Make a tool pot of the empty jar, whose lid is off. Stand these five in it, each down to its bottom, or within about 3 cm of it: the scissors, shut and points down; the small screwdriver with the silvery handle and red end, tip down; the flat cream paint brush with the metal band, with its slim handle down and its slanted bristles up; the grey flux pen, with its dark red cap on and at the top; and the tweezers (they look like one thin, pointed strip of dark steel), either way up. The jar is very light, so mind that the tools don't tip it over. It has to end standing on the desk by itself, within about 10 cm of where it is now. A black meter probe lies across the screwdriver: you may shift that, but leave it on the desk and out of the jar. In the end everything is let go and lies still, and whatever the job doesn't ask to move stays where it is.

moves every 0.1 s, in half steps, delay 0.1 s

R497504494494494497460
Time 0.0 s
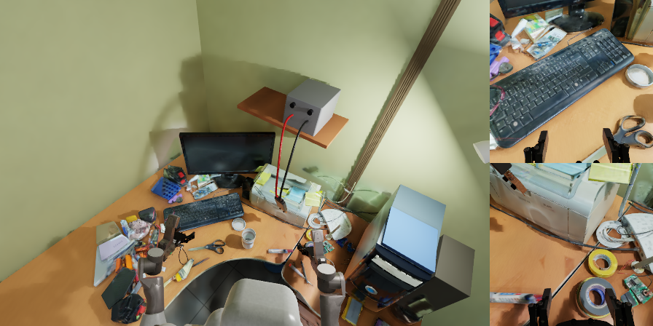C547 R581778384497561579600498505070e584767258 L434775395527557578595497469071e429766269

R492508489487490494460
R490506489485486492472
R488506488483484492490
R490510483478482489500
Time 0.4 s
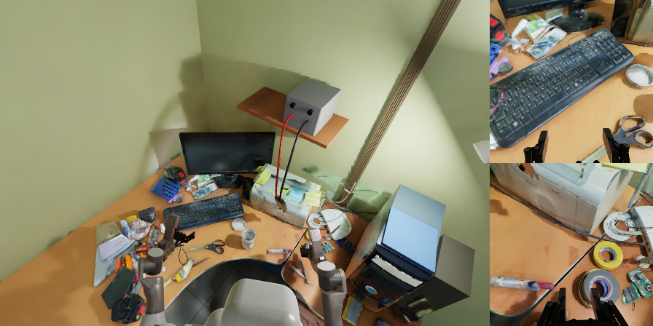C547 R579780382493568573599496513031e592765261 L434775395527557578595497469071e429766269

R495516478471480484500e695386564
R498522470465474481500e685366581
R505528461458472476500e662354590
R513528460458474474500e628352593
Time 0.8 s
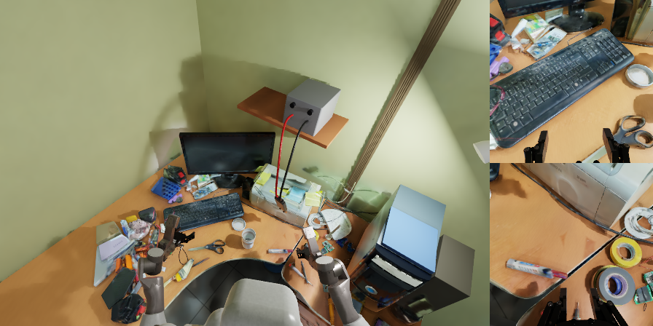C547 R574782380487575565597495525030e612755267 L434775395527557578595497469071e429766269

R518522467462474475500e591362590
R518510481471478478500e556382581
R509504489477480483500
R499504490478478485500
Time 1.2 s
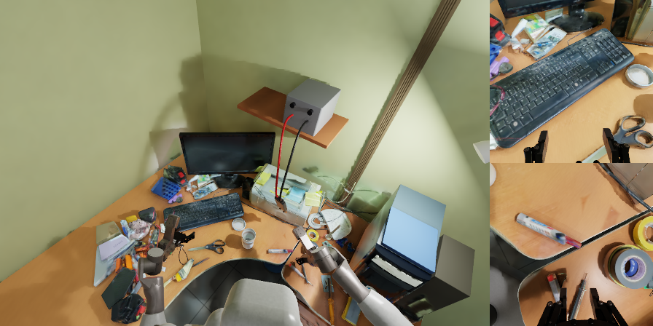C547 R573788370488592536589493546030e631728286 L434775395527557578595497469071e429766269

R496506486476478485500e503402576
R499504490478480485500
R499500496482482486500
R498498500489486491500
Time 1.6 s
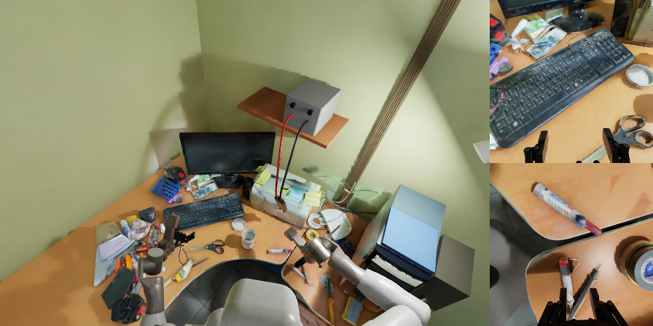C547 R571792366493598517580496560030e632712300 L434775395527557578595497469071e429766269

R500498500491490493500
R497504494489490493500
R497504492487490492500e477454540
R500500498493494495500e482460529
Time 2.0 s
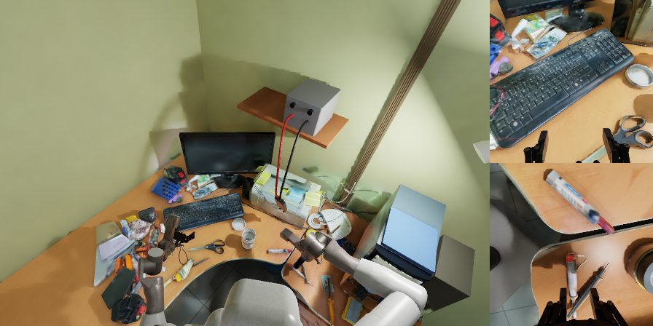C547 R570793364496600507574498567030e628703308 L434775395527557578595497469071e429766269

R500500502495492495500
R497504494489490493500
R495504495491492495500
hold
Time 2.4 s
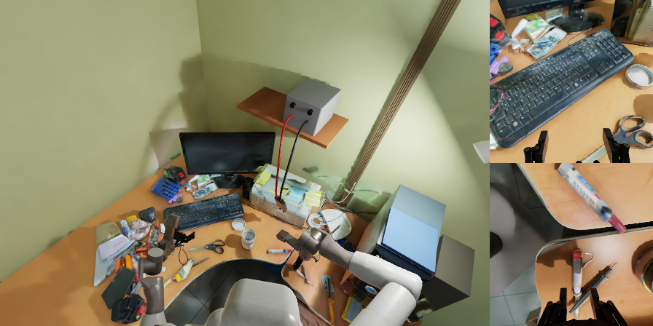C547 R569794362499600500570500571030e625698313 L434775395527557578595497469071e429766269

Re495484505
Re497486505
hold
hold
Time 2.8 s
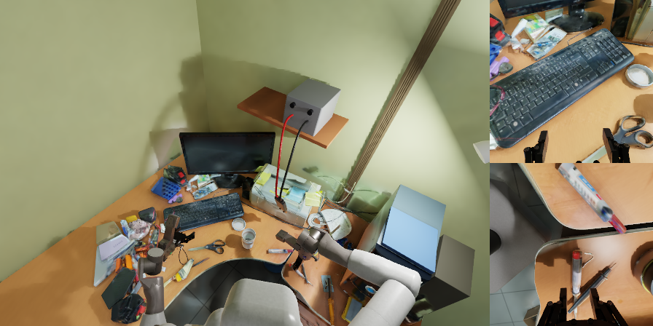C547 R569793362500600500570500572030e624696314 L434775395527557578595497469071e429766269

hold
hold
R500514500
R500524500
R501536496498502500500
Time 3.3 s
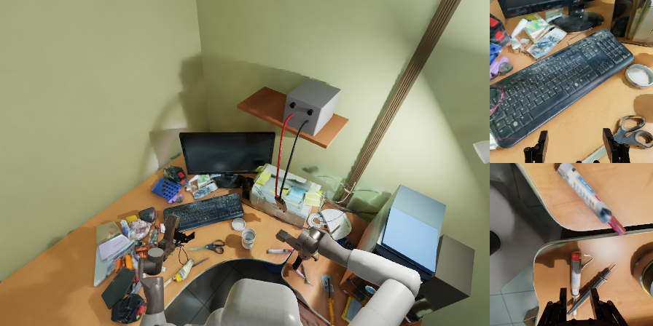C547 R569795363500600501570500572030e623695315 L434775395527557578595497469071e429766269

R501540496e484488516
R503532495e482478519
R508520501
R504518501
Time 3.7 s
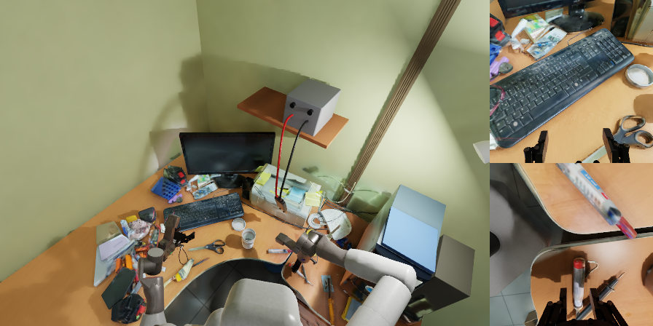C547 R569801362499600500570501571030e621695317 L434775395527557578595497469071e429766269

R502518500
R501518496e486486512
R500514498e486482514
R504510501
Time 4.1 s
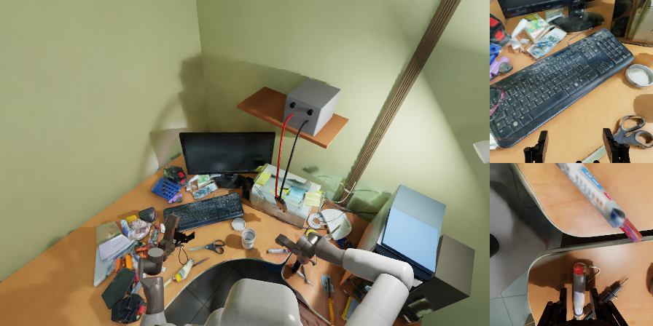C547 R569805362499600499570501571030e619694318 L434775395527557578595497469071e429766269

R502512502
R502512500
R501508496
R500504498
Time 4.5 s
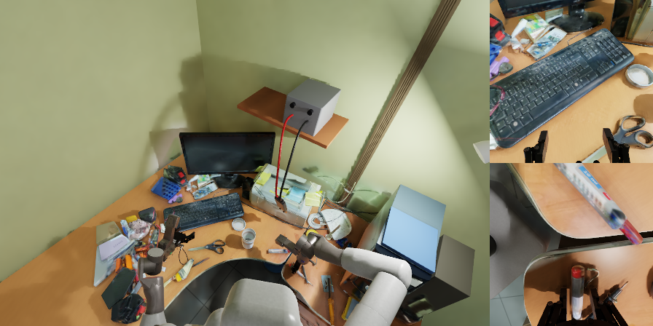C547 R570806363500600500570500571030e618694320 L434775395527557578595497469071e429766269

hold
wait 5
R500504500500502500487
R500508500500502500487
R500508498500500500481
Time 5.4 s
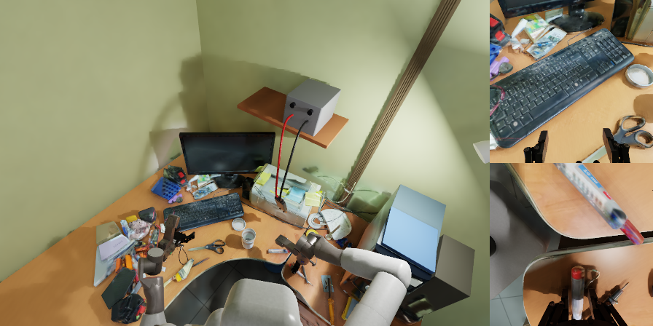C547 R570807363500600500571500571022e618694320 L434775395527557578595497469071e429766269

R499504496500500500487
R501504496500500500492
R501504496500500500492
R501504496498500500492
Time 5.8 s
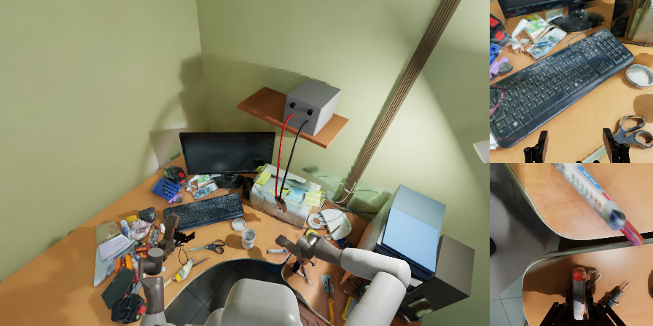C547 R570808363500600500571500570015e618694319 L434775395527557578595497469071e429766269

R498494500505500505490
R494486503512500511490
R484474512516500516490
R477466523519500520490
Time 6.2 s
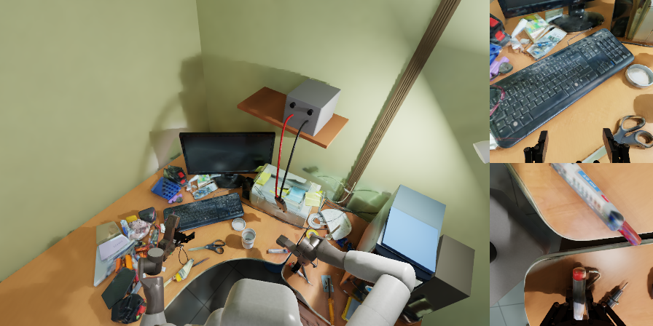C547 R568806363495600505571500571015e621694317 L434775395527557578595497469071e429766269

R467458535521500521490
R461456540519500522490
R468438533521500521490
R479420523523500521490
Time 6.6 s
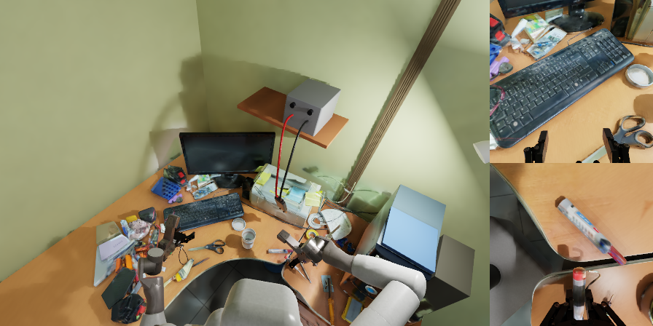C547 R562799370480596519571501571015e626693310 L434775395527557578595497469071e429766269

R490400514523500523490e551500418
R497388506526500525490e553506404
R503402504521502521490
R500416502519500518490
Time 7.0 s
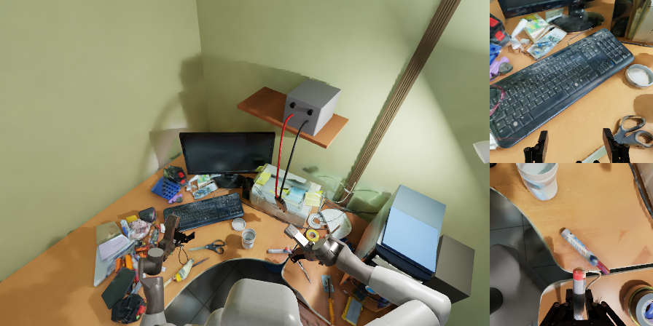C547 R560782372467589532570500571015e634693298 L434775395527557578595497469071e429766269

R501450504512500511490
R500480502
R498494500
R498494500
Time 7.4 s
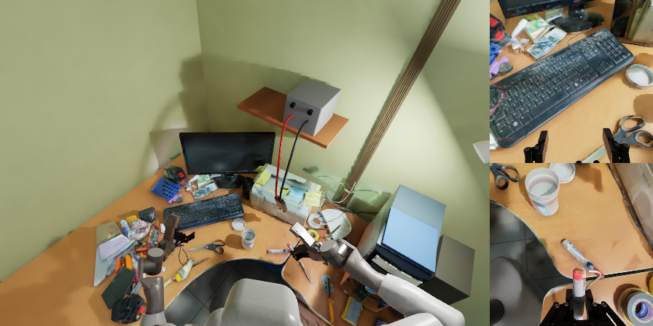C547 R560772372460583539571501571015e638693289 L434775395527557578595497469071e429766269

R498494502
R498494502
R498496500
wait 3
R497500508504500499490e499500506
R488500530512500496490e493504519
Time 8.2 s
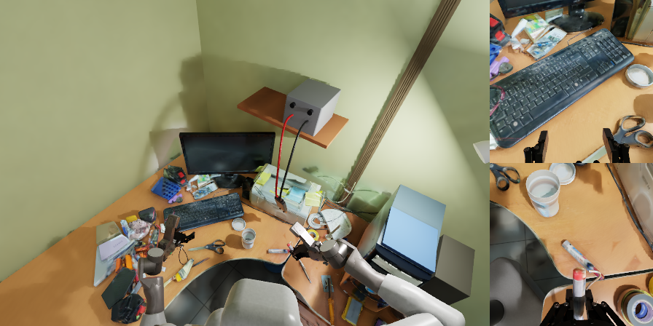C547 R560772372460583539571500571015e638693289 L434775395527557578595497469071e429766269

R472502556522498495490e485510540
R450502576532498500490e477520556
R427498585539498503490e471534567
R403492584542500510490e460548574
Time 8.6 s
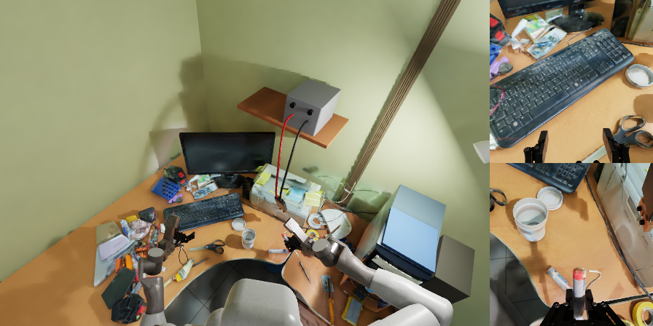C547 R553769386461573556571485569015e634696297 L434775395527557578595497469071e429766269

R380482577543504520490e452564573
R373476560540508529490e445578568
R373470542536512537490e439588557
R388468526528516543490e435594543
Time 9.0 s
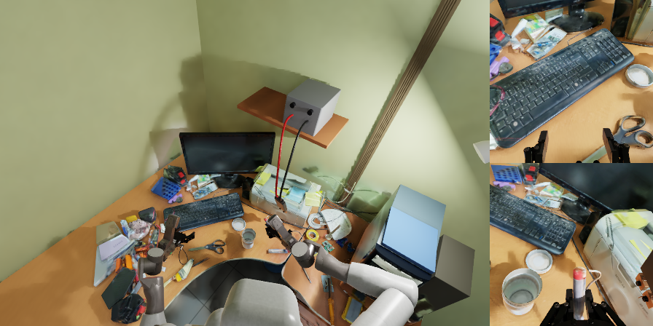C547 R533763402456547576576475560015e626706310 L434775395527557578595497469071e429766269

R409472513520520546490e435596527
R432480503514522544490e437590515
R453490496508520539490e446576505
R471498494502518530490e458558500
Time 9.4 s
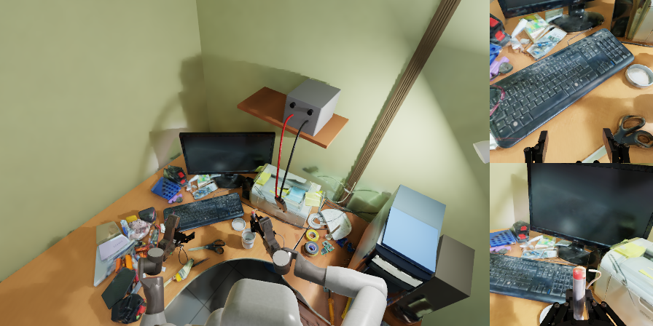C547 R514753407459515590590494542015e613725317 L434775395527557578595497469071e429766269

R487504496501512518490e473536498
R494506497499504508490e490516497
R500506500
hold
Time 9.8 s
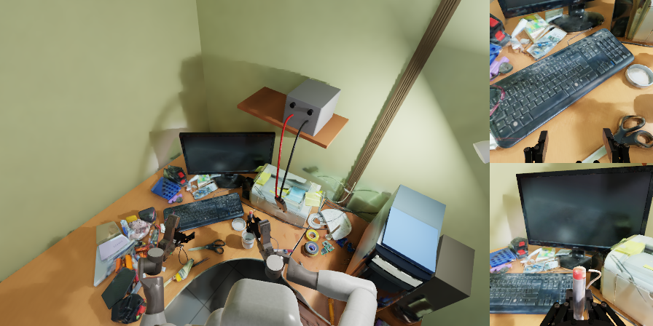C547 R511753406463509593593505536015e608732316 L434775395527557578595497469071e429766269

R500504500
R500504500
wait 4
R500518500
R500534500
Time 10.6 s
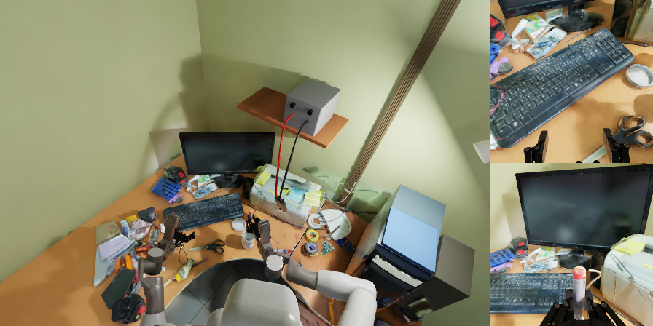C547 R511753406464509593593505536015e608733316 L434775395527557578595497469071e429766269

R497556496
R497564494
R497570494
R497568494
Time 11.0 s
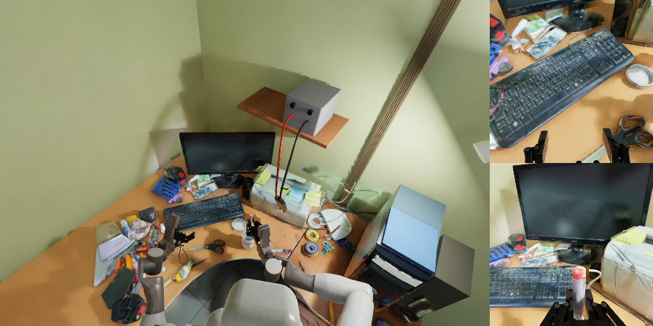C547 R511763406464509593593505536015e605736315 L434775395527557578595497469071e429766269

R497566494
R499566494
R499560494
R497554494
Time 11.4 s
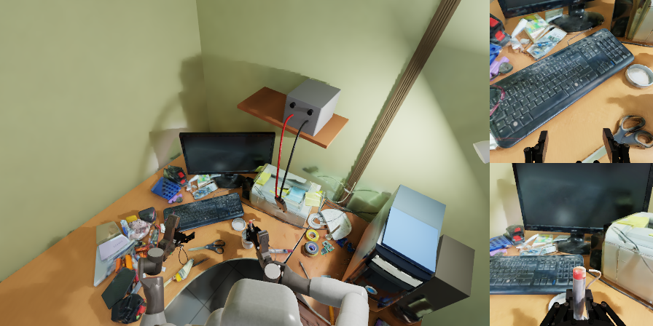C547 R511775406464509593593505535015e602740314 L434775395527557578595497469071e429766269

R495540495
R497528494
R497514496500498498514
R498506498500498498511
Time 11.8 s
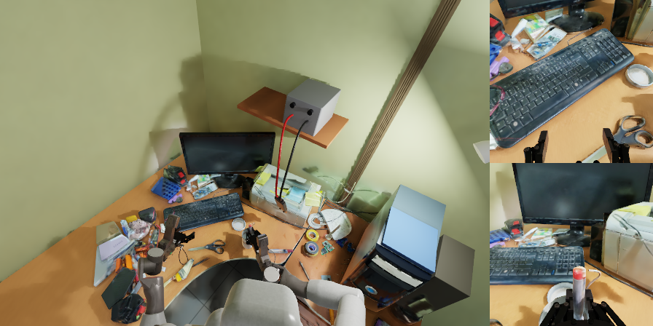C547 R511782406464509593593505535016e600743313 L434775395527557578595497469071e429766269

R502500486500498500508
R508496473
R514492458499498496500
R519488451497496492500
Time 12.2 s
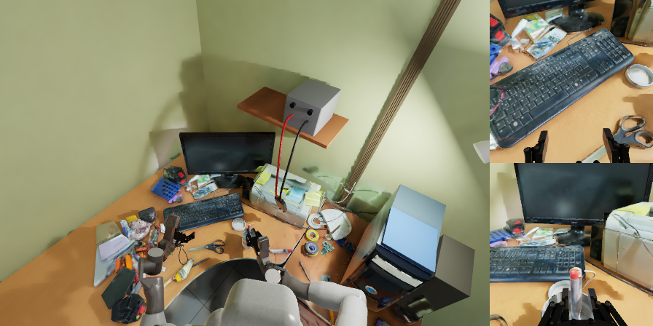C547 R512781402464509593593505536024e603742312 L434775395527557578595497469071e429766269

R521486459492492487513
R520482473489490481513
R518482487487486476508
R517486494482482470500
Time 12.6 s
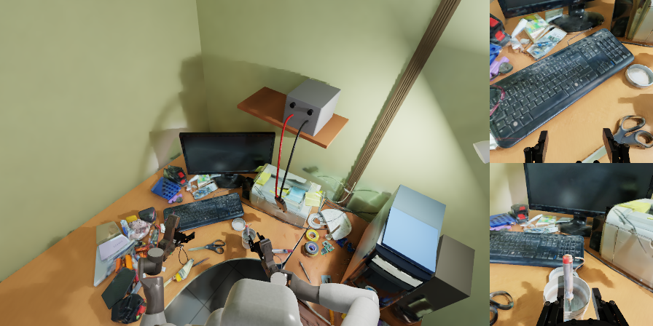C547 R516780395460521589591497541036e611736310 L434775395527557578595497469071e429766269

R520484499484482470500
R518480501486482470500
R520488499484482470500
R522488499484482472500
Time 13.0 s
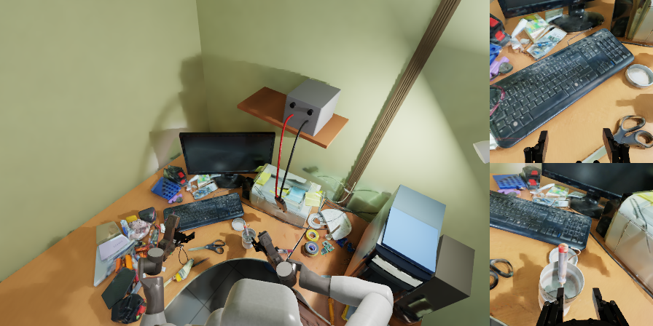C547 R520779393456542579583484554037e618725311 L434775395527557578595497469071e429766269

R530494500484480474500
R534498499484478474500
R542504500484476474500
R545506502484476474500
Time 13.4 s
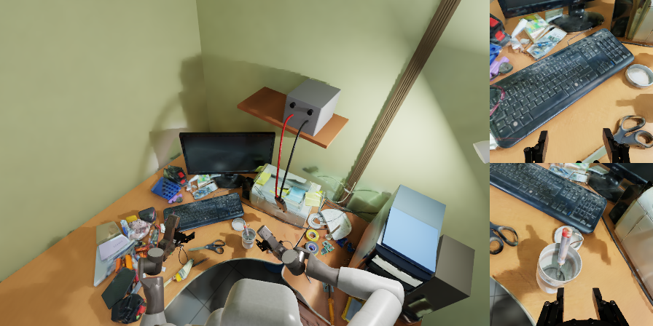C547 R524780392454561565568478569037e622716312 L434775395527557578595497469071e429766269

R549508505484478474500
R545508504484476474500
R549512501485476476500
R551514501483474478500
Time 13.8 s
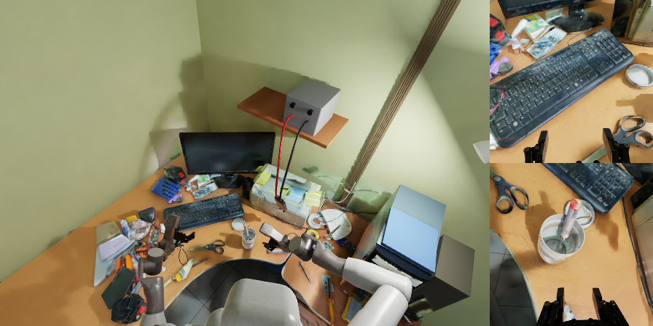C547 R533783390456576547550478584037e623707314 L434775395527557578595497469071e429766269

R557520500483472478500
R559522502483472480500
R558526498481472482500
R557526500484474484500
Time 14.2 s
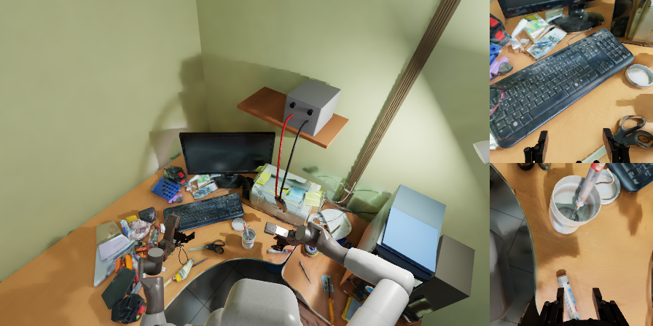C547 R543788388459587526527485595037e621700316 L434775395527557578595497469071e429766269

R541518502490484489500
R533516502493488491500
R530516496491484491500
R532514500491486491500
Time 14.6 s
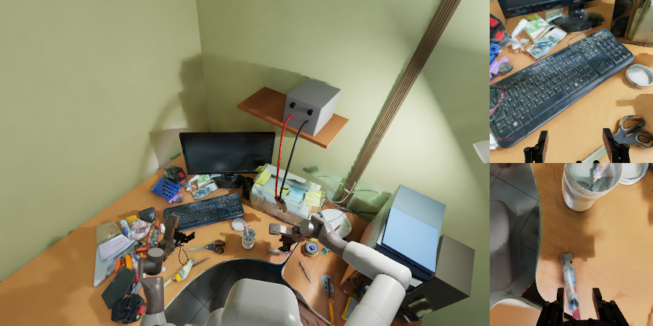C547 R550792388463592513513492599037e618697319 L434775395527557578595497469071e429766269

R526512500493490493500
R516508502495494495500
R514506500495494495500
R514506498495494497500
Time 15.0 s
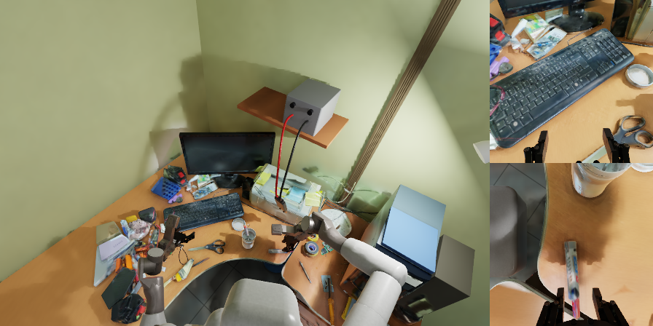C547 R555794388466594506506496600037e616697322 L434775395527557578595497469071e429766269

R516506498495494497500
R518508498495492495500
R516510498495492495500
R512506498497496496500
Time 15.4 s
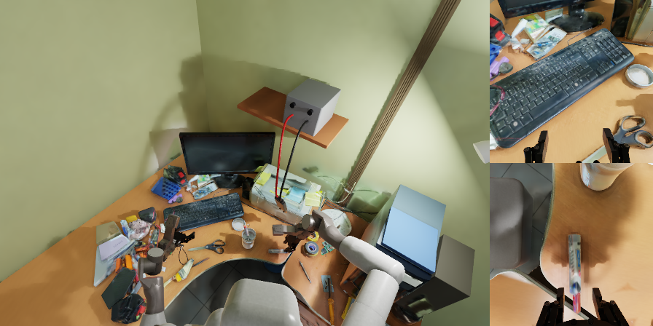C547 R557796387468595501500499600037e614697323 L434775395527557578595497469071e429766269

R508504499
R506502497
R504502497
R504502497
R504502497
R504502497
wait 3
R500514500
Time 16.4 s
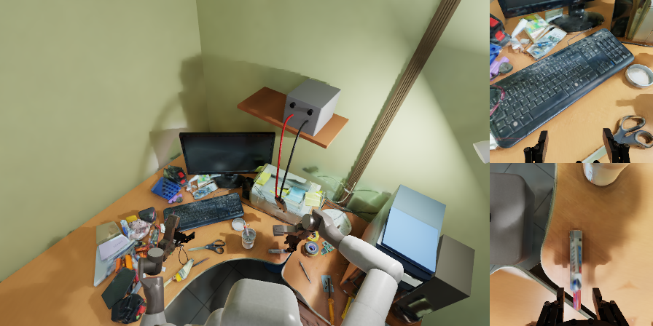C547 R558796387469595500499500600037e613697324 L434775395527557578595497469071e429766269

R500528500
R498544498
R495550497
R495546497
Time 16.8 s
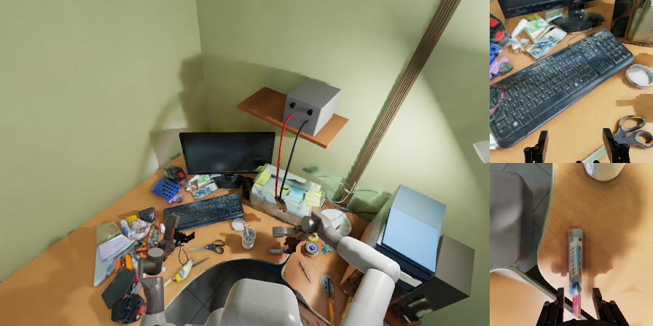C547 R558802387469595500499500600037e612700324 L434775395527557578595497469071e429766269

R497540496
R500528498
R500520498
R498510500500500500472
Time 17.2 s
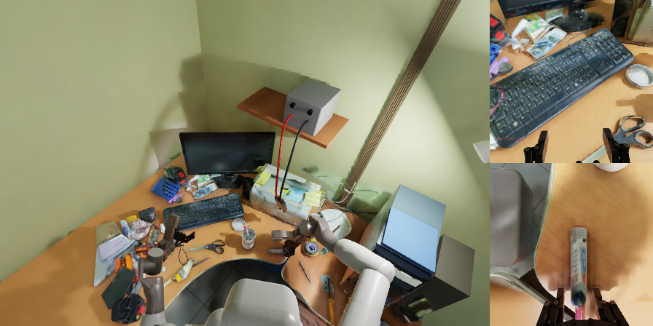C547 R558808387469595500499500600037e610703325 L434775395527557578595497469071e429766269

R498506500500500500472
R498502500500500500482
R500502500500500500490
R500502500500500500490
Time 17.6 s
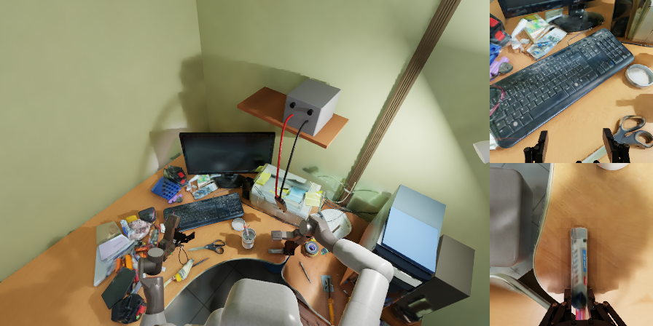C547 R558809387469595500499500600019e610703326 L434775395527557578595497469071e429766269

R500502500500500500490
R498486500502498498490
R496470501504496497490
R492444503509492495490
R495426505515488490490
R489424506517486490490
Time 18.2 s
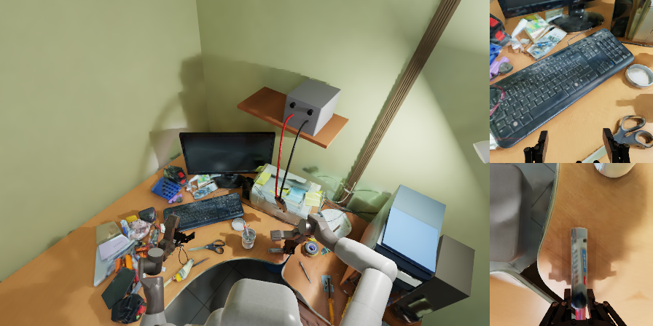C547 R557803387473596502495496600019e612699325 L434775395527557578595497469071e429766269

R489430508515486492490
R495458505508492497490
R500482502
R502496500
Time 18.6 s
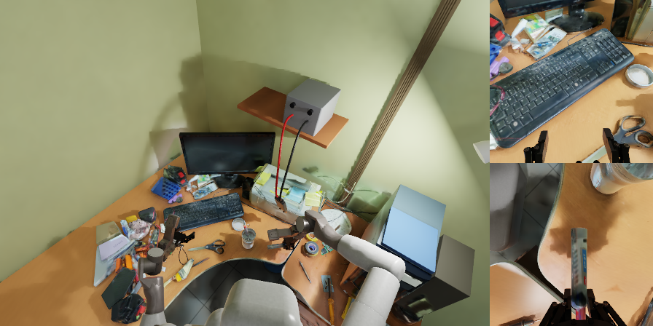C547 R555792388477597508487489599019e613692323 L434775395527557578595497469071e429766269

hold
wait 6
R500500500502498498490e500500500
R502502500503496495490e500500500
R504502501505492493490e500498500
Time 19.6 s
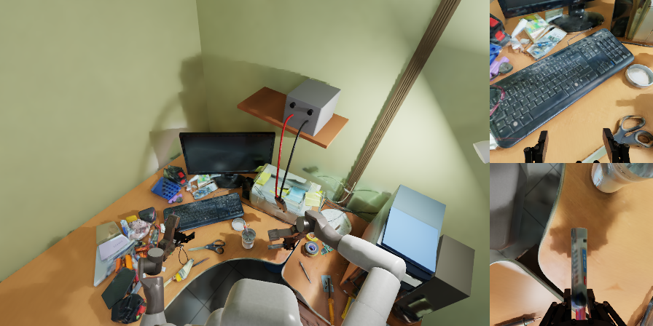C547 R556792387478597508486489598019e614692323 L434775395527557578595497469071e429766269

R507502505509486491490e500498500
R507502507512482486490e500498500
R507502505514478484490e498500500
R503500510516474484490e498498500
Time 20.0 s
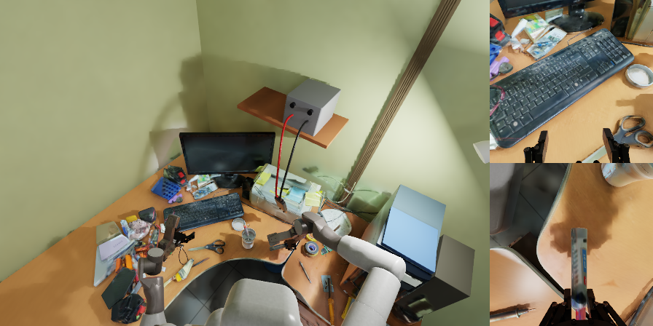C547 R558793388485598513475484596019e614692323 L434775395527557578595497469071e429766269

R502496512518470481490e498498500
R500494516521468479490e498498500
R495490519523466479490e498498500
R489484524525462478490e498498500
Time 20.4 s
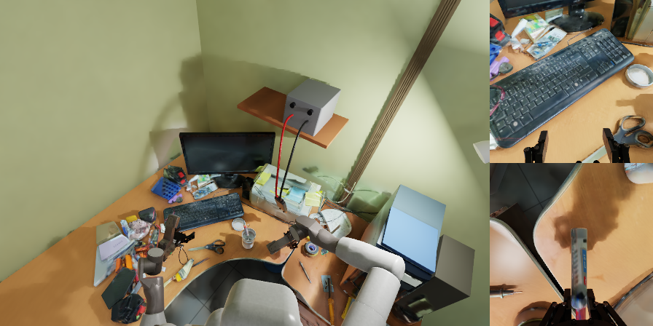C547 R560792391496597524453477585019e613692323 L434775395527557578595497469071e429766269

R483476525528460480490e498496500
R477470525529460480490e498496500
R471466526531458477490e498498500
R463462527531458477490e498500502
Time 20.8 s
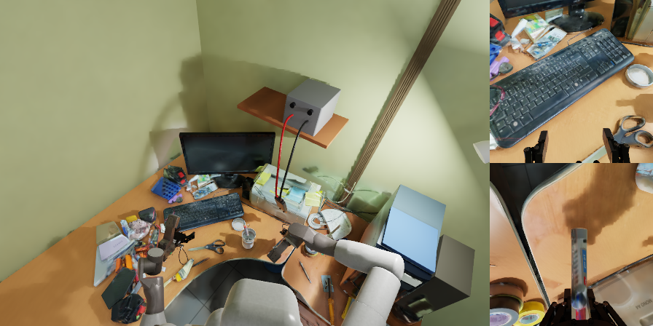C547 R557787397502590544427471562019e613691323 L434775395527557578595497469071e429766269

R455456524531458479490e496498503
R446452520534458481490e498498502
R439448515534458483490e498498500
R433444509534458485490e498498502
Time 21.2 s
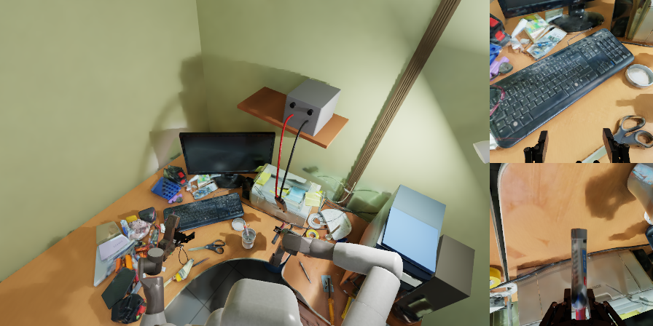C547 R549777403499576565408473529019e613691324 L434775395527557578595497469071e429766269

R428440506534458485490e498498502
R427438498532460485490e496498503
R424436492533464487490e496498503
R426436488533466491490e496498503
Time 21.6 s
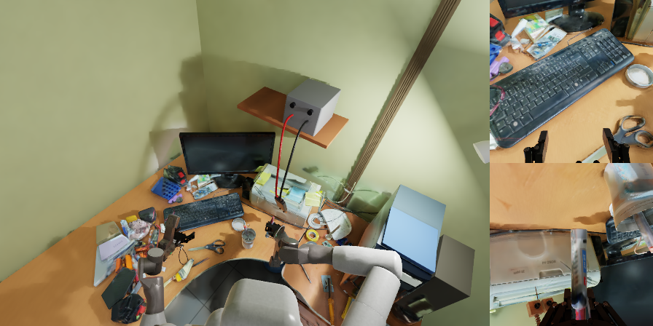C547 R535765404485558580402481496019e613690324 L434775395527557578595497469071e429766269

R429442482529466492490e498498500
R434446477527470492490e498498500
R440448476525474494490e498500500
R446454475522476497490e498500500
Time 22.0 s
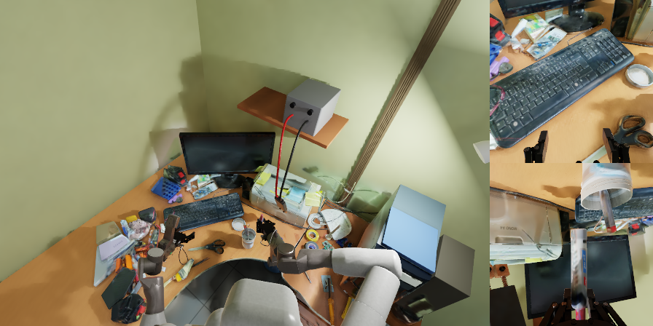C547 R522753401470541586405491471019e612690324 L434775395527557578595497469071e429766269

R454462476520480497490e498498500
R463468479516484498490e498498502
R473478484510488497490e498500500
R482486490506492497490e498500500
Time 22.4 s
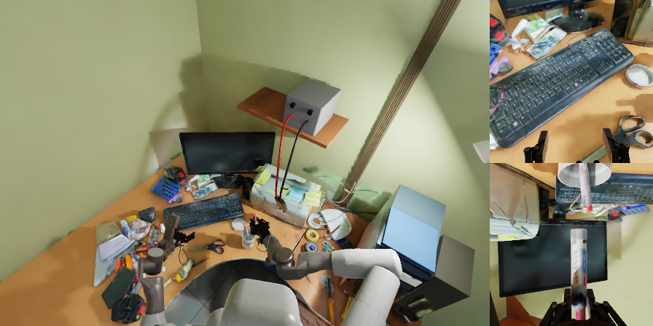C547 R514745397460531586409498458019e612690324 L434775395527557578595497469071e429766269

R491492495e498500500
R496496499
R496496499
R496498499
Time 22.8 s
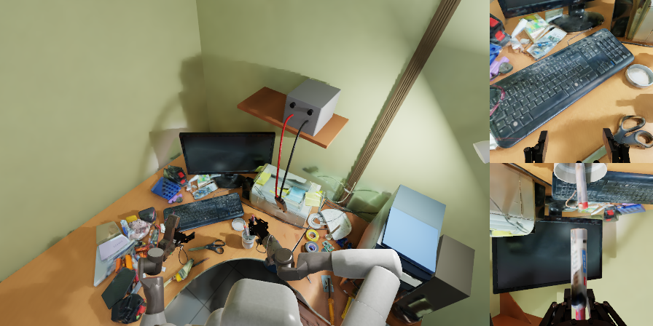C547 R512744396458530586410499456019e612690324 L434775395527557578595497469071e429766269

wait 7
R500520500
R500538500
R504564499
R504574501
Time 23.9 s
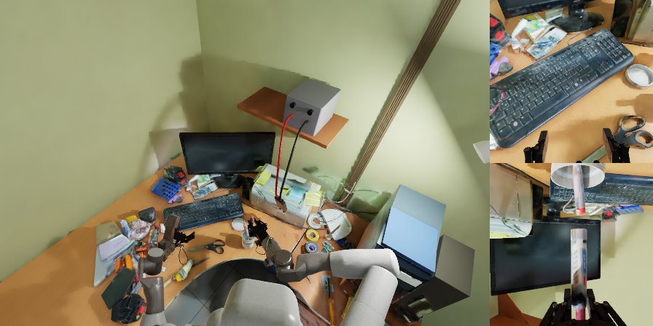C547 R512747396457529585411499455019e612691325 L434775395527557578595497469071e429766269

R504582501
R504580499
R504578499
R504574499
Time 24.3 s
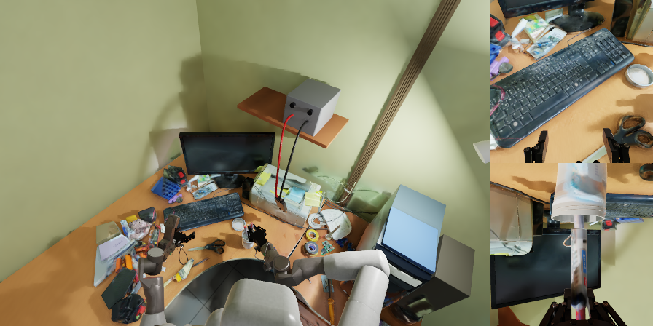C547 R512762396457529586411499455019e608700327 L434775395527557578595497469071e429766269

R504572499
R502572500
R504566499
R504558499e491546495
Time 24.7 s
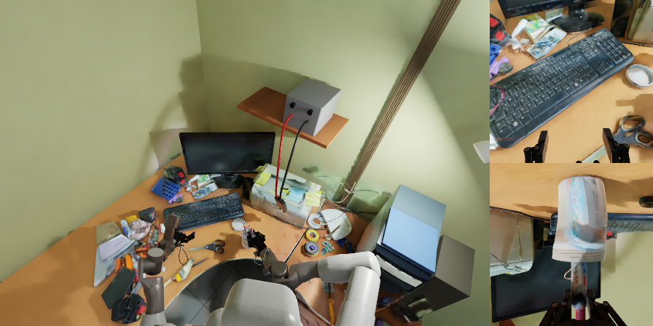C547 R512775396457529585410499455019e605707329 L434775395527557578595497469071e429766269

R504544499e497540494
R504532501
R504516501500502500514
R502504502500502500505
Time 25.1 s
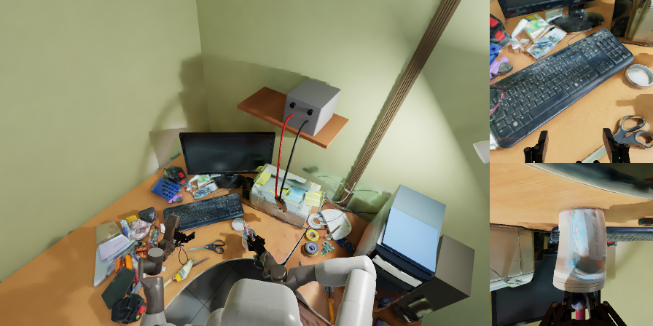C547 R512783396457530585410499455020e603713328 L434775395527557578595497469071e429766269

hold
hold
R507496493
R512492482
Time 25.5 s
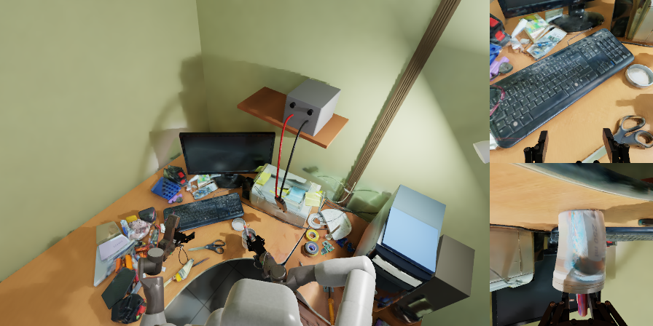C547 R512783396457530585410499456024e603714328 L434775395527557578595497469071e429766269

R522482469e534496481
R531476459500498500500e547490473
R545470461498494500531
R556468466495490497531
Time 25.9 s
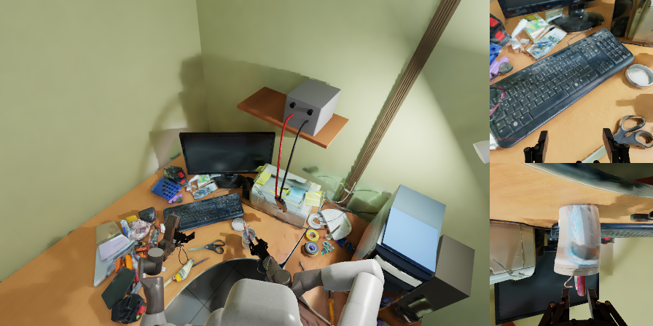C547 R516779389456530585411499454029e610711324 L434775395527557578595497469071e429766269

R548474481497494496520
R551476487497492496500
R560476484495484495500e572470425
R572474492495486495500e575474413
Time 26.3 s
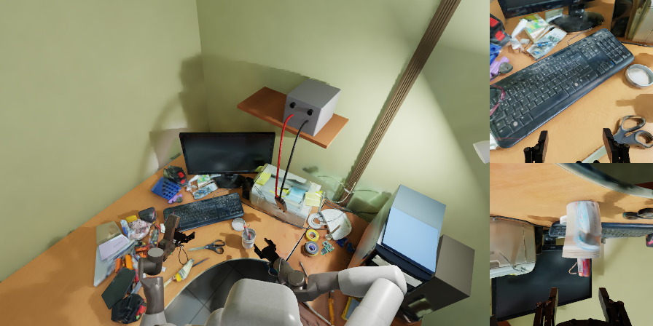C547 R525775383449534579416499446054e622704315 L434775395527557578595497469071e429766269

R572472496495488497500
R562472493495488497500
R556476496497492496500
R544480496497494496500e528498440
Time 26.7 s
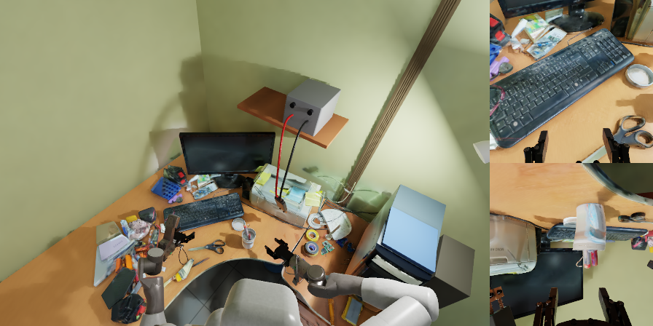C547 R537770380442539571422499437054e633699300 L434775395527557578595497469071e429766269

R530488500e518508457
R524490501500498500500
R520494495498494498500
R524494499
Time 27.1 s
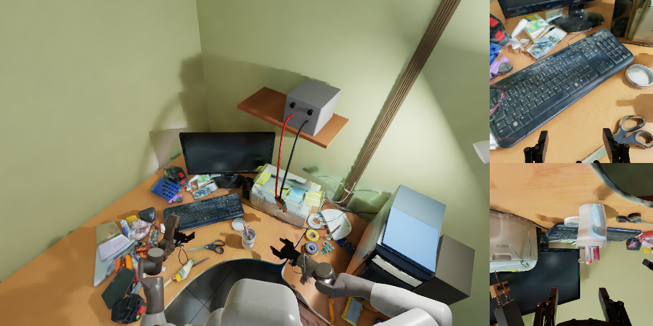C547 R542768379439541568425499433054e637699292 L434775395527557578595497469071e429766269

R522492501500498498500
R520496499
R520494501500498498500
R520496499498496498500
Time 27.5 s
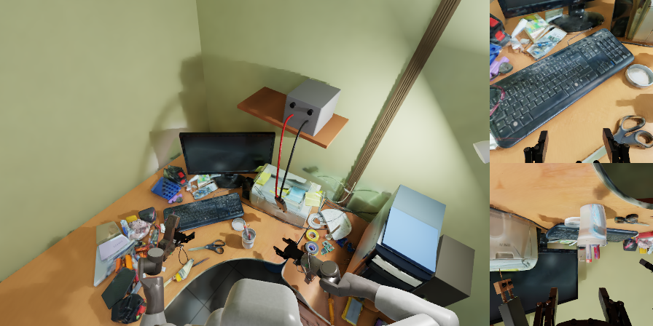C547 R545766378438542566427499432054e638698288 L434775395527557578595497469071e429766269

R516496502
R513498504
R506500501
R506502501
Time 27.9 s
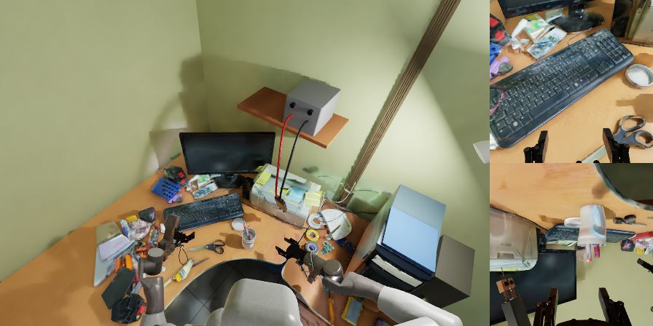C547 R547766378437542565428499430054e639698286 L434775395527557578595497469071e429766269

R504502501
R504502501
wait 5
L498500498e496498499
L493502495498502502500e483494494
L484504490497504506500e464484489
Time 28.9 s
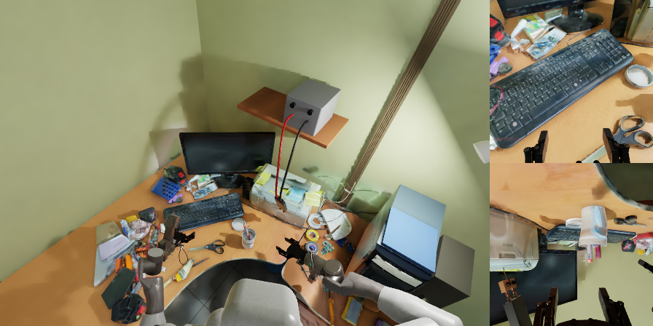C547 R547766378437543565428499431054e639698286 L434775395527557577595497469071e427765269

L478506487495506511500e447476483
L475510481494508513500e433464481
L473512478492510513500e422452479
L472514472490510516500e414440480
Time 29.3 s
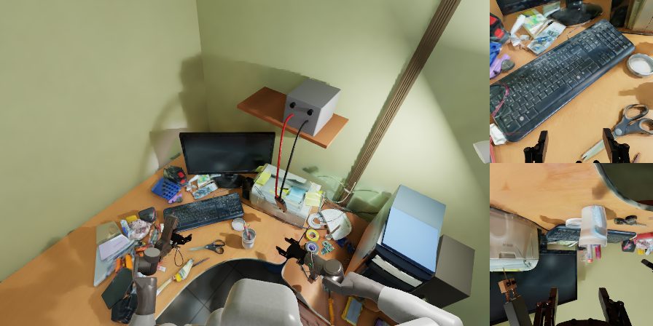C547 R547766378437543565428499431054e639698286 L431775392527561574593502464071e417759266

L474516469486512516500e409426482
L481516464484514516500e408412491
L481518464482516519500e411398498
L489522461478516519500e417388510
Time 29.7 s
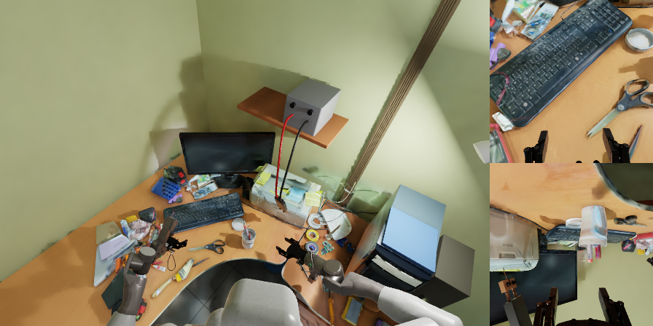C547 R547766378437543565428499431054e639698286 L426777386527570566589507455071e399744264

L492524459474516520500e427380524
L498528456472516518500e438374535
L500532454472514518500e452372547
L504534453470514518500e468374557
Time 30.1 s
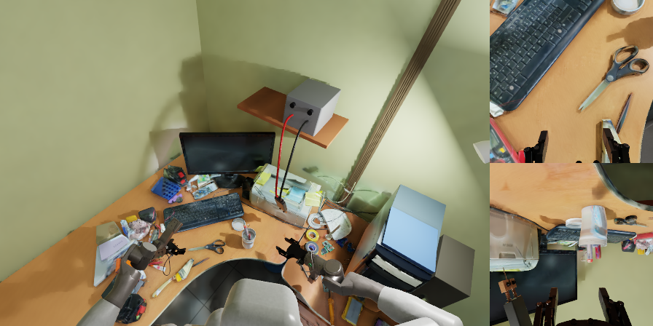C547 R547766378437543565428499431054e639698286 L426781378525583550583508445071e385720269

L507536451470514518500e481382567
L507536451470512518500e496390573
L509536448470510518500e507402578
L509534452472508518500e517414578
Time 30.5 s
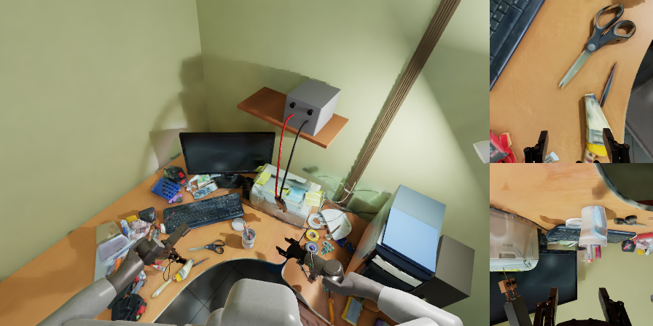C547 R547766378437543565428499431054e639698286 L429788368519594529577504437071e382697282

L508532454476508517500e525426575
L508528456478508515500e528440569
L504526459480506513500e528454559
L504520467485504510500e527466549
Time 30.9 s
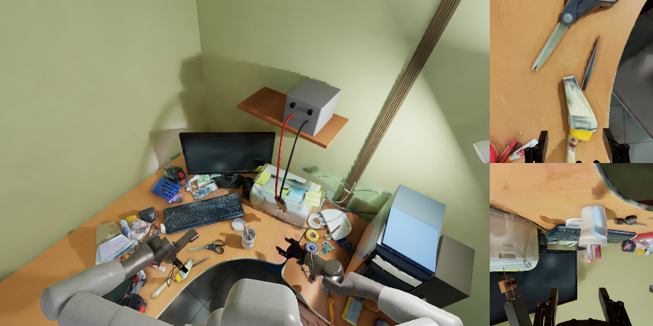C547 R547766378437543565428499431054e639698286 L431794359510599512574501433071e386683296

L501516478489502510500e521476537
L500510486493502505500e513488522
L501504494e505496509
hold
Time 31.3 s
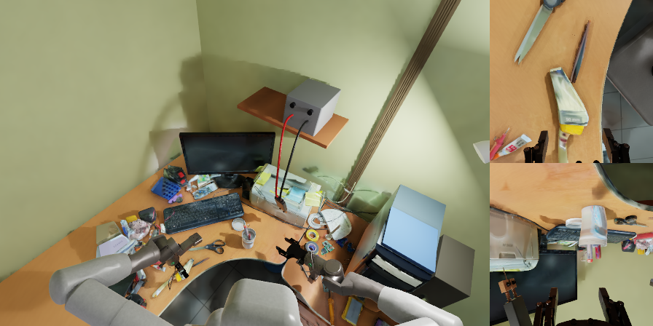C547 R547766378437543565428499431054e639698286 L432796355505600505573500432071e390679303

hold
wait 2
L498514498
L498528498
L495542497
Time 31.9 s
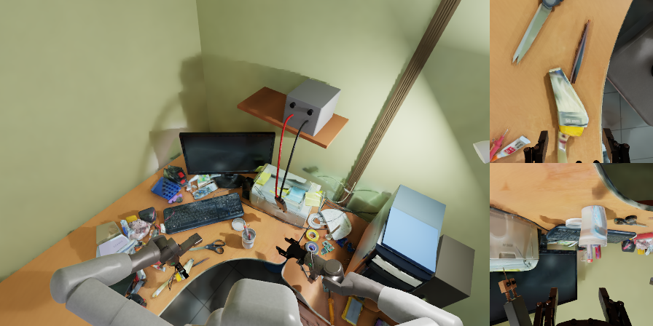C547 R547766378437543565428499431054e639698286 L432798355505600505573499432071e390679304

L495548497e495540511
L495546495e490546503
L499540494500500500500
L500528498
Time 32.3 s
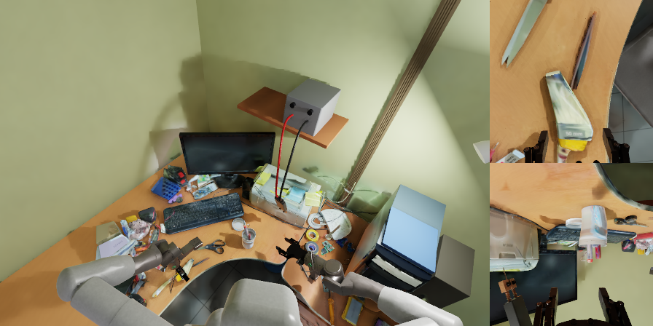C547 R547766378437543565428499431054e639698286 L431807355505600505573500431071e390685306

L500518498
L498508500500500500468e495518495
L498502500500500500468e493516491
L500500500500498500479
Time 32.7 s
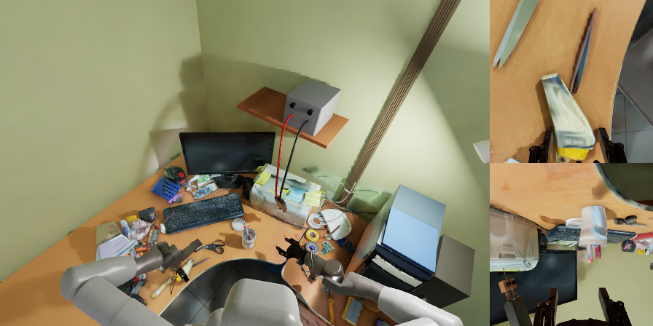C547 R547766378437543565428499431054e639698286 L431810355505600505572500431054e390687307

L500500500500500500490
L500500500500500500490
L500500500500500500490
L504486501
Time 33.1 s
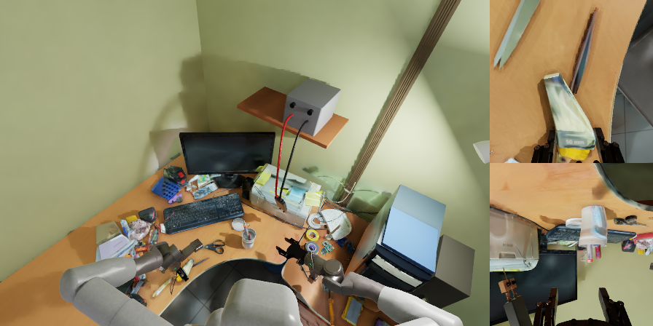C547 R547766378437543565428499431054e639698286 L431810355505600505572500431049e389688306

L508472503504498499490
L522448513514498496490e477510451
L531434518519496493490e473514437
L542420524527496490490
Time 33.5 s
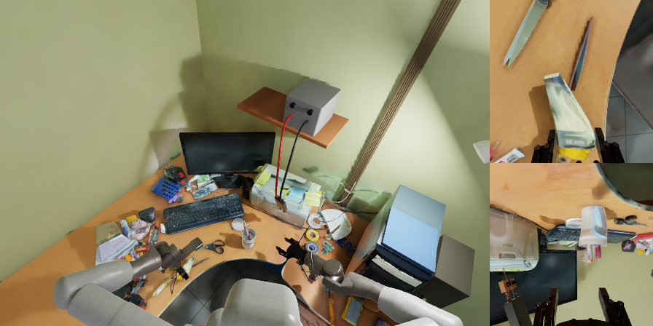C547 R547766378437543565428499431054e639698286 L433803355505599510574503432049e387689300

L548414526529496490490
L550412525529494490490
L548414524529496492490
L541426521523496493490
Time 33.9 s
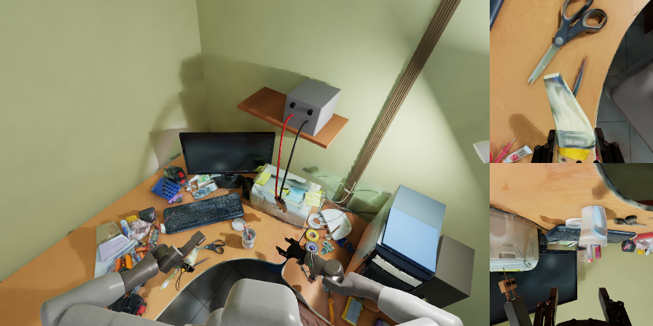C547 R547766378437543565428499431054e639698286 L441787360510595529577511437049e382693289

L534438515519498493490
L518464512512500498490
L506488503
L501496504
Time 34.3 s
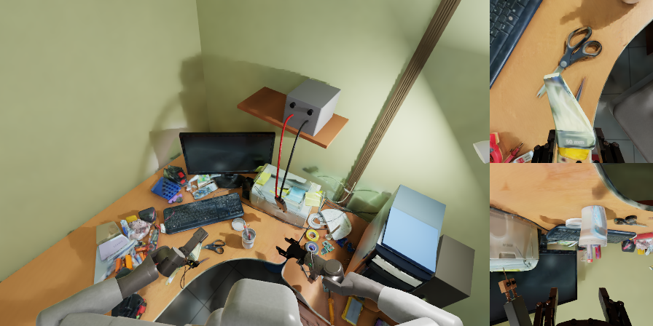C547 R547766378437543565428499431054e639698286 L446777362512591539578515440049e382695284

L502496502
L502498502
L502498502
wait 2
L497498505502498500490e499504494
L485498510504494499490e498508488
L472500514506490499490e497516478
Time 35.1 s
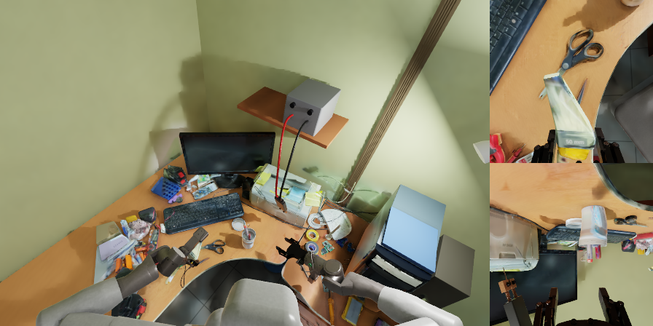C547 R547766378437543565428499431054e639698286 L446777363512591541579516440049e381696284

L459500522510484501490e496524470
L449500527512480500490e497532464
L445504528514478498490e498546460
L448502535518476496490e502562457
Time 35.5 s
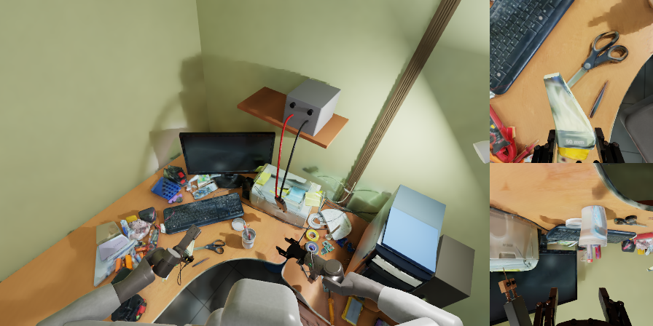C547 R547766378437543565428499431054e639698286 L437776368507587549584521451049e381701279

L461506536517476494490e509572464
L475510538517478492490e515580474
L496512541518482487490e522590483
L520512546520484485490e530596496
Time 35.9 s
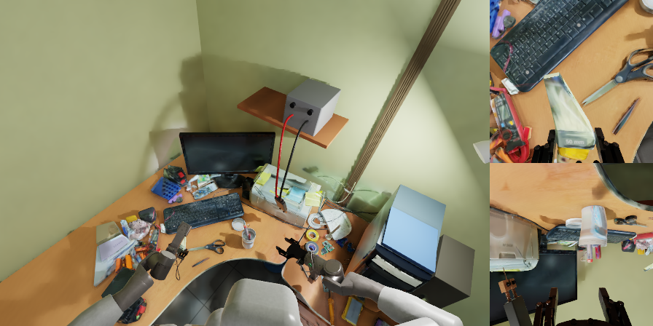C547 R547766378437543565428499431054e639698286 L430777376501580561592523468049e383716272

L547510550520488485490e540600513
L579502558520494485490e549602532
L608486564522500485490e558596551
L635468568524506485490e564586566
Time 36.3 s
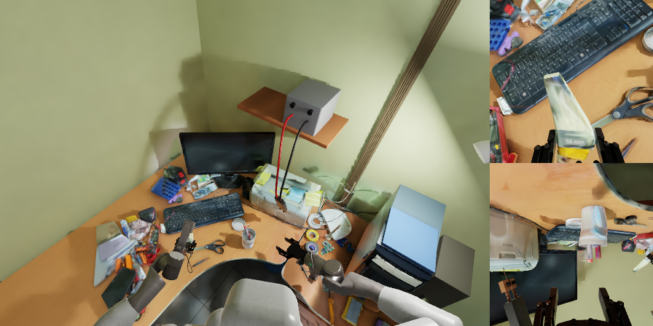C547 R547766378437543565428499431054e639698286 L440778387503569572596520478049e392735276

L657452567526512486490e572576579
L672430563529516488490e577560588
L681412550531520490490e578544594
L685396537533522493490e580528596
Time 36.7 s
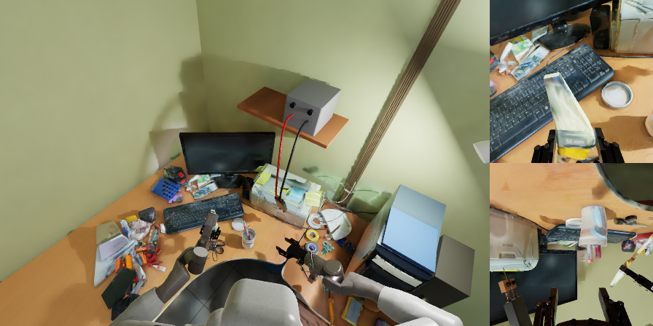C547 R547766378437543565428499431054e639698286 L471767400514553584595517474049e406749291

L681388521534522495490e580514596
L674384506534524497490e575500592
L658386492532522500490e570490583
L639394481530520500490e565484572
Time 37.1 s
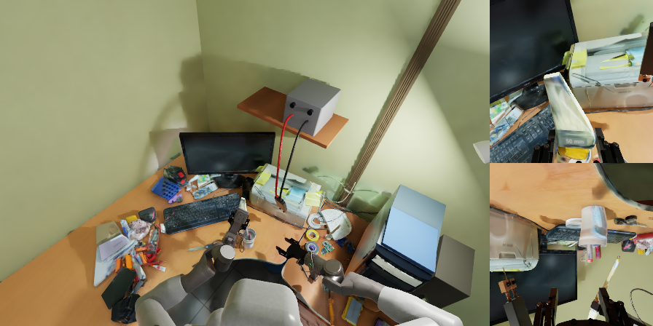C547 R547766378437543565428499431054e639698286 L505744404528531591591522465049e421752309

L619406473528518500490e555480559
L593426473523516503490e543480547
L567448476516512502490e531484534
L540470486510506501490e519490520
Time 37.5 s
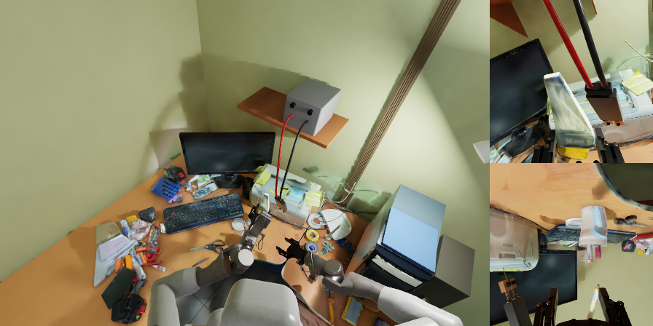C547 R547766378437543565428499431054e639698286 L527726399538514591586530459049e431749320

L518490496e509496509
L506500499
hold
hold
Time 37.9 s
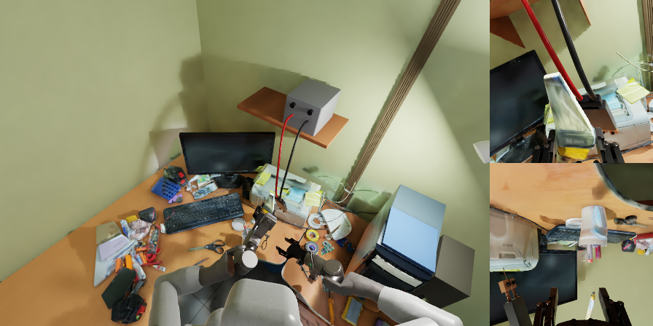C547 R547766378437543565428499431054e639698286 L530723398540511591586531459049e433747322

hold
L500520500
L500538502
L500566502
L502576502
L502584502
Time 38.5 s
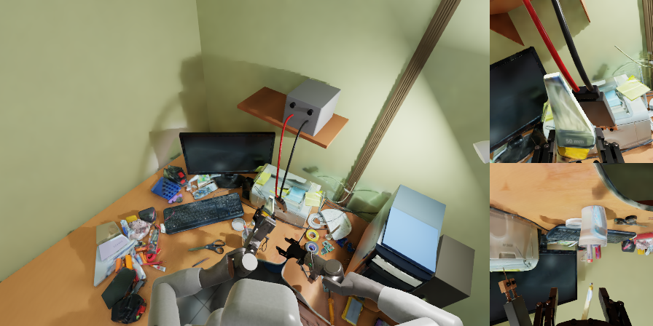C547 R547766378437543565428499431054e639698286 L531730398540510591586531459049e431748321

L500584502
L498584502
L496582501
L492578499
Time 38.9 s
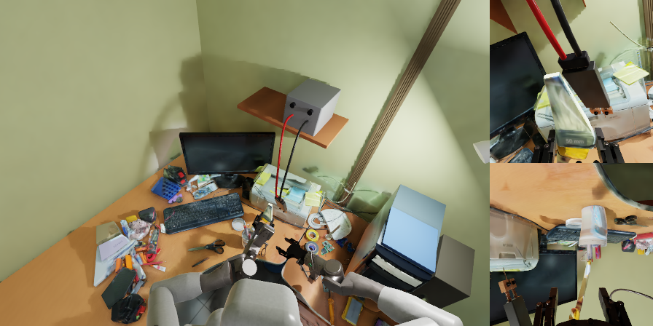C547 R547766378437543565428499431054e639698286 L531745399540510591586531459049e429751317

L488574500
L486572500
L484572498
L484568498
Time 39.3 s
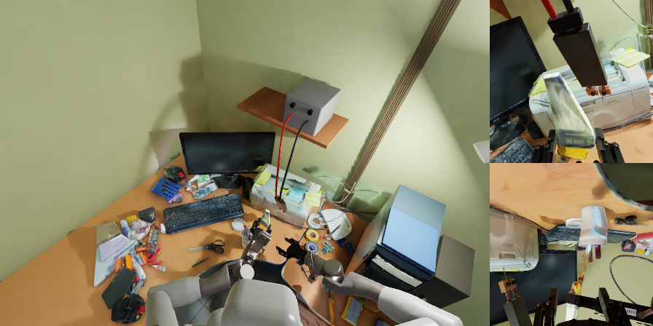C547 R547766378437543565428499431054e639698286 L529758399540510591586531459049e427752314

L486558498
L490546497
L492538499
L494534499
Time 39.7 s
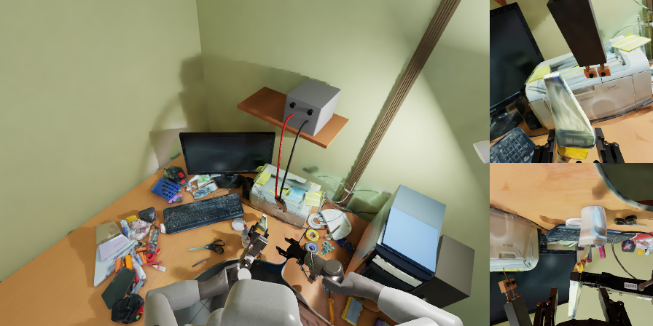C547 R547766378437543565428499431054e639698286 L526767399540510591586531459049e426753312

L494528499
L495524497
L495522497
L498516498
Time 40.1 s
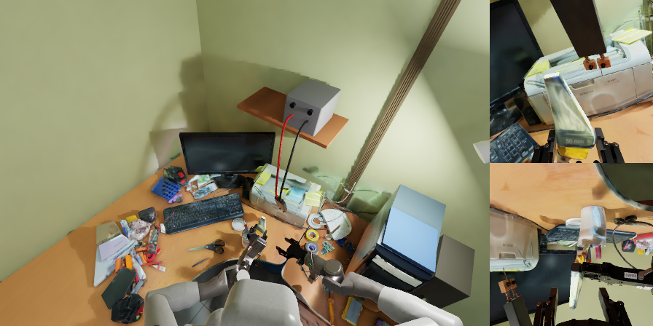C547 R547766378437543565428499431054e639698286 L525772399540510591586531459049e426754311

L498516498
L498516498
L497520496
L497514496498500500520
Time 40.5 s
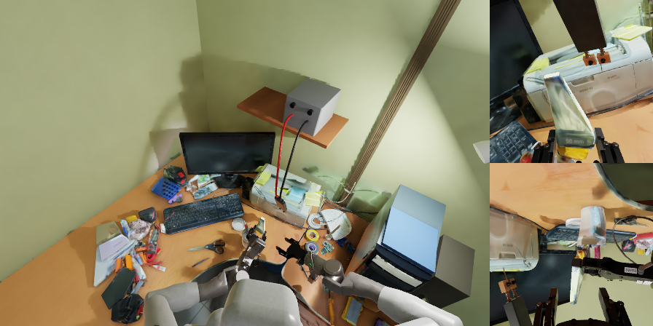C547 R547766378437543565428499431054e639698286 L525774399540511591586531459049e426754310

L500508498498500500520
L500504498498502500514
L500504498
hold
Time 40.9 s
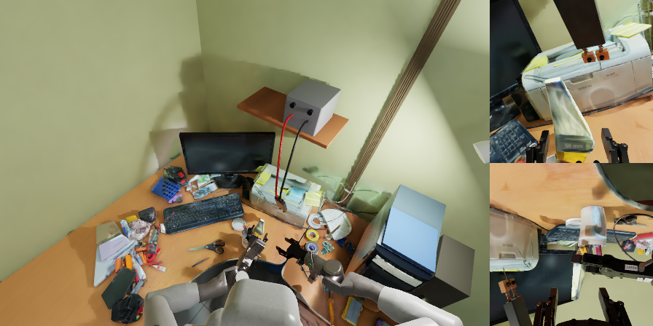C547 R547766378437543565428499431054e639698286 L525775399540511591586531459068e426754310

hold
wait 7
L494496487
L490490475
L476486461
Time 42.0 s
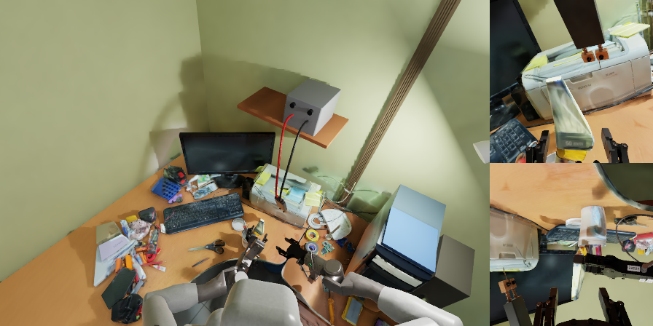C547 R547766378437543565428499431054e639698286 L524775397540512591585531458068e423753309

L467482452496502503500
L451492454491506505460
L440496462487508506460
L446500473489506506466
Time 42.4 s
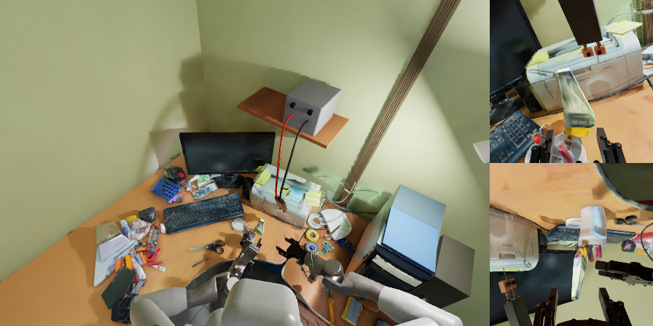C547 R547766378437543565428499431054e639698286 L516773389543517589583531454046e414750305

L447502479486506504484
L439512480483510506494
L429514482483510508500
L456504492493504505500
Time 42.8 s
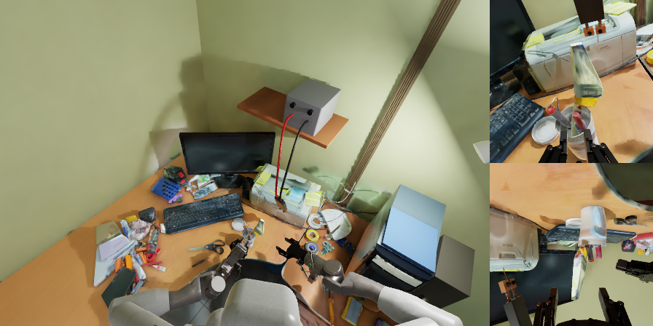C547 R547766378437543565428499431054e639698286 L504775384547529583579528445021e401740300

L457504494493504505500
L445512485484510504500
L425514486483510508500
L453504494493504505500
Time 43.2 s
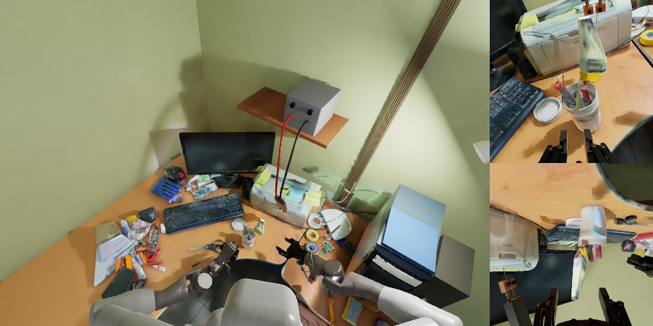C547 R547766378437543565428499431054e639698286 L494778380551540576574524438021e392729296

L455506494493504505500
L447516485485510506500
L428518488483508508500
L453506496493504505500
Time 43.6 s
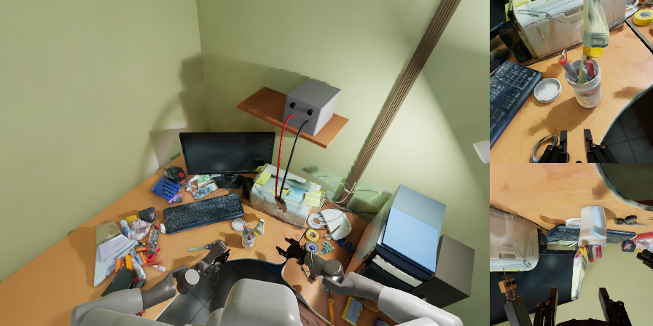C547 R547766378437543565428499431054e639698286 L484781377554549569570520431021e386719291

L453510494493504505500
L444518488485508506500
L424522490483508508500
L451510499493504505500
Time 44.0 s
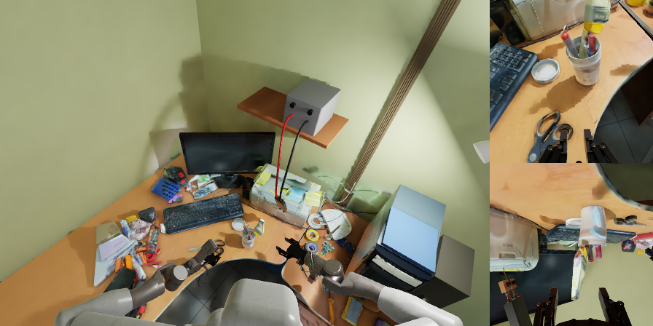C547 R547766378437543565428499431054e639698286 L474785374556557560565515425021e383710286

L451514497491504505500
L446522487485508506500
L424524492485508510500
L451514497491504505500
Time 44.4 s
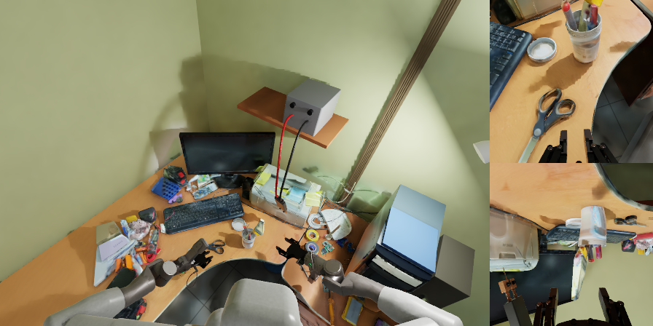C547 R547766378437543565428499431054e639698286 L465788371556564552561511421021e382704283

L453514498493502505500
L452518491489506506500
L445520496489506508500
L455514498491504505500
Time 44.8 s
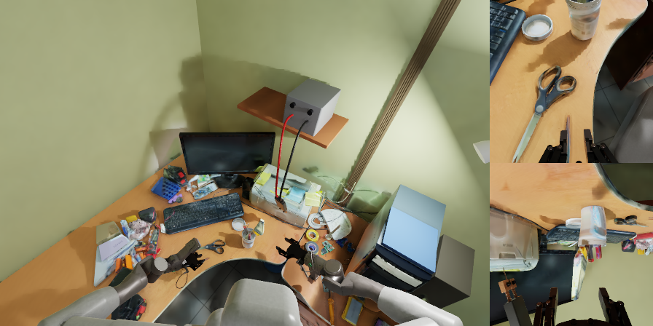C547 R547766378437543565428499431054e639698286 L454792368556571542556505417021e381701281

L472508500
L476506501496502503500
L479508497496504503500
L476508501496502503500
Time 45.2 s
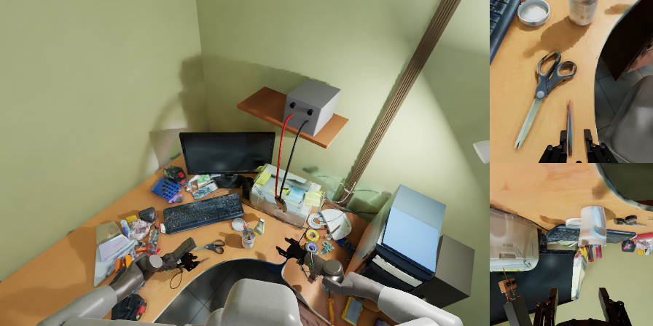C547 R547766378437543565428499431054e639698286 L449794367556574537553502415021e381700281

L482506501
L482504502498500502500
L486504500496502503500
L484504500
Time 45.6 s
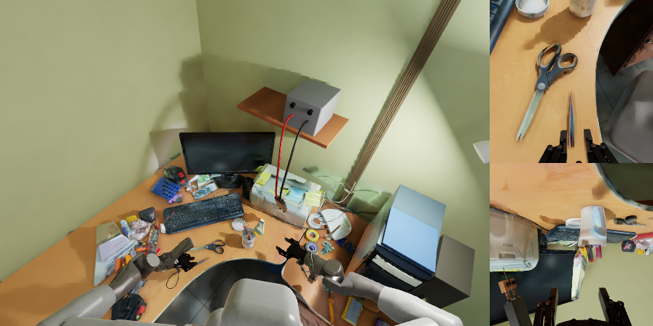C547 R547766378437543565428499431054e639698286 L446796366556576534552500415021e381700281

L484504502498502502500
L490504501
L495500505
hold
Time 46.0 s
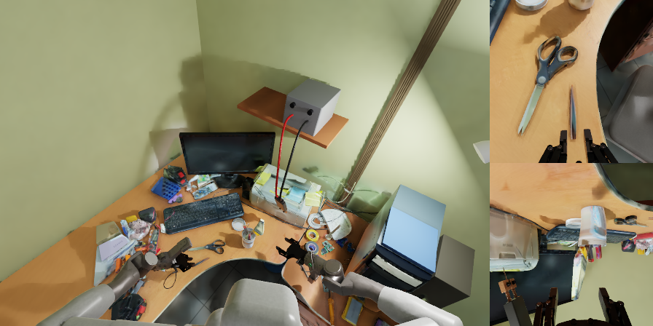C547 R547766378437543565428499431054e639698286 L443797366555577532551499414021e381700281

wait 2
L501512504
L503524504
L504534501
L502536500
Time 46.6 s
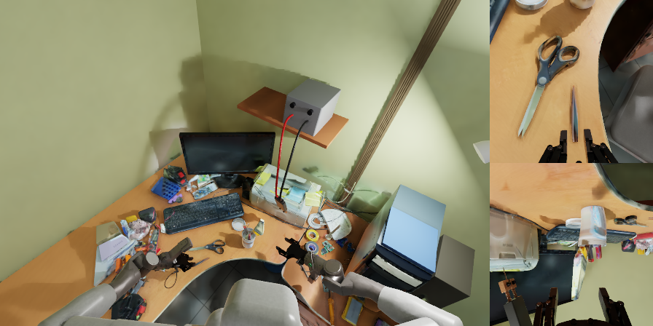C547 R547766378437543565428499431054e639698286 L444799367555577533551500414021e381702282

L502530500
L500524500
L500522500
L500520500
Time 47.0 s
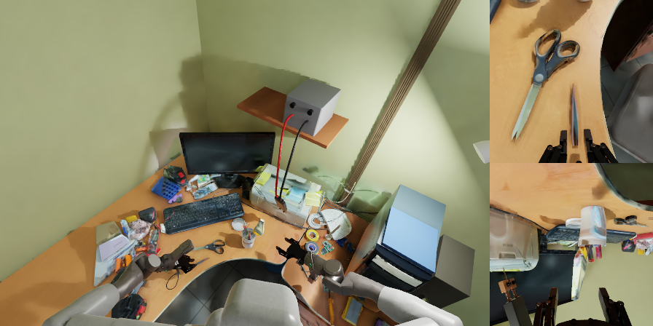C547 R547766378437543565428499431054e639698286 L444804367555577533551500414021e382705284

L500518500
L500514500
L500514500
L500516500
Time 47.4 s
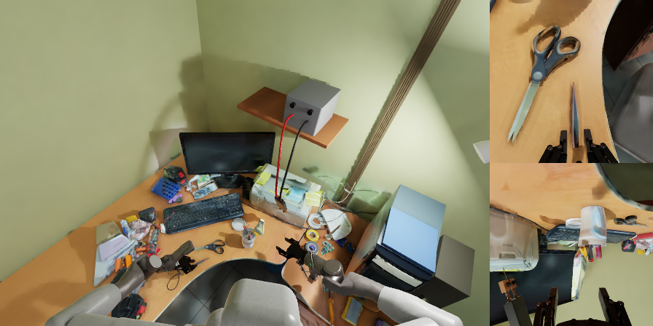C547 R547766378437543565428499431054e639698286 L445807368555577533551500414021e382707285

L498514498
L498508498
L498504498
hold
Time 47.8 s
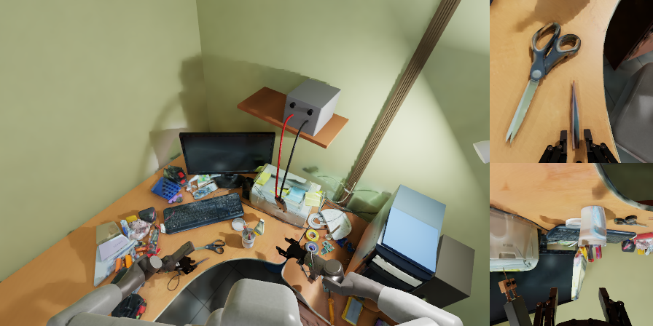C547 R547766378437543565428499431054e639698286 L444808367555577533551500414021e382708285

hold
hold
L500506500
L500508500
L500504500
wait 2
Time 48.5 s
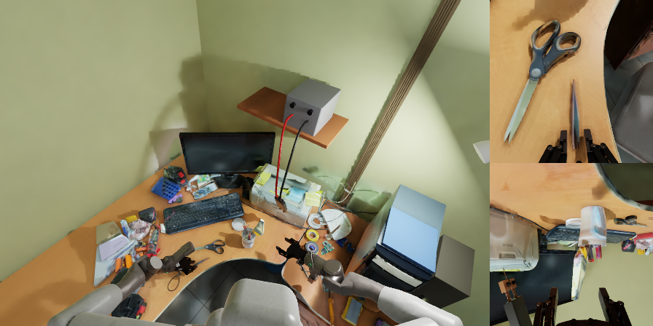C547 R547766378437543565428499431054e639698286 L444809367555577533551500414021e382708285

hold
L500504500500502500495
L500508500500502500495
L502506498500500500493
L500506498500500500495
L499506496500500500486
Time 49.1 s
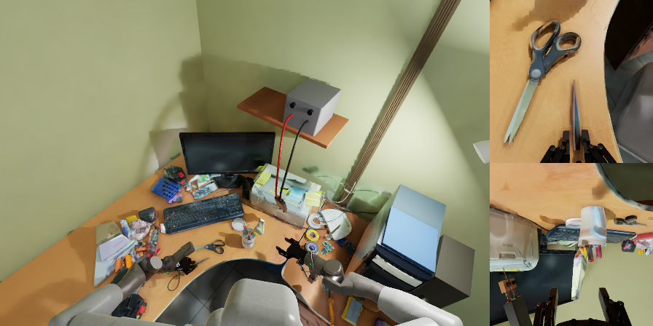C547 R547766378437543565428499431054e639698286 L445810368555576533551500414015e383709286

L498504498498500500488
L498504498498500500492
L498504498498500500492
L498504498500500502493
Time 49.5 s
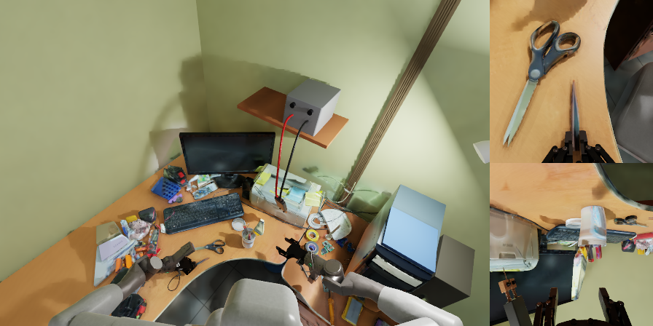C547 R547766378437543565428499431054e639698286 L445810368556576533550500414009e383709286

L498488498
L497474496
L500444500
L503420504
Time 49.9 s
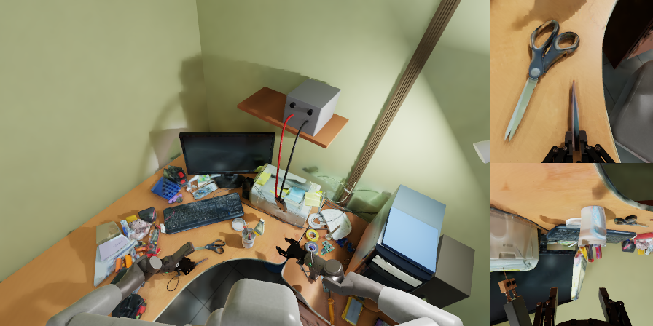C547 R547766378437543565428499431054e639698286 L444807367555577532551500414009e382707284

L503416506
L503424504
L503456504
L503482504
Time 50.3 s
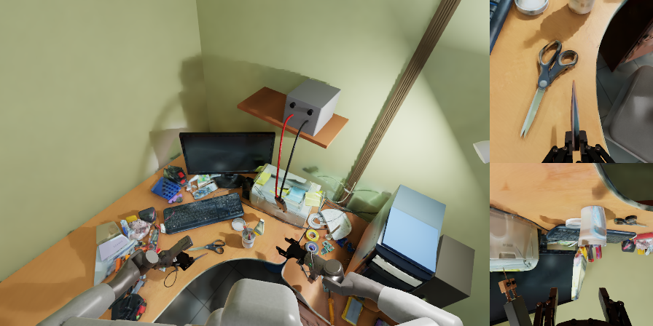C547 R547766378437543565428499431054e639698286 L444793367555577532551500414009e381700280

L502496500
L502496500
L502496502
L502496502
L502496502
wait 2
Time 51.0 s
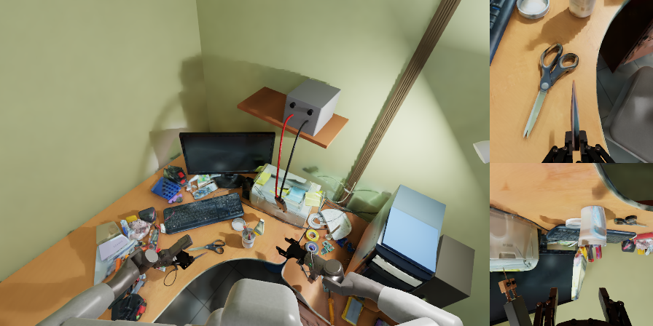C547 R547766378437543565428499431054e639698286 L444792367555577533550501414009e381699280

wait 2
Le500500500
L505498503502504502493e500504502
L511498509508508503493e501506506
L518496516513512506493e501510508
L525494521517516508493e502514512
L532490526521520509493e502516516
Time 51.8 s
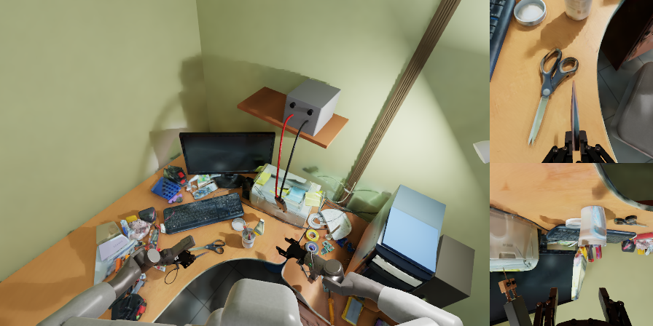C547 R547766378437543565428499431054e639698286 L446791370554577534544508411009e381700281

L536486529524524511493e503516520
L543482532528528512493e505516523
L550476538532532514493e506516527
L556472539534534515493e506516531
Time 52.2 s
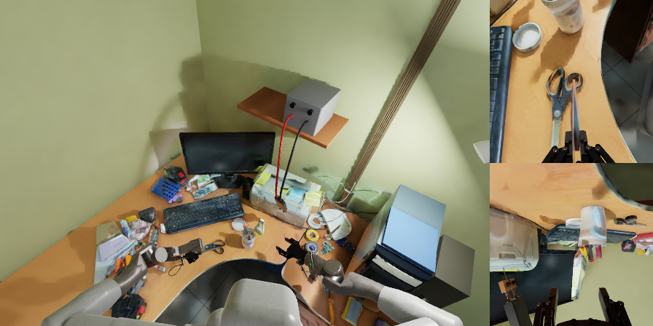C547 R547766378437543565428499431054e639698286 L453789376554575538525529408009e382703285

L562466540539536517493e509514535
L568460537541540519493e509510537
L571456534541542521493e512506541
L573452534543544520493e512504543
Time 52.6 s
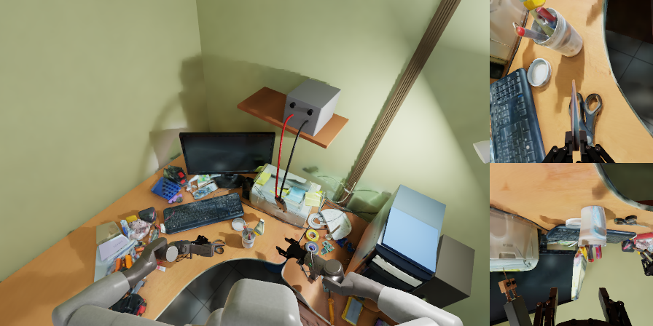C547 R547766378437543565428499431054e639698286 L465782383554572544494555417009e384706292

L577448532547546522493e514498544
L577446528548546524493e517494546
L575446520548548528493e517488546
L573446516548548528493e519482546
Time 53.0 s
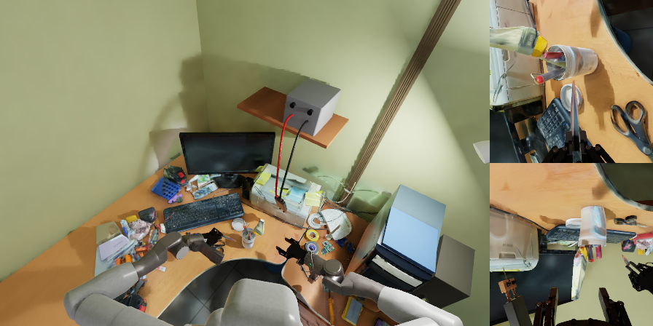C547 R547766378437543565428499431054e639698286 L479772390557566549458575448009e386705301

L570446512549546530493e518478544
L566448509549546532493e520474544
L561452504547546532493e520468540
L553458503545544532493e521466537
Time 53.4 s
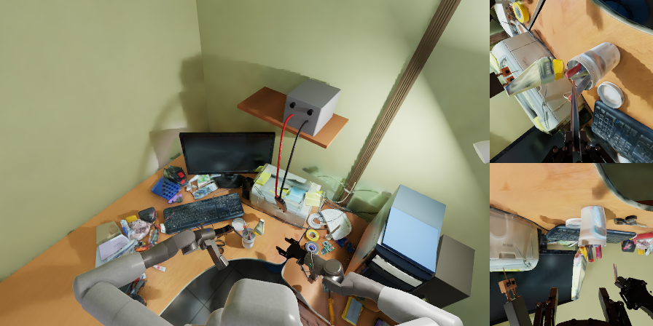C547 R547766378437543565428499431054e639698286 L492762392559562552430572494009e390701309

L547462502543540532493e521464533
L538464501541538533493e520462529
L532468500539536533493e520460526
L525472503537532531493e519460522
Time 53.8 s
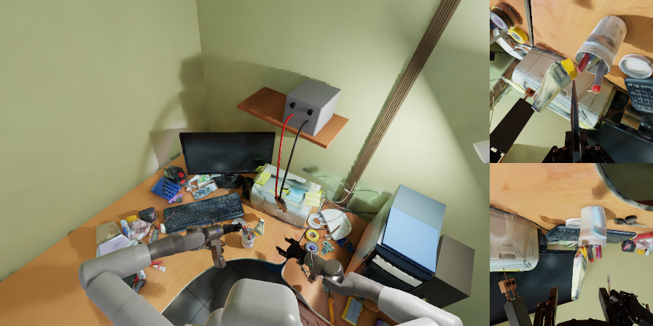C547 R547766378437543565428499431054e639698286 L501754393560559554420548536009e394694315

L520476501534528530493e519462518
L514478502530524528493e516466514
L512482502526522525493e516470510
L508484503523518521493e513474508
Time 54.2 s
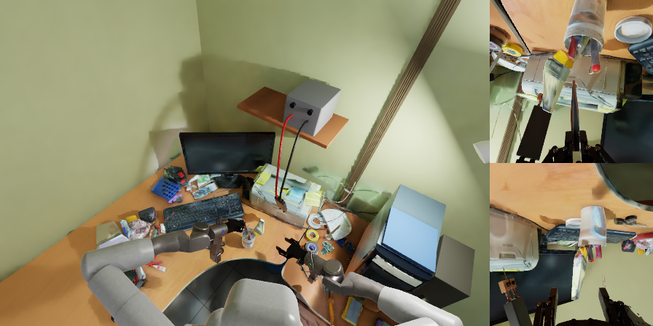C547 R547766378437543565428499431054e639698286 L504749394558558557422519559009e397686318

L504490501517514518493e511478507
L504494499512510512493e509484505
L502496502507506507493e505490503
Le502496502
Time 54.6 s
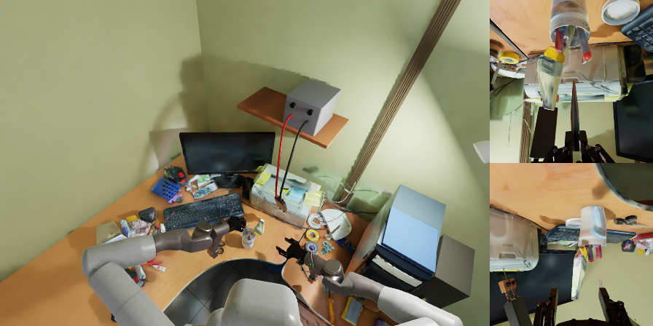C547 R547766378437543565428499431054e639698286 L505747395556558559426503567009e399683319

hold
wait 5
L500518500
L500536500
L499558496
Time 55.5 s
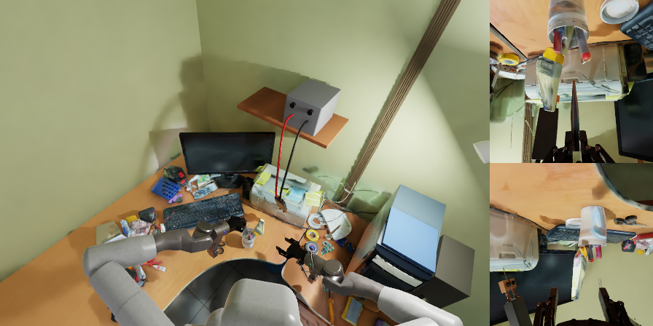C547 R547766378437543565428499431054e639698286 L505748395556557559427502568009e400683320

L499568496
L497574496
L498574498
L498572498
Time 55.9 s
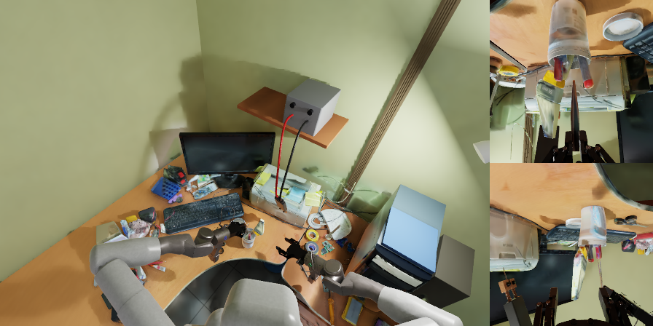C547 R547766378437543565428499431054e639698286 L505761395557557559427502568009e401687323

L497570496
L495568497
L495566497
L497558496
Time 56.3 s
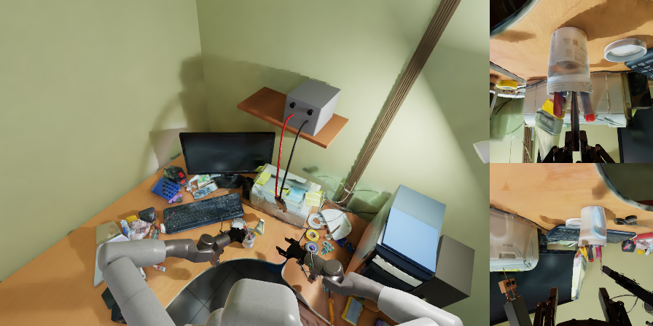C547 R547766378437543565428499431054e639698286 L505772395557557559427502568009e404692326

L497552496
L498538498e503530504
L498528498e500526500
L498514500500498498514
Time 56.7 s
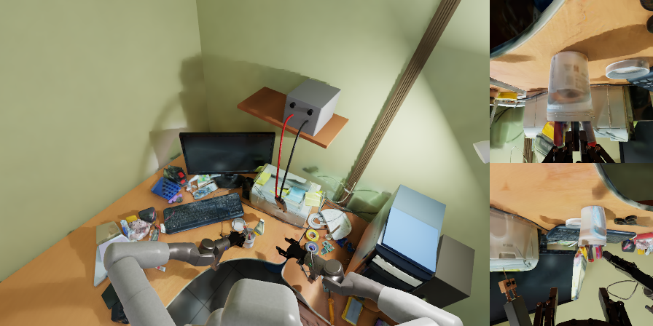C547 R547766378437543565428499431054e639698286 L505782394557558559427502568009e406697328

L498504502500498498508
L489496491
L479490481
L470482470500496500500
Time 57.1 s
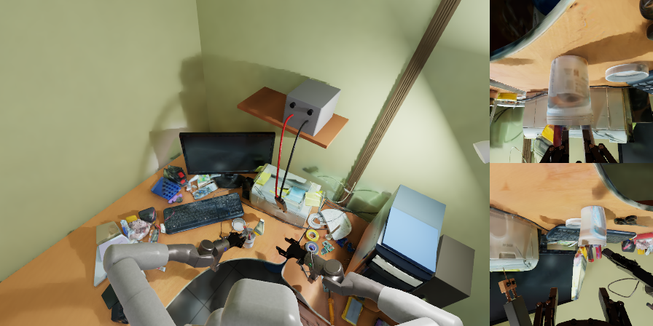C547 R547766378437543565428499431054e639698286 L504783393557558559427503568017e404698327

L463476467498494498500
L464480473494486497524
L465484481491478495524
L474494489487472494515
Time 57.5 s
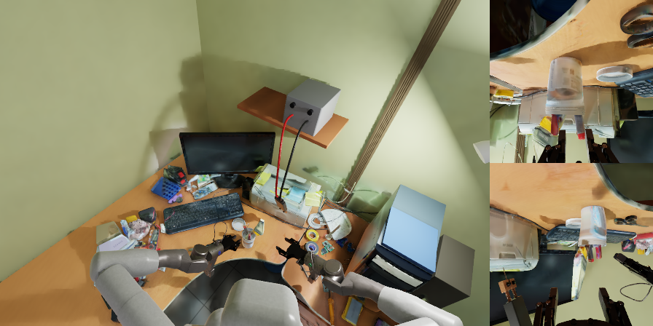C547 R547766378437543565428499431054e639698286 L496780388553559561422505562031e398696321

L478500499485466492500
L482502501484466490500e497516496
L482504499484466490500e498516498
L480506501485466492500
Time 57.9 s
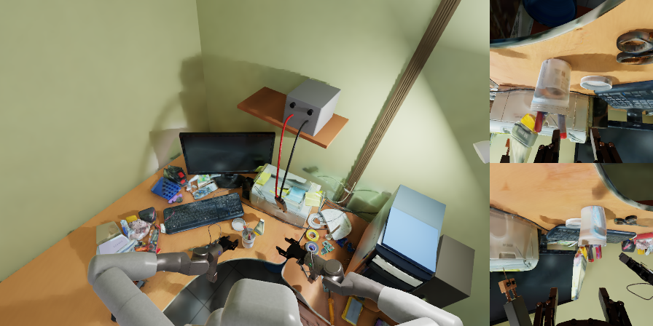C547 R547766378437543565428499431054e639698286 L491780388540563566410516540040e397698319

L480506499485466492500
L484504498485468492500
L484506498485468492500
L482506501487466492500
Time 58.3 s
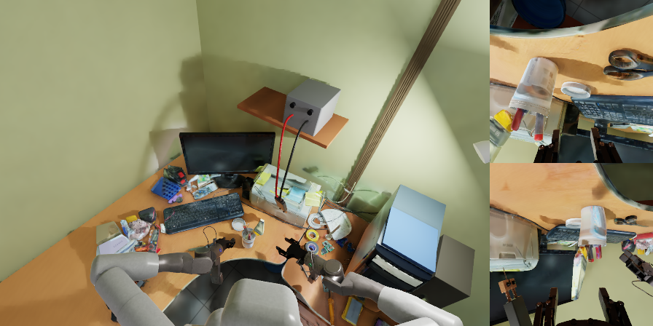C547 R547766378437543565428499431054e639698286 L486781389527569567404524514040e397699320

L482506501485466492500
L482508501485466492500
L480506505485466492500
L480510501485466492500
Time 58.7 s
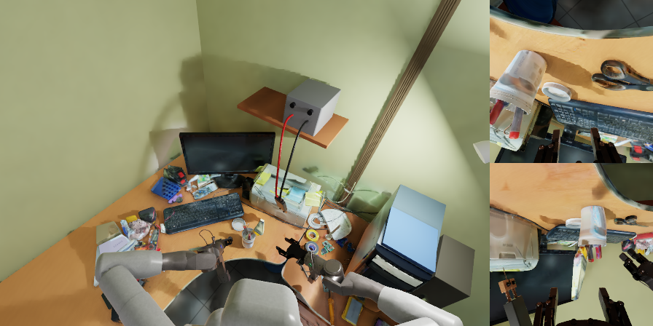C547 R547766378437543565428499431054e639698286 L481783389514575564405529486040e399701322

L478508503485466492500
L478512503485466492500
L478510505485464494500
L480512501485466494500
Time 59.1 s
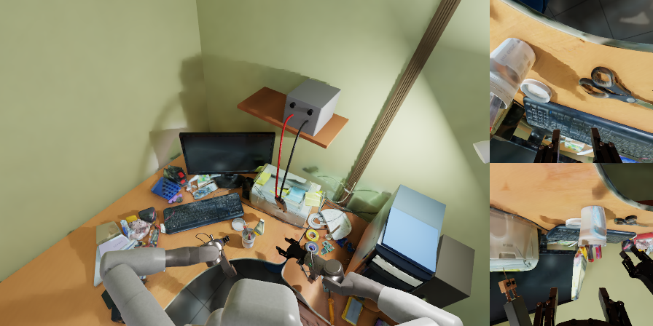C547 R547766378437543565428499431054e639698286 L477785389503582557414531459040e401703324

L480510503485466492500
L478510503485464492500
L478508505485464492500
L478512503485466492500e514490514
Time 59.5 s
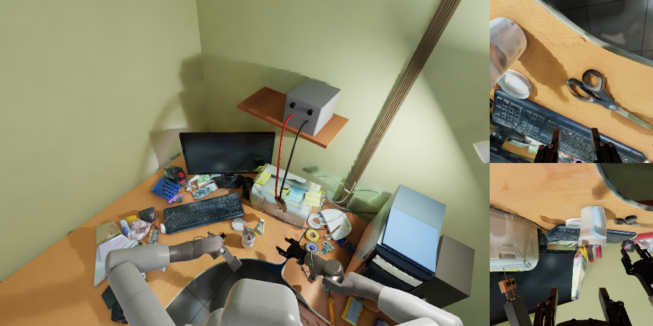C547 R547766378437543565428499431054e639698286 L473786390495587549427530438040e404704326

L476512503485466492500e514486514
L475508508487466494500
L477510505485464494500
L478514503485464494500
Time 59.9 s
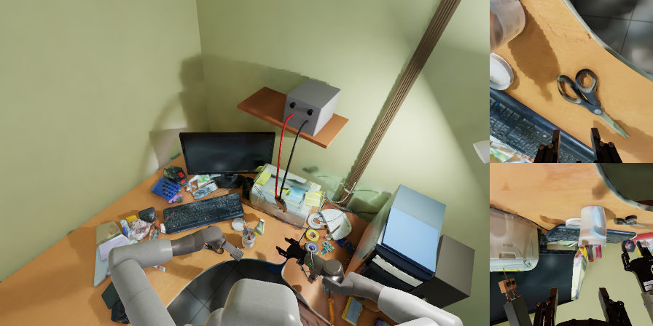C547 R547766378437543565428499431054e639698286 L468789390489593534450525417040e406703329

L478516503485464494500
L478516501483466492500e514490510
L478516501485466492500e512486511
L473510510487464496500
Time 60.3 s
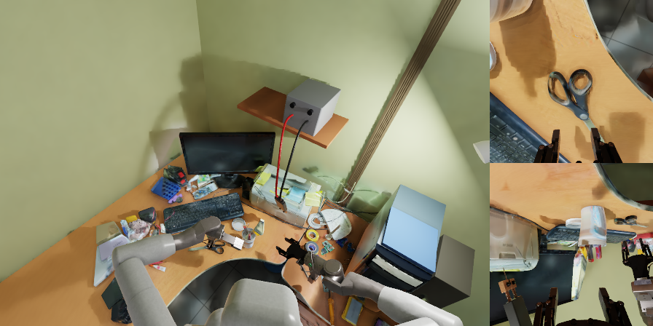C547 R547766378437543565428499431054e639698286 L464793390487597519474516405040e409704331

L478512505487466494500
L488508502491480495500
L488510498492484497500e507488507
L490510497489482495500e509484509
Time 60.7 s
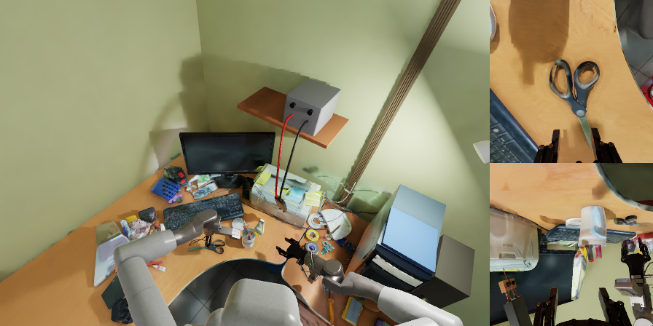C547 R547766378437543565428499431054e639698286 L460794390488599509493509401040e410703332

L483504506492480497500
L488504504496484499500
L492506499494486497500
L492510497491482495500
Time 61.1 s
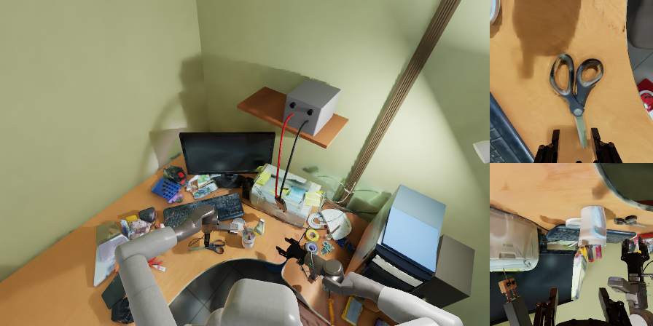C547 R547766378437543565428499431054e639698286 L458795391490599503506504400040e412702333

L492506499494486497500e507488507
L497504496496494499500e507484505
L496498503
hold
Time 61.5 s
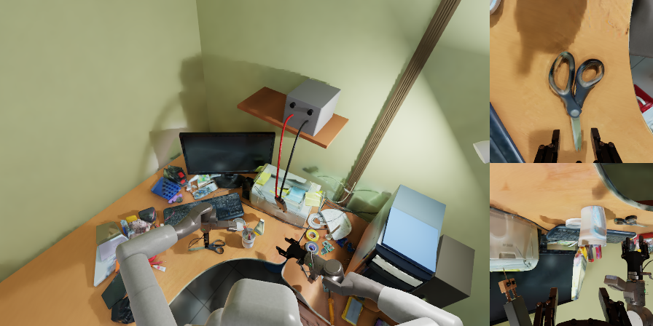C547 R547766378437543565428499431054e639698286 L457796391492600499513500401040e413701334

hold
hold
L498514500
L498528498
L497546494
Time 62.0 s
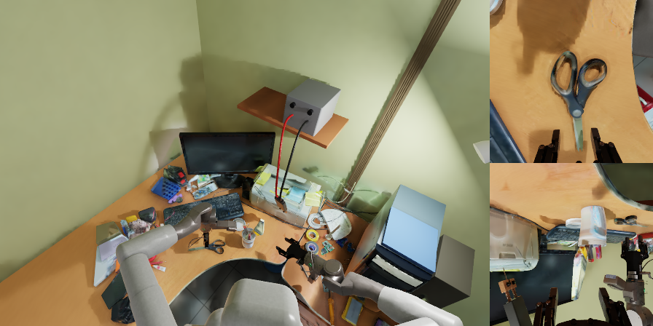C547 R547766378437543565428499431054e639698286 L456798391491600499513500401040e413702334

L497552494
L497548494
L497542496
L500530498
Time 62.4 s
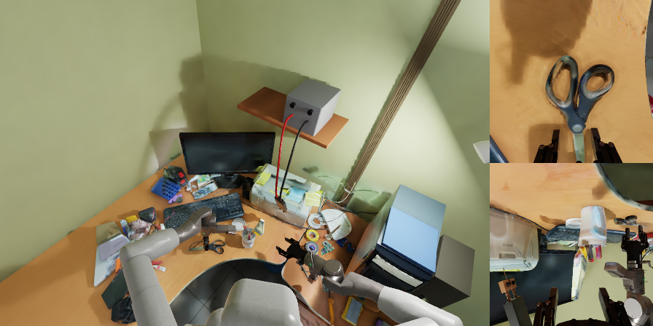C547 R547766378437543565428499431054e639698286 L456807391491600499513500401040e414706334

L501520496e506502503
L502510498500500500471e505496503
L498502500500502502471
L498500502500500500481
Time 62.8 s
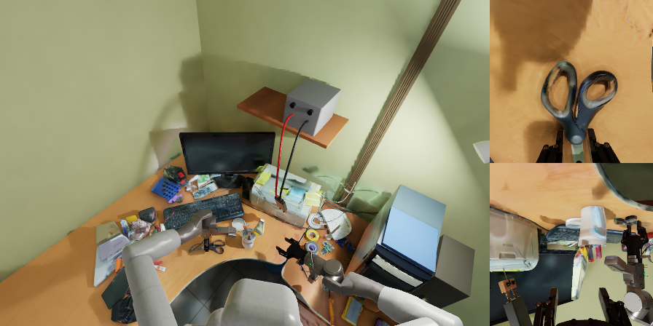C547 R547766378437543565428499431054e639698286 L456810390491600498513500401029e415707335

L500500500500500500484
L500500500500500500484
L500500498500500500484
L502486500502500498490
L504472499503500495490
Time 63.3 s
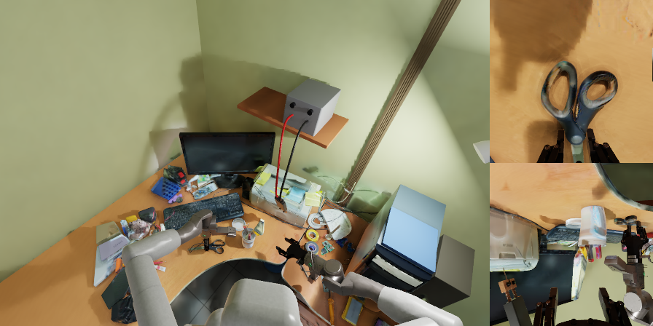C547 R547766378437543565428499431054e639698286 L456810390492600499513500401027e415707334

L508448503504498487490
L515432504505496481490
L517418506509496477490
L521414503510496472490
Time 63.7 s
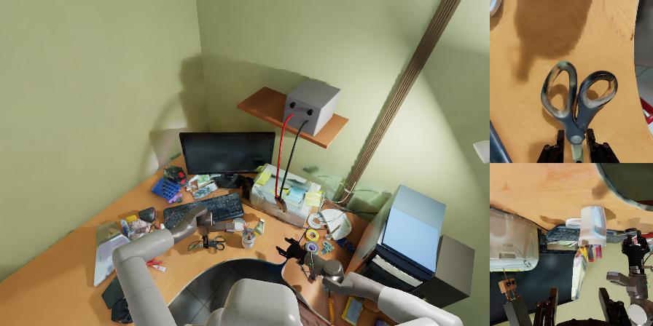C547 R547766378437543565428499431054e639698286 L458800390501600502514501401027e409703331

L517424506511496474490
L513436506509498481490
L506466503505500489490
L502488502
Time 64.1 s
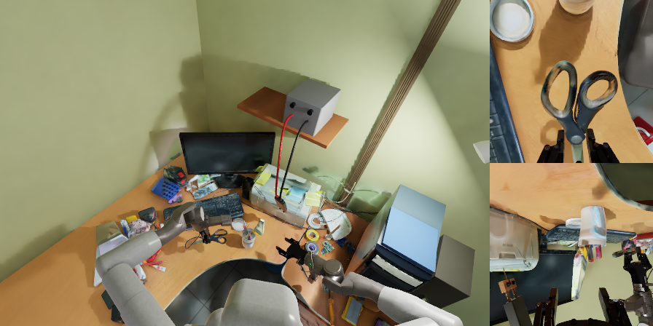C547 R547766378437543565428499431054e639698286 L461786391517598508517505402027e401700324

hold
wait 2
L514500496501502496490e498504498
L550502493503508481490e495516495
L593502487507514465490e492534489
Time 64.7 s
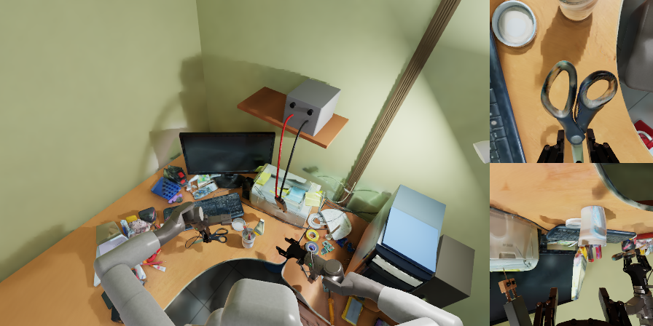C547 R547766378437543565428499431054e639698286 L464785391521597509516505401027e400701323

L626492480511514448490e489548479
L648468477515512433490e484556472
L649434483520504425490e483558464
L632398492521494418490e482558458
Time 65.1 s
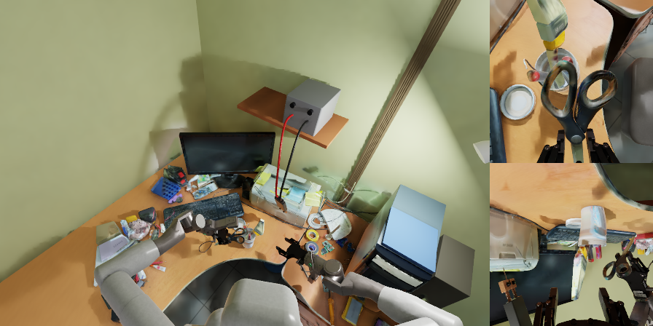C547 R547766378437543565428499431054e639698286 L491779389560579515510511401027e398710318

L597372503519484417490e481554452
L555360517515476419490e483546450
L515364524512472428490e485538454
L486382528510472440490e486528458
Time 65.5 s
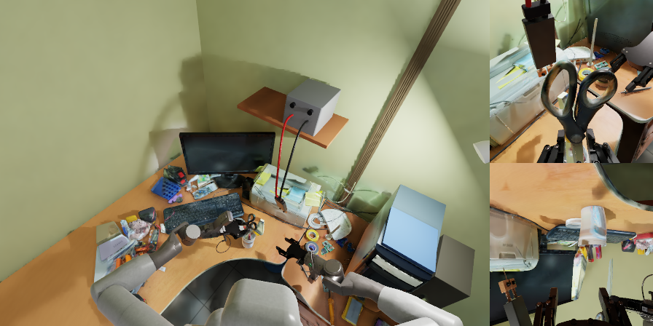C547 R547766378437543565428499431054e639698286 L509754390589535531527514405027e395719311

L473412524506476457490e489518467
L478452513501484476490e493510479
L492484503501494490490e497504490
hold
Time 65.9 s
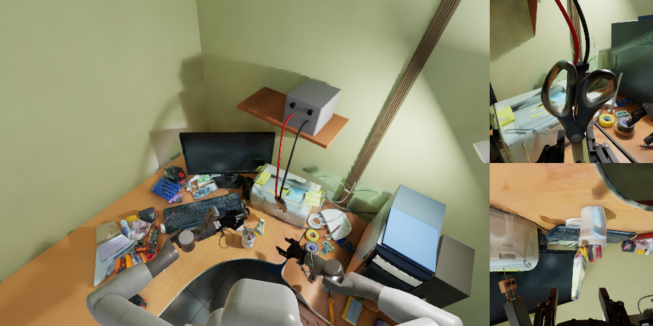C547 R547766378437543565428499431054e639698286 L505735396588503547547506412027e392723304

hold
hold
hold
L498518500
L500534500
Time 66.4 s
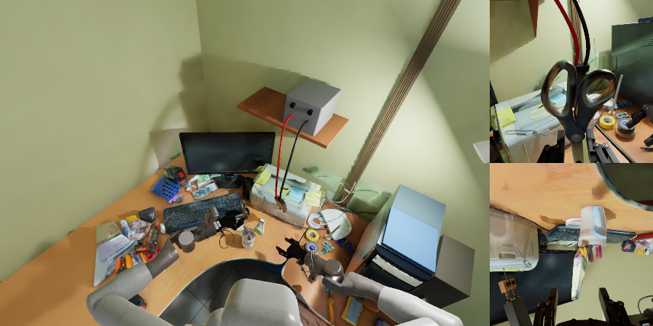C547 R547766378437543565428499431054e639698286 L505735396588502547547507412027e393724304

L500556500
L500564498
L500570498
L502570498
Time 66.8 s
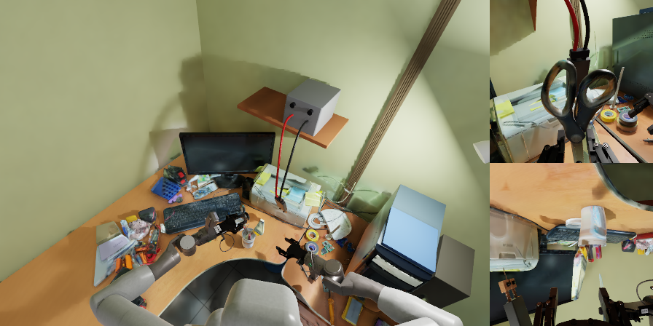C547 R547766378437543565428499431054e639698286 L505745396588501548547507412027e394727304

L502570498
L502570498
L502568500
L504564499
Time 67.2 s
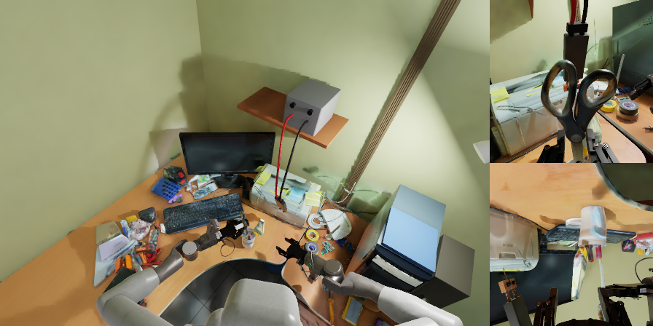C547 R547766378437543565428499431054e639698286 L505758396588501548547507412027e397732305

L504562497
L504562497
L502540498
L502534498
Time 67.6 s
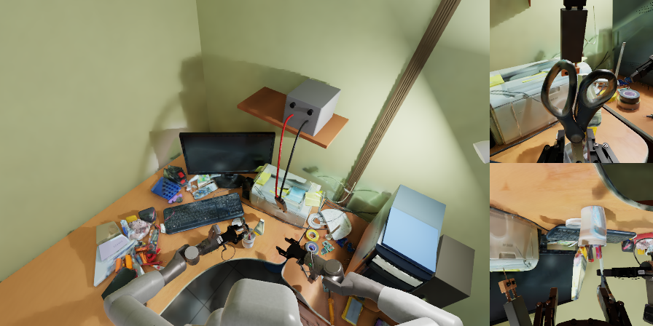C547 R547766378437543565428499431054e639698286 L506769396588502548547507412027e401737306

L502534500
L504540497
L502522498
L502518498
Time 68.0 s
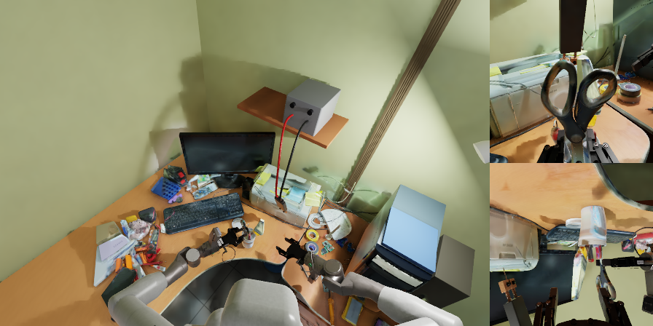C547 R547766378437543565428499431054e639698286 L506776396588502548547507412027e403739306

L502518498
L503520495
L504518497
L502516498
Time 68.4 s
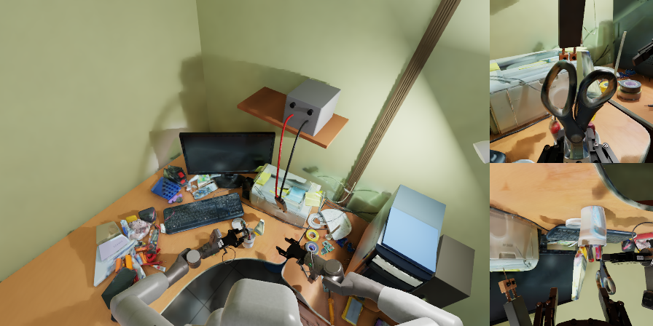C547 R547766378437543565428499431054e639698286 L506779396588502548548507412027e405741306

L502516498
L502516498
L502512498
L502508498
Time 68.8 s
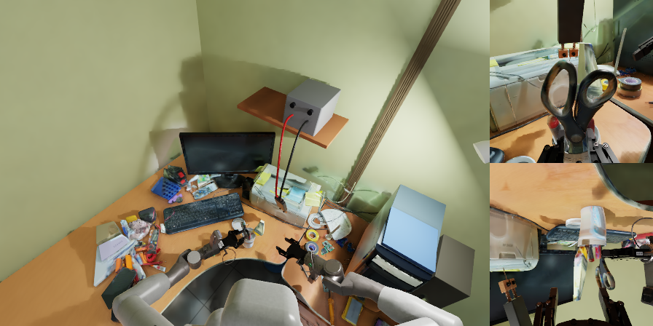C547 R547766378437543565428499431054e639698286 L506781396588502548547507412027e406742307

L502504498
L501502496
hold
hold
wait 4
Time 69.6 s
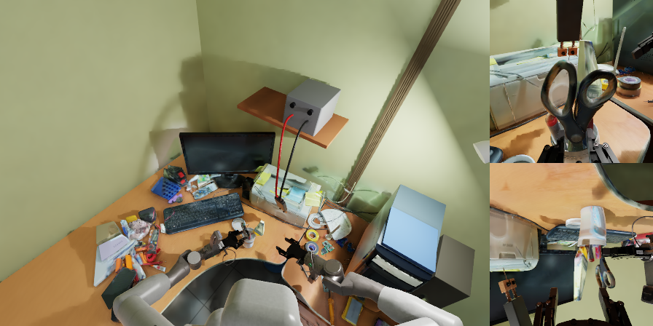C547 R547766378437543565428499431054e639698286 L507782396588502547547506412027e406742307

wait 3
L500500500500500498518
L500500500500500498518
L498502502500500500514
hold
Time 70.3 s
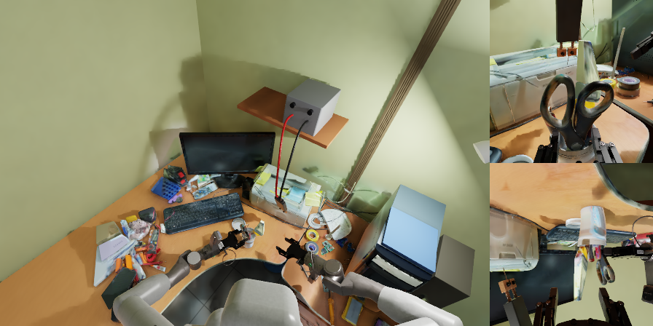C547 R547766378437543565428499431054e639698286 L507782395588501547547506412042e406742307

hold
hold
hold
L487496496
L476494489
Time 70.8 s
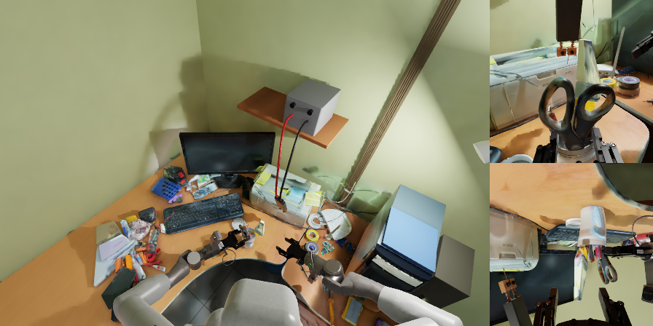C547 R547766378437543565428499431054e639698286 L506782395588501547547506412044e406742306

L457486478
L445478467
L432462463500500500516
L427448458500500500516
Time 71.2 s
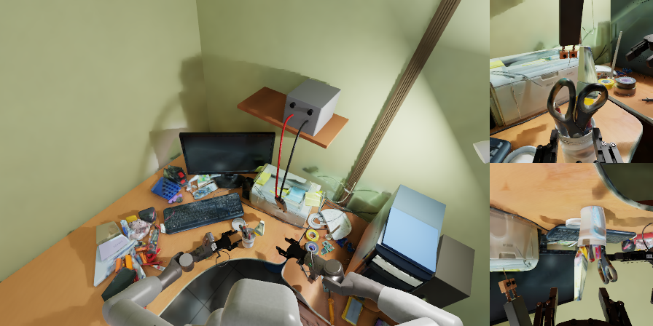C547 R547766378437543565428499431054e639698286 L497778391588501547547506412047e399737302

L436448462500500500510
L447454467
L471476480
L491494491
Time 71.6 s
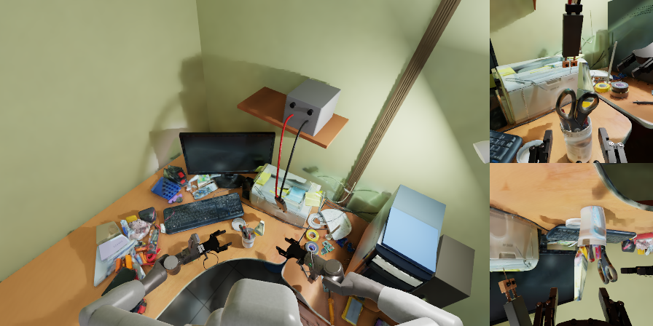C547 R547766378437543565428499431054e639698286 L485768385588501547547506412060e390727295

L501502494
hold
hold
hold
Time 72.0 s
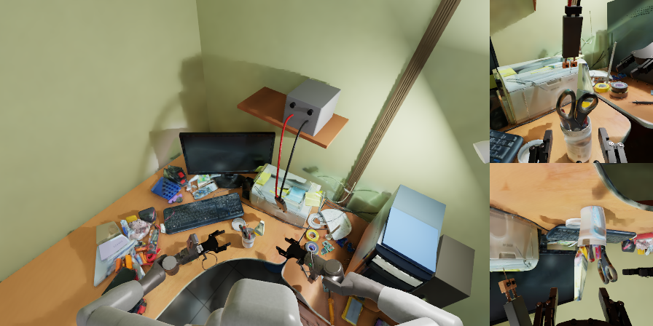C547 R547766378437543565428499431054e639698286 L485768384588501547547506412060e389726294

hold
hold
hold
hold
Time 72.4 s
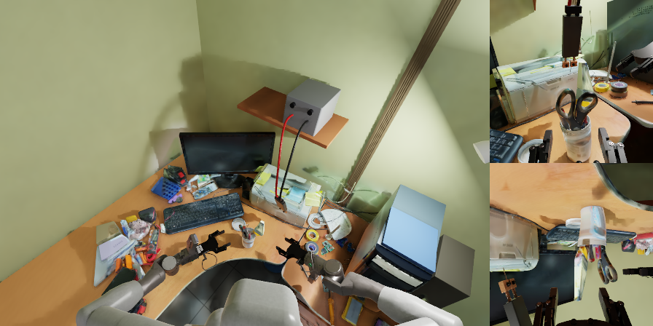C547 R547766378437543565428499431054e639698286 L485768384588501547547506412060e389725294

hold
hold
hold
hold
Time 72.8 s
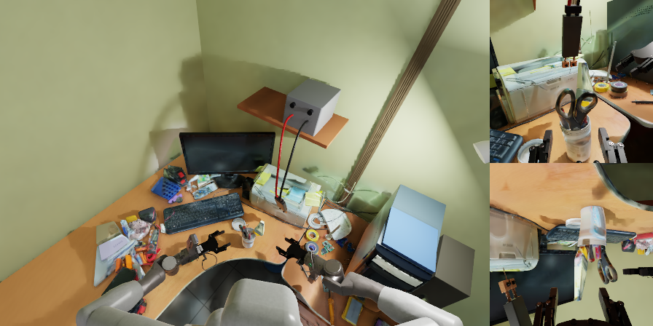C547 R547766378437543565428499431054e639698286 L485768384588501547547506412060e389725294

hold
hold
hold
hold
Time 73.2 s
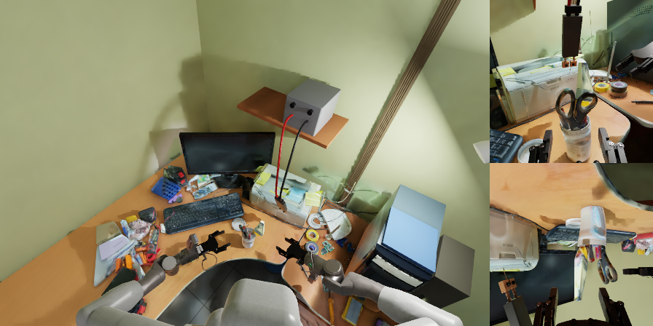C547 R547766378437543565428499431054e639698286 L485768384588501547547506412060e389725294

done
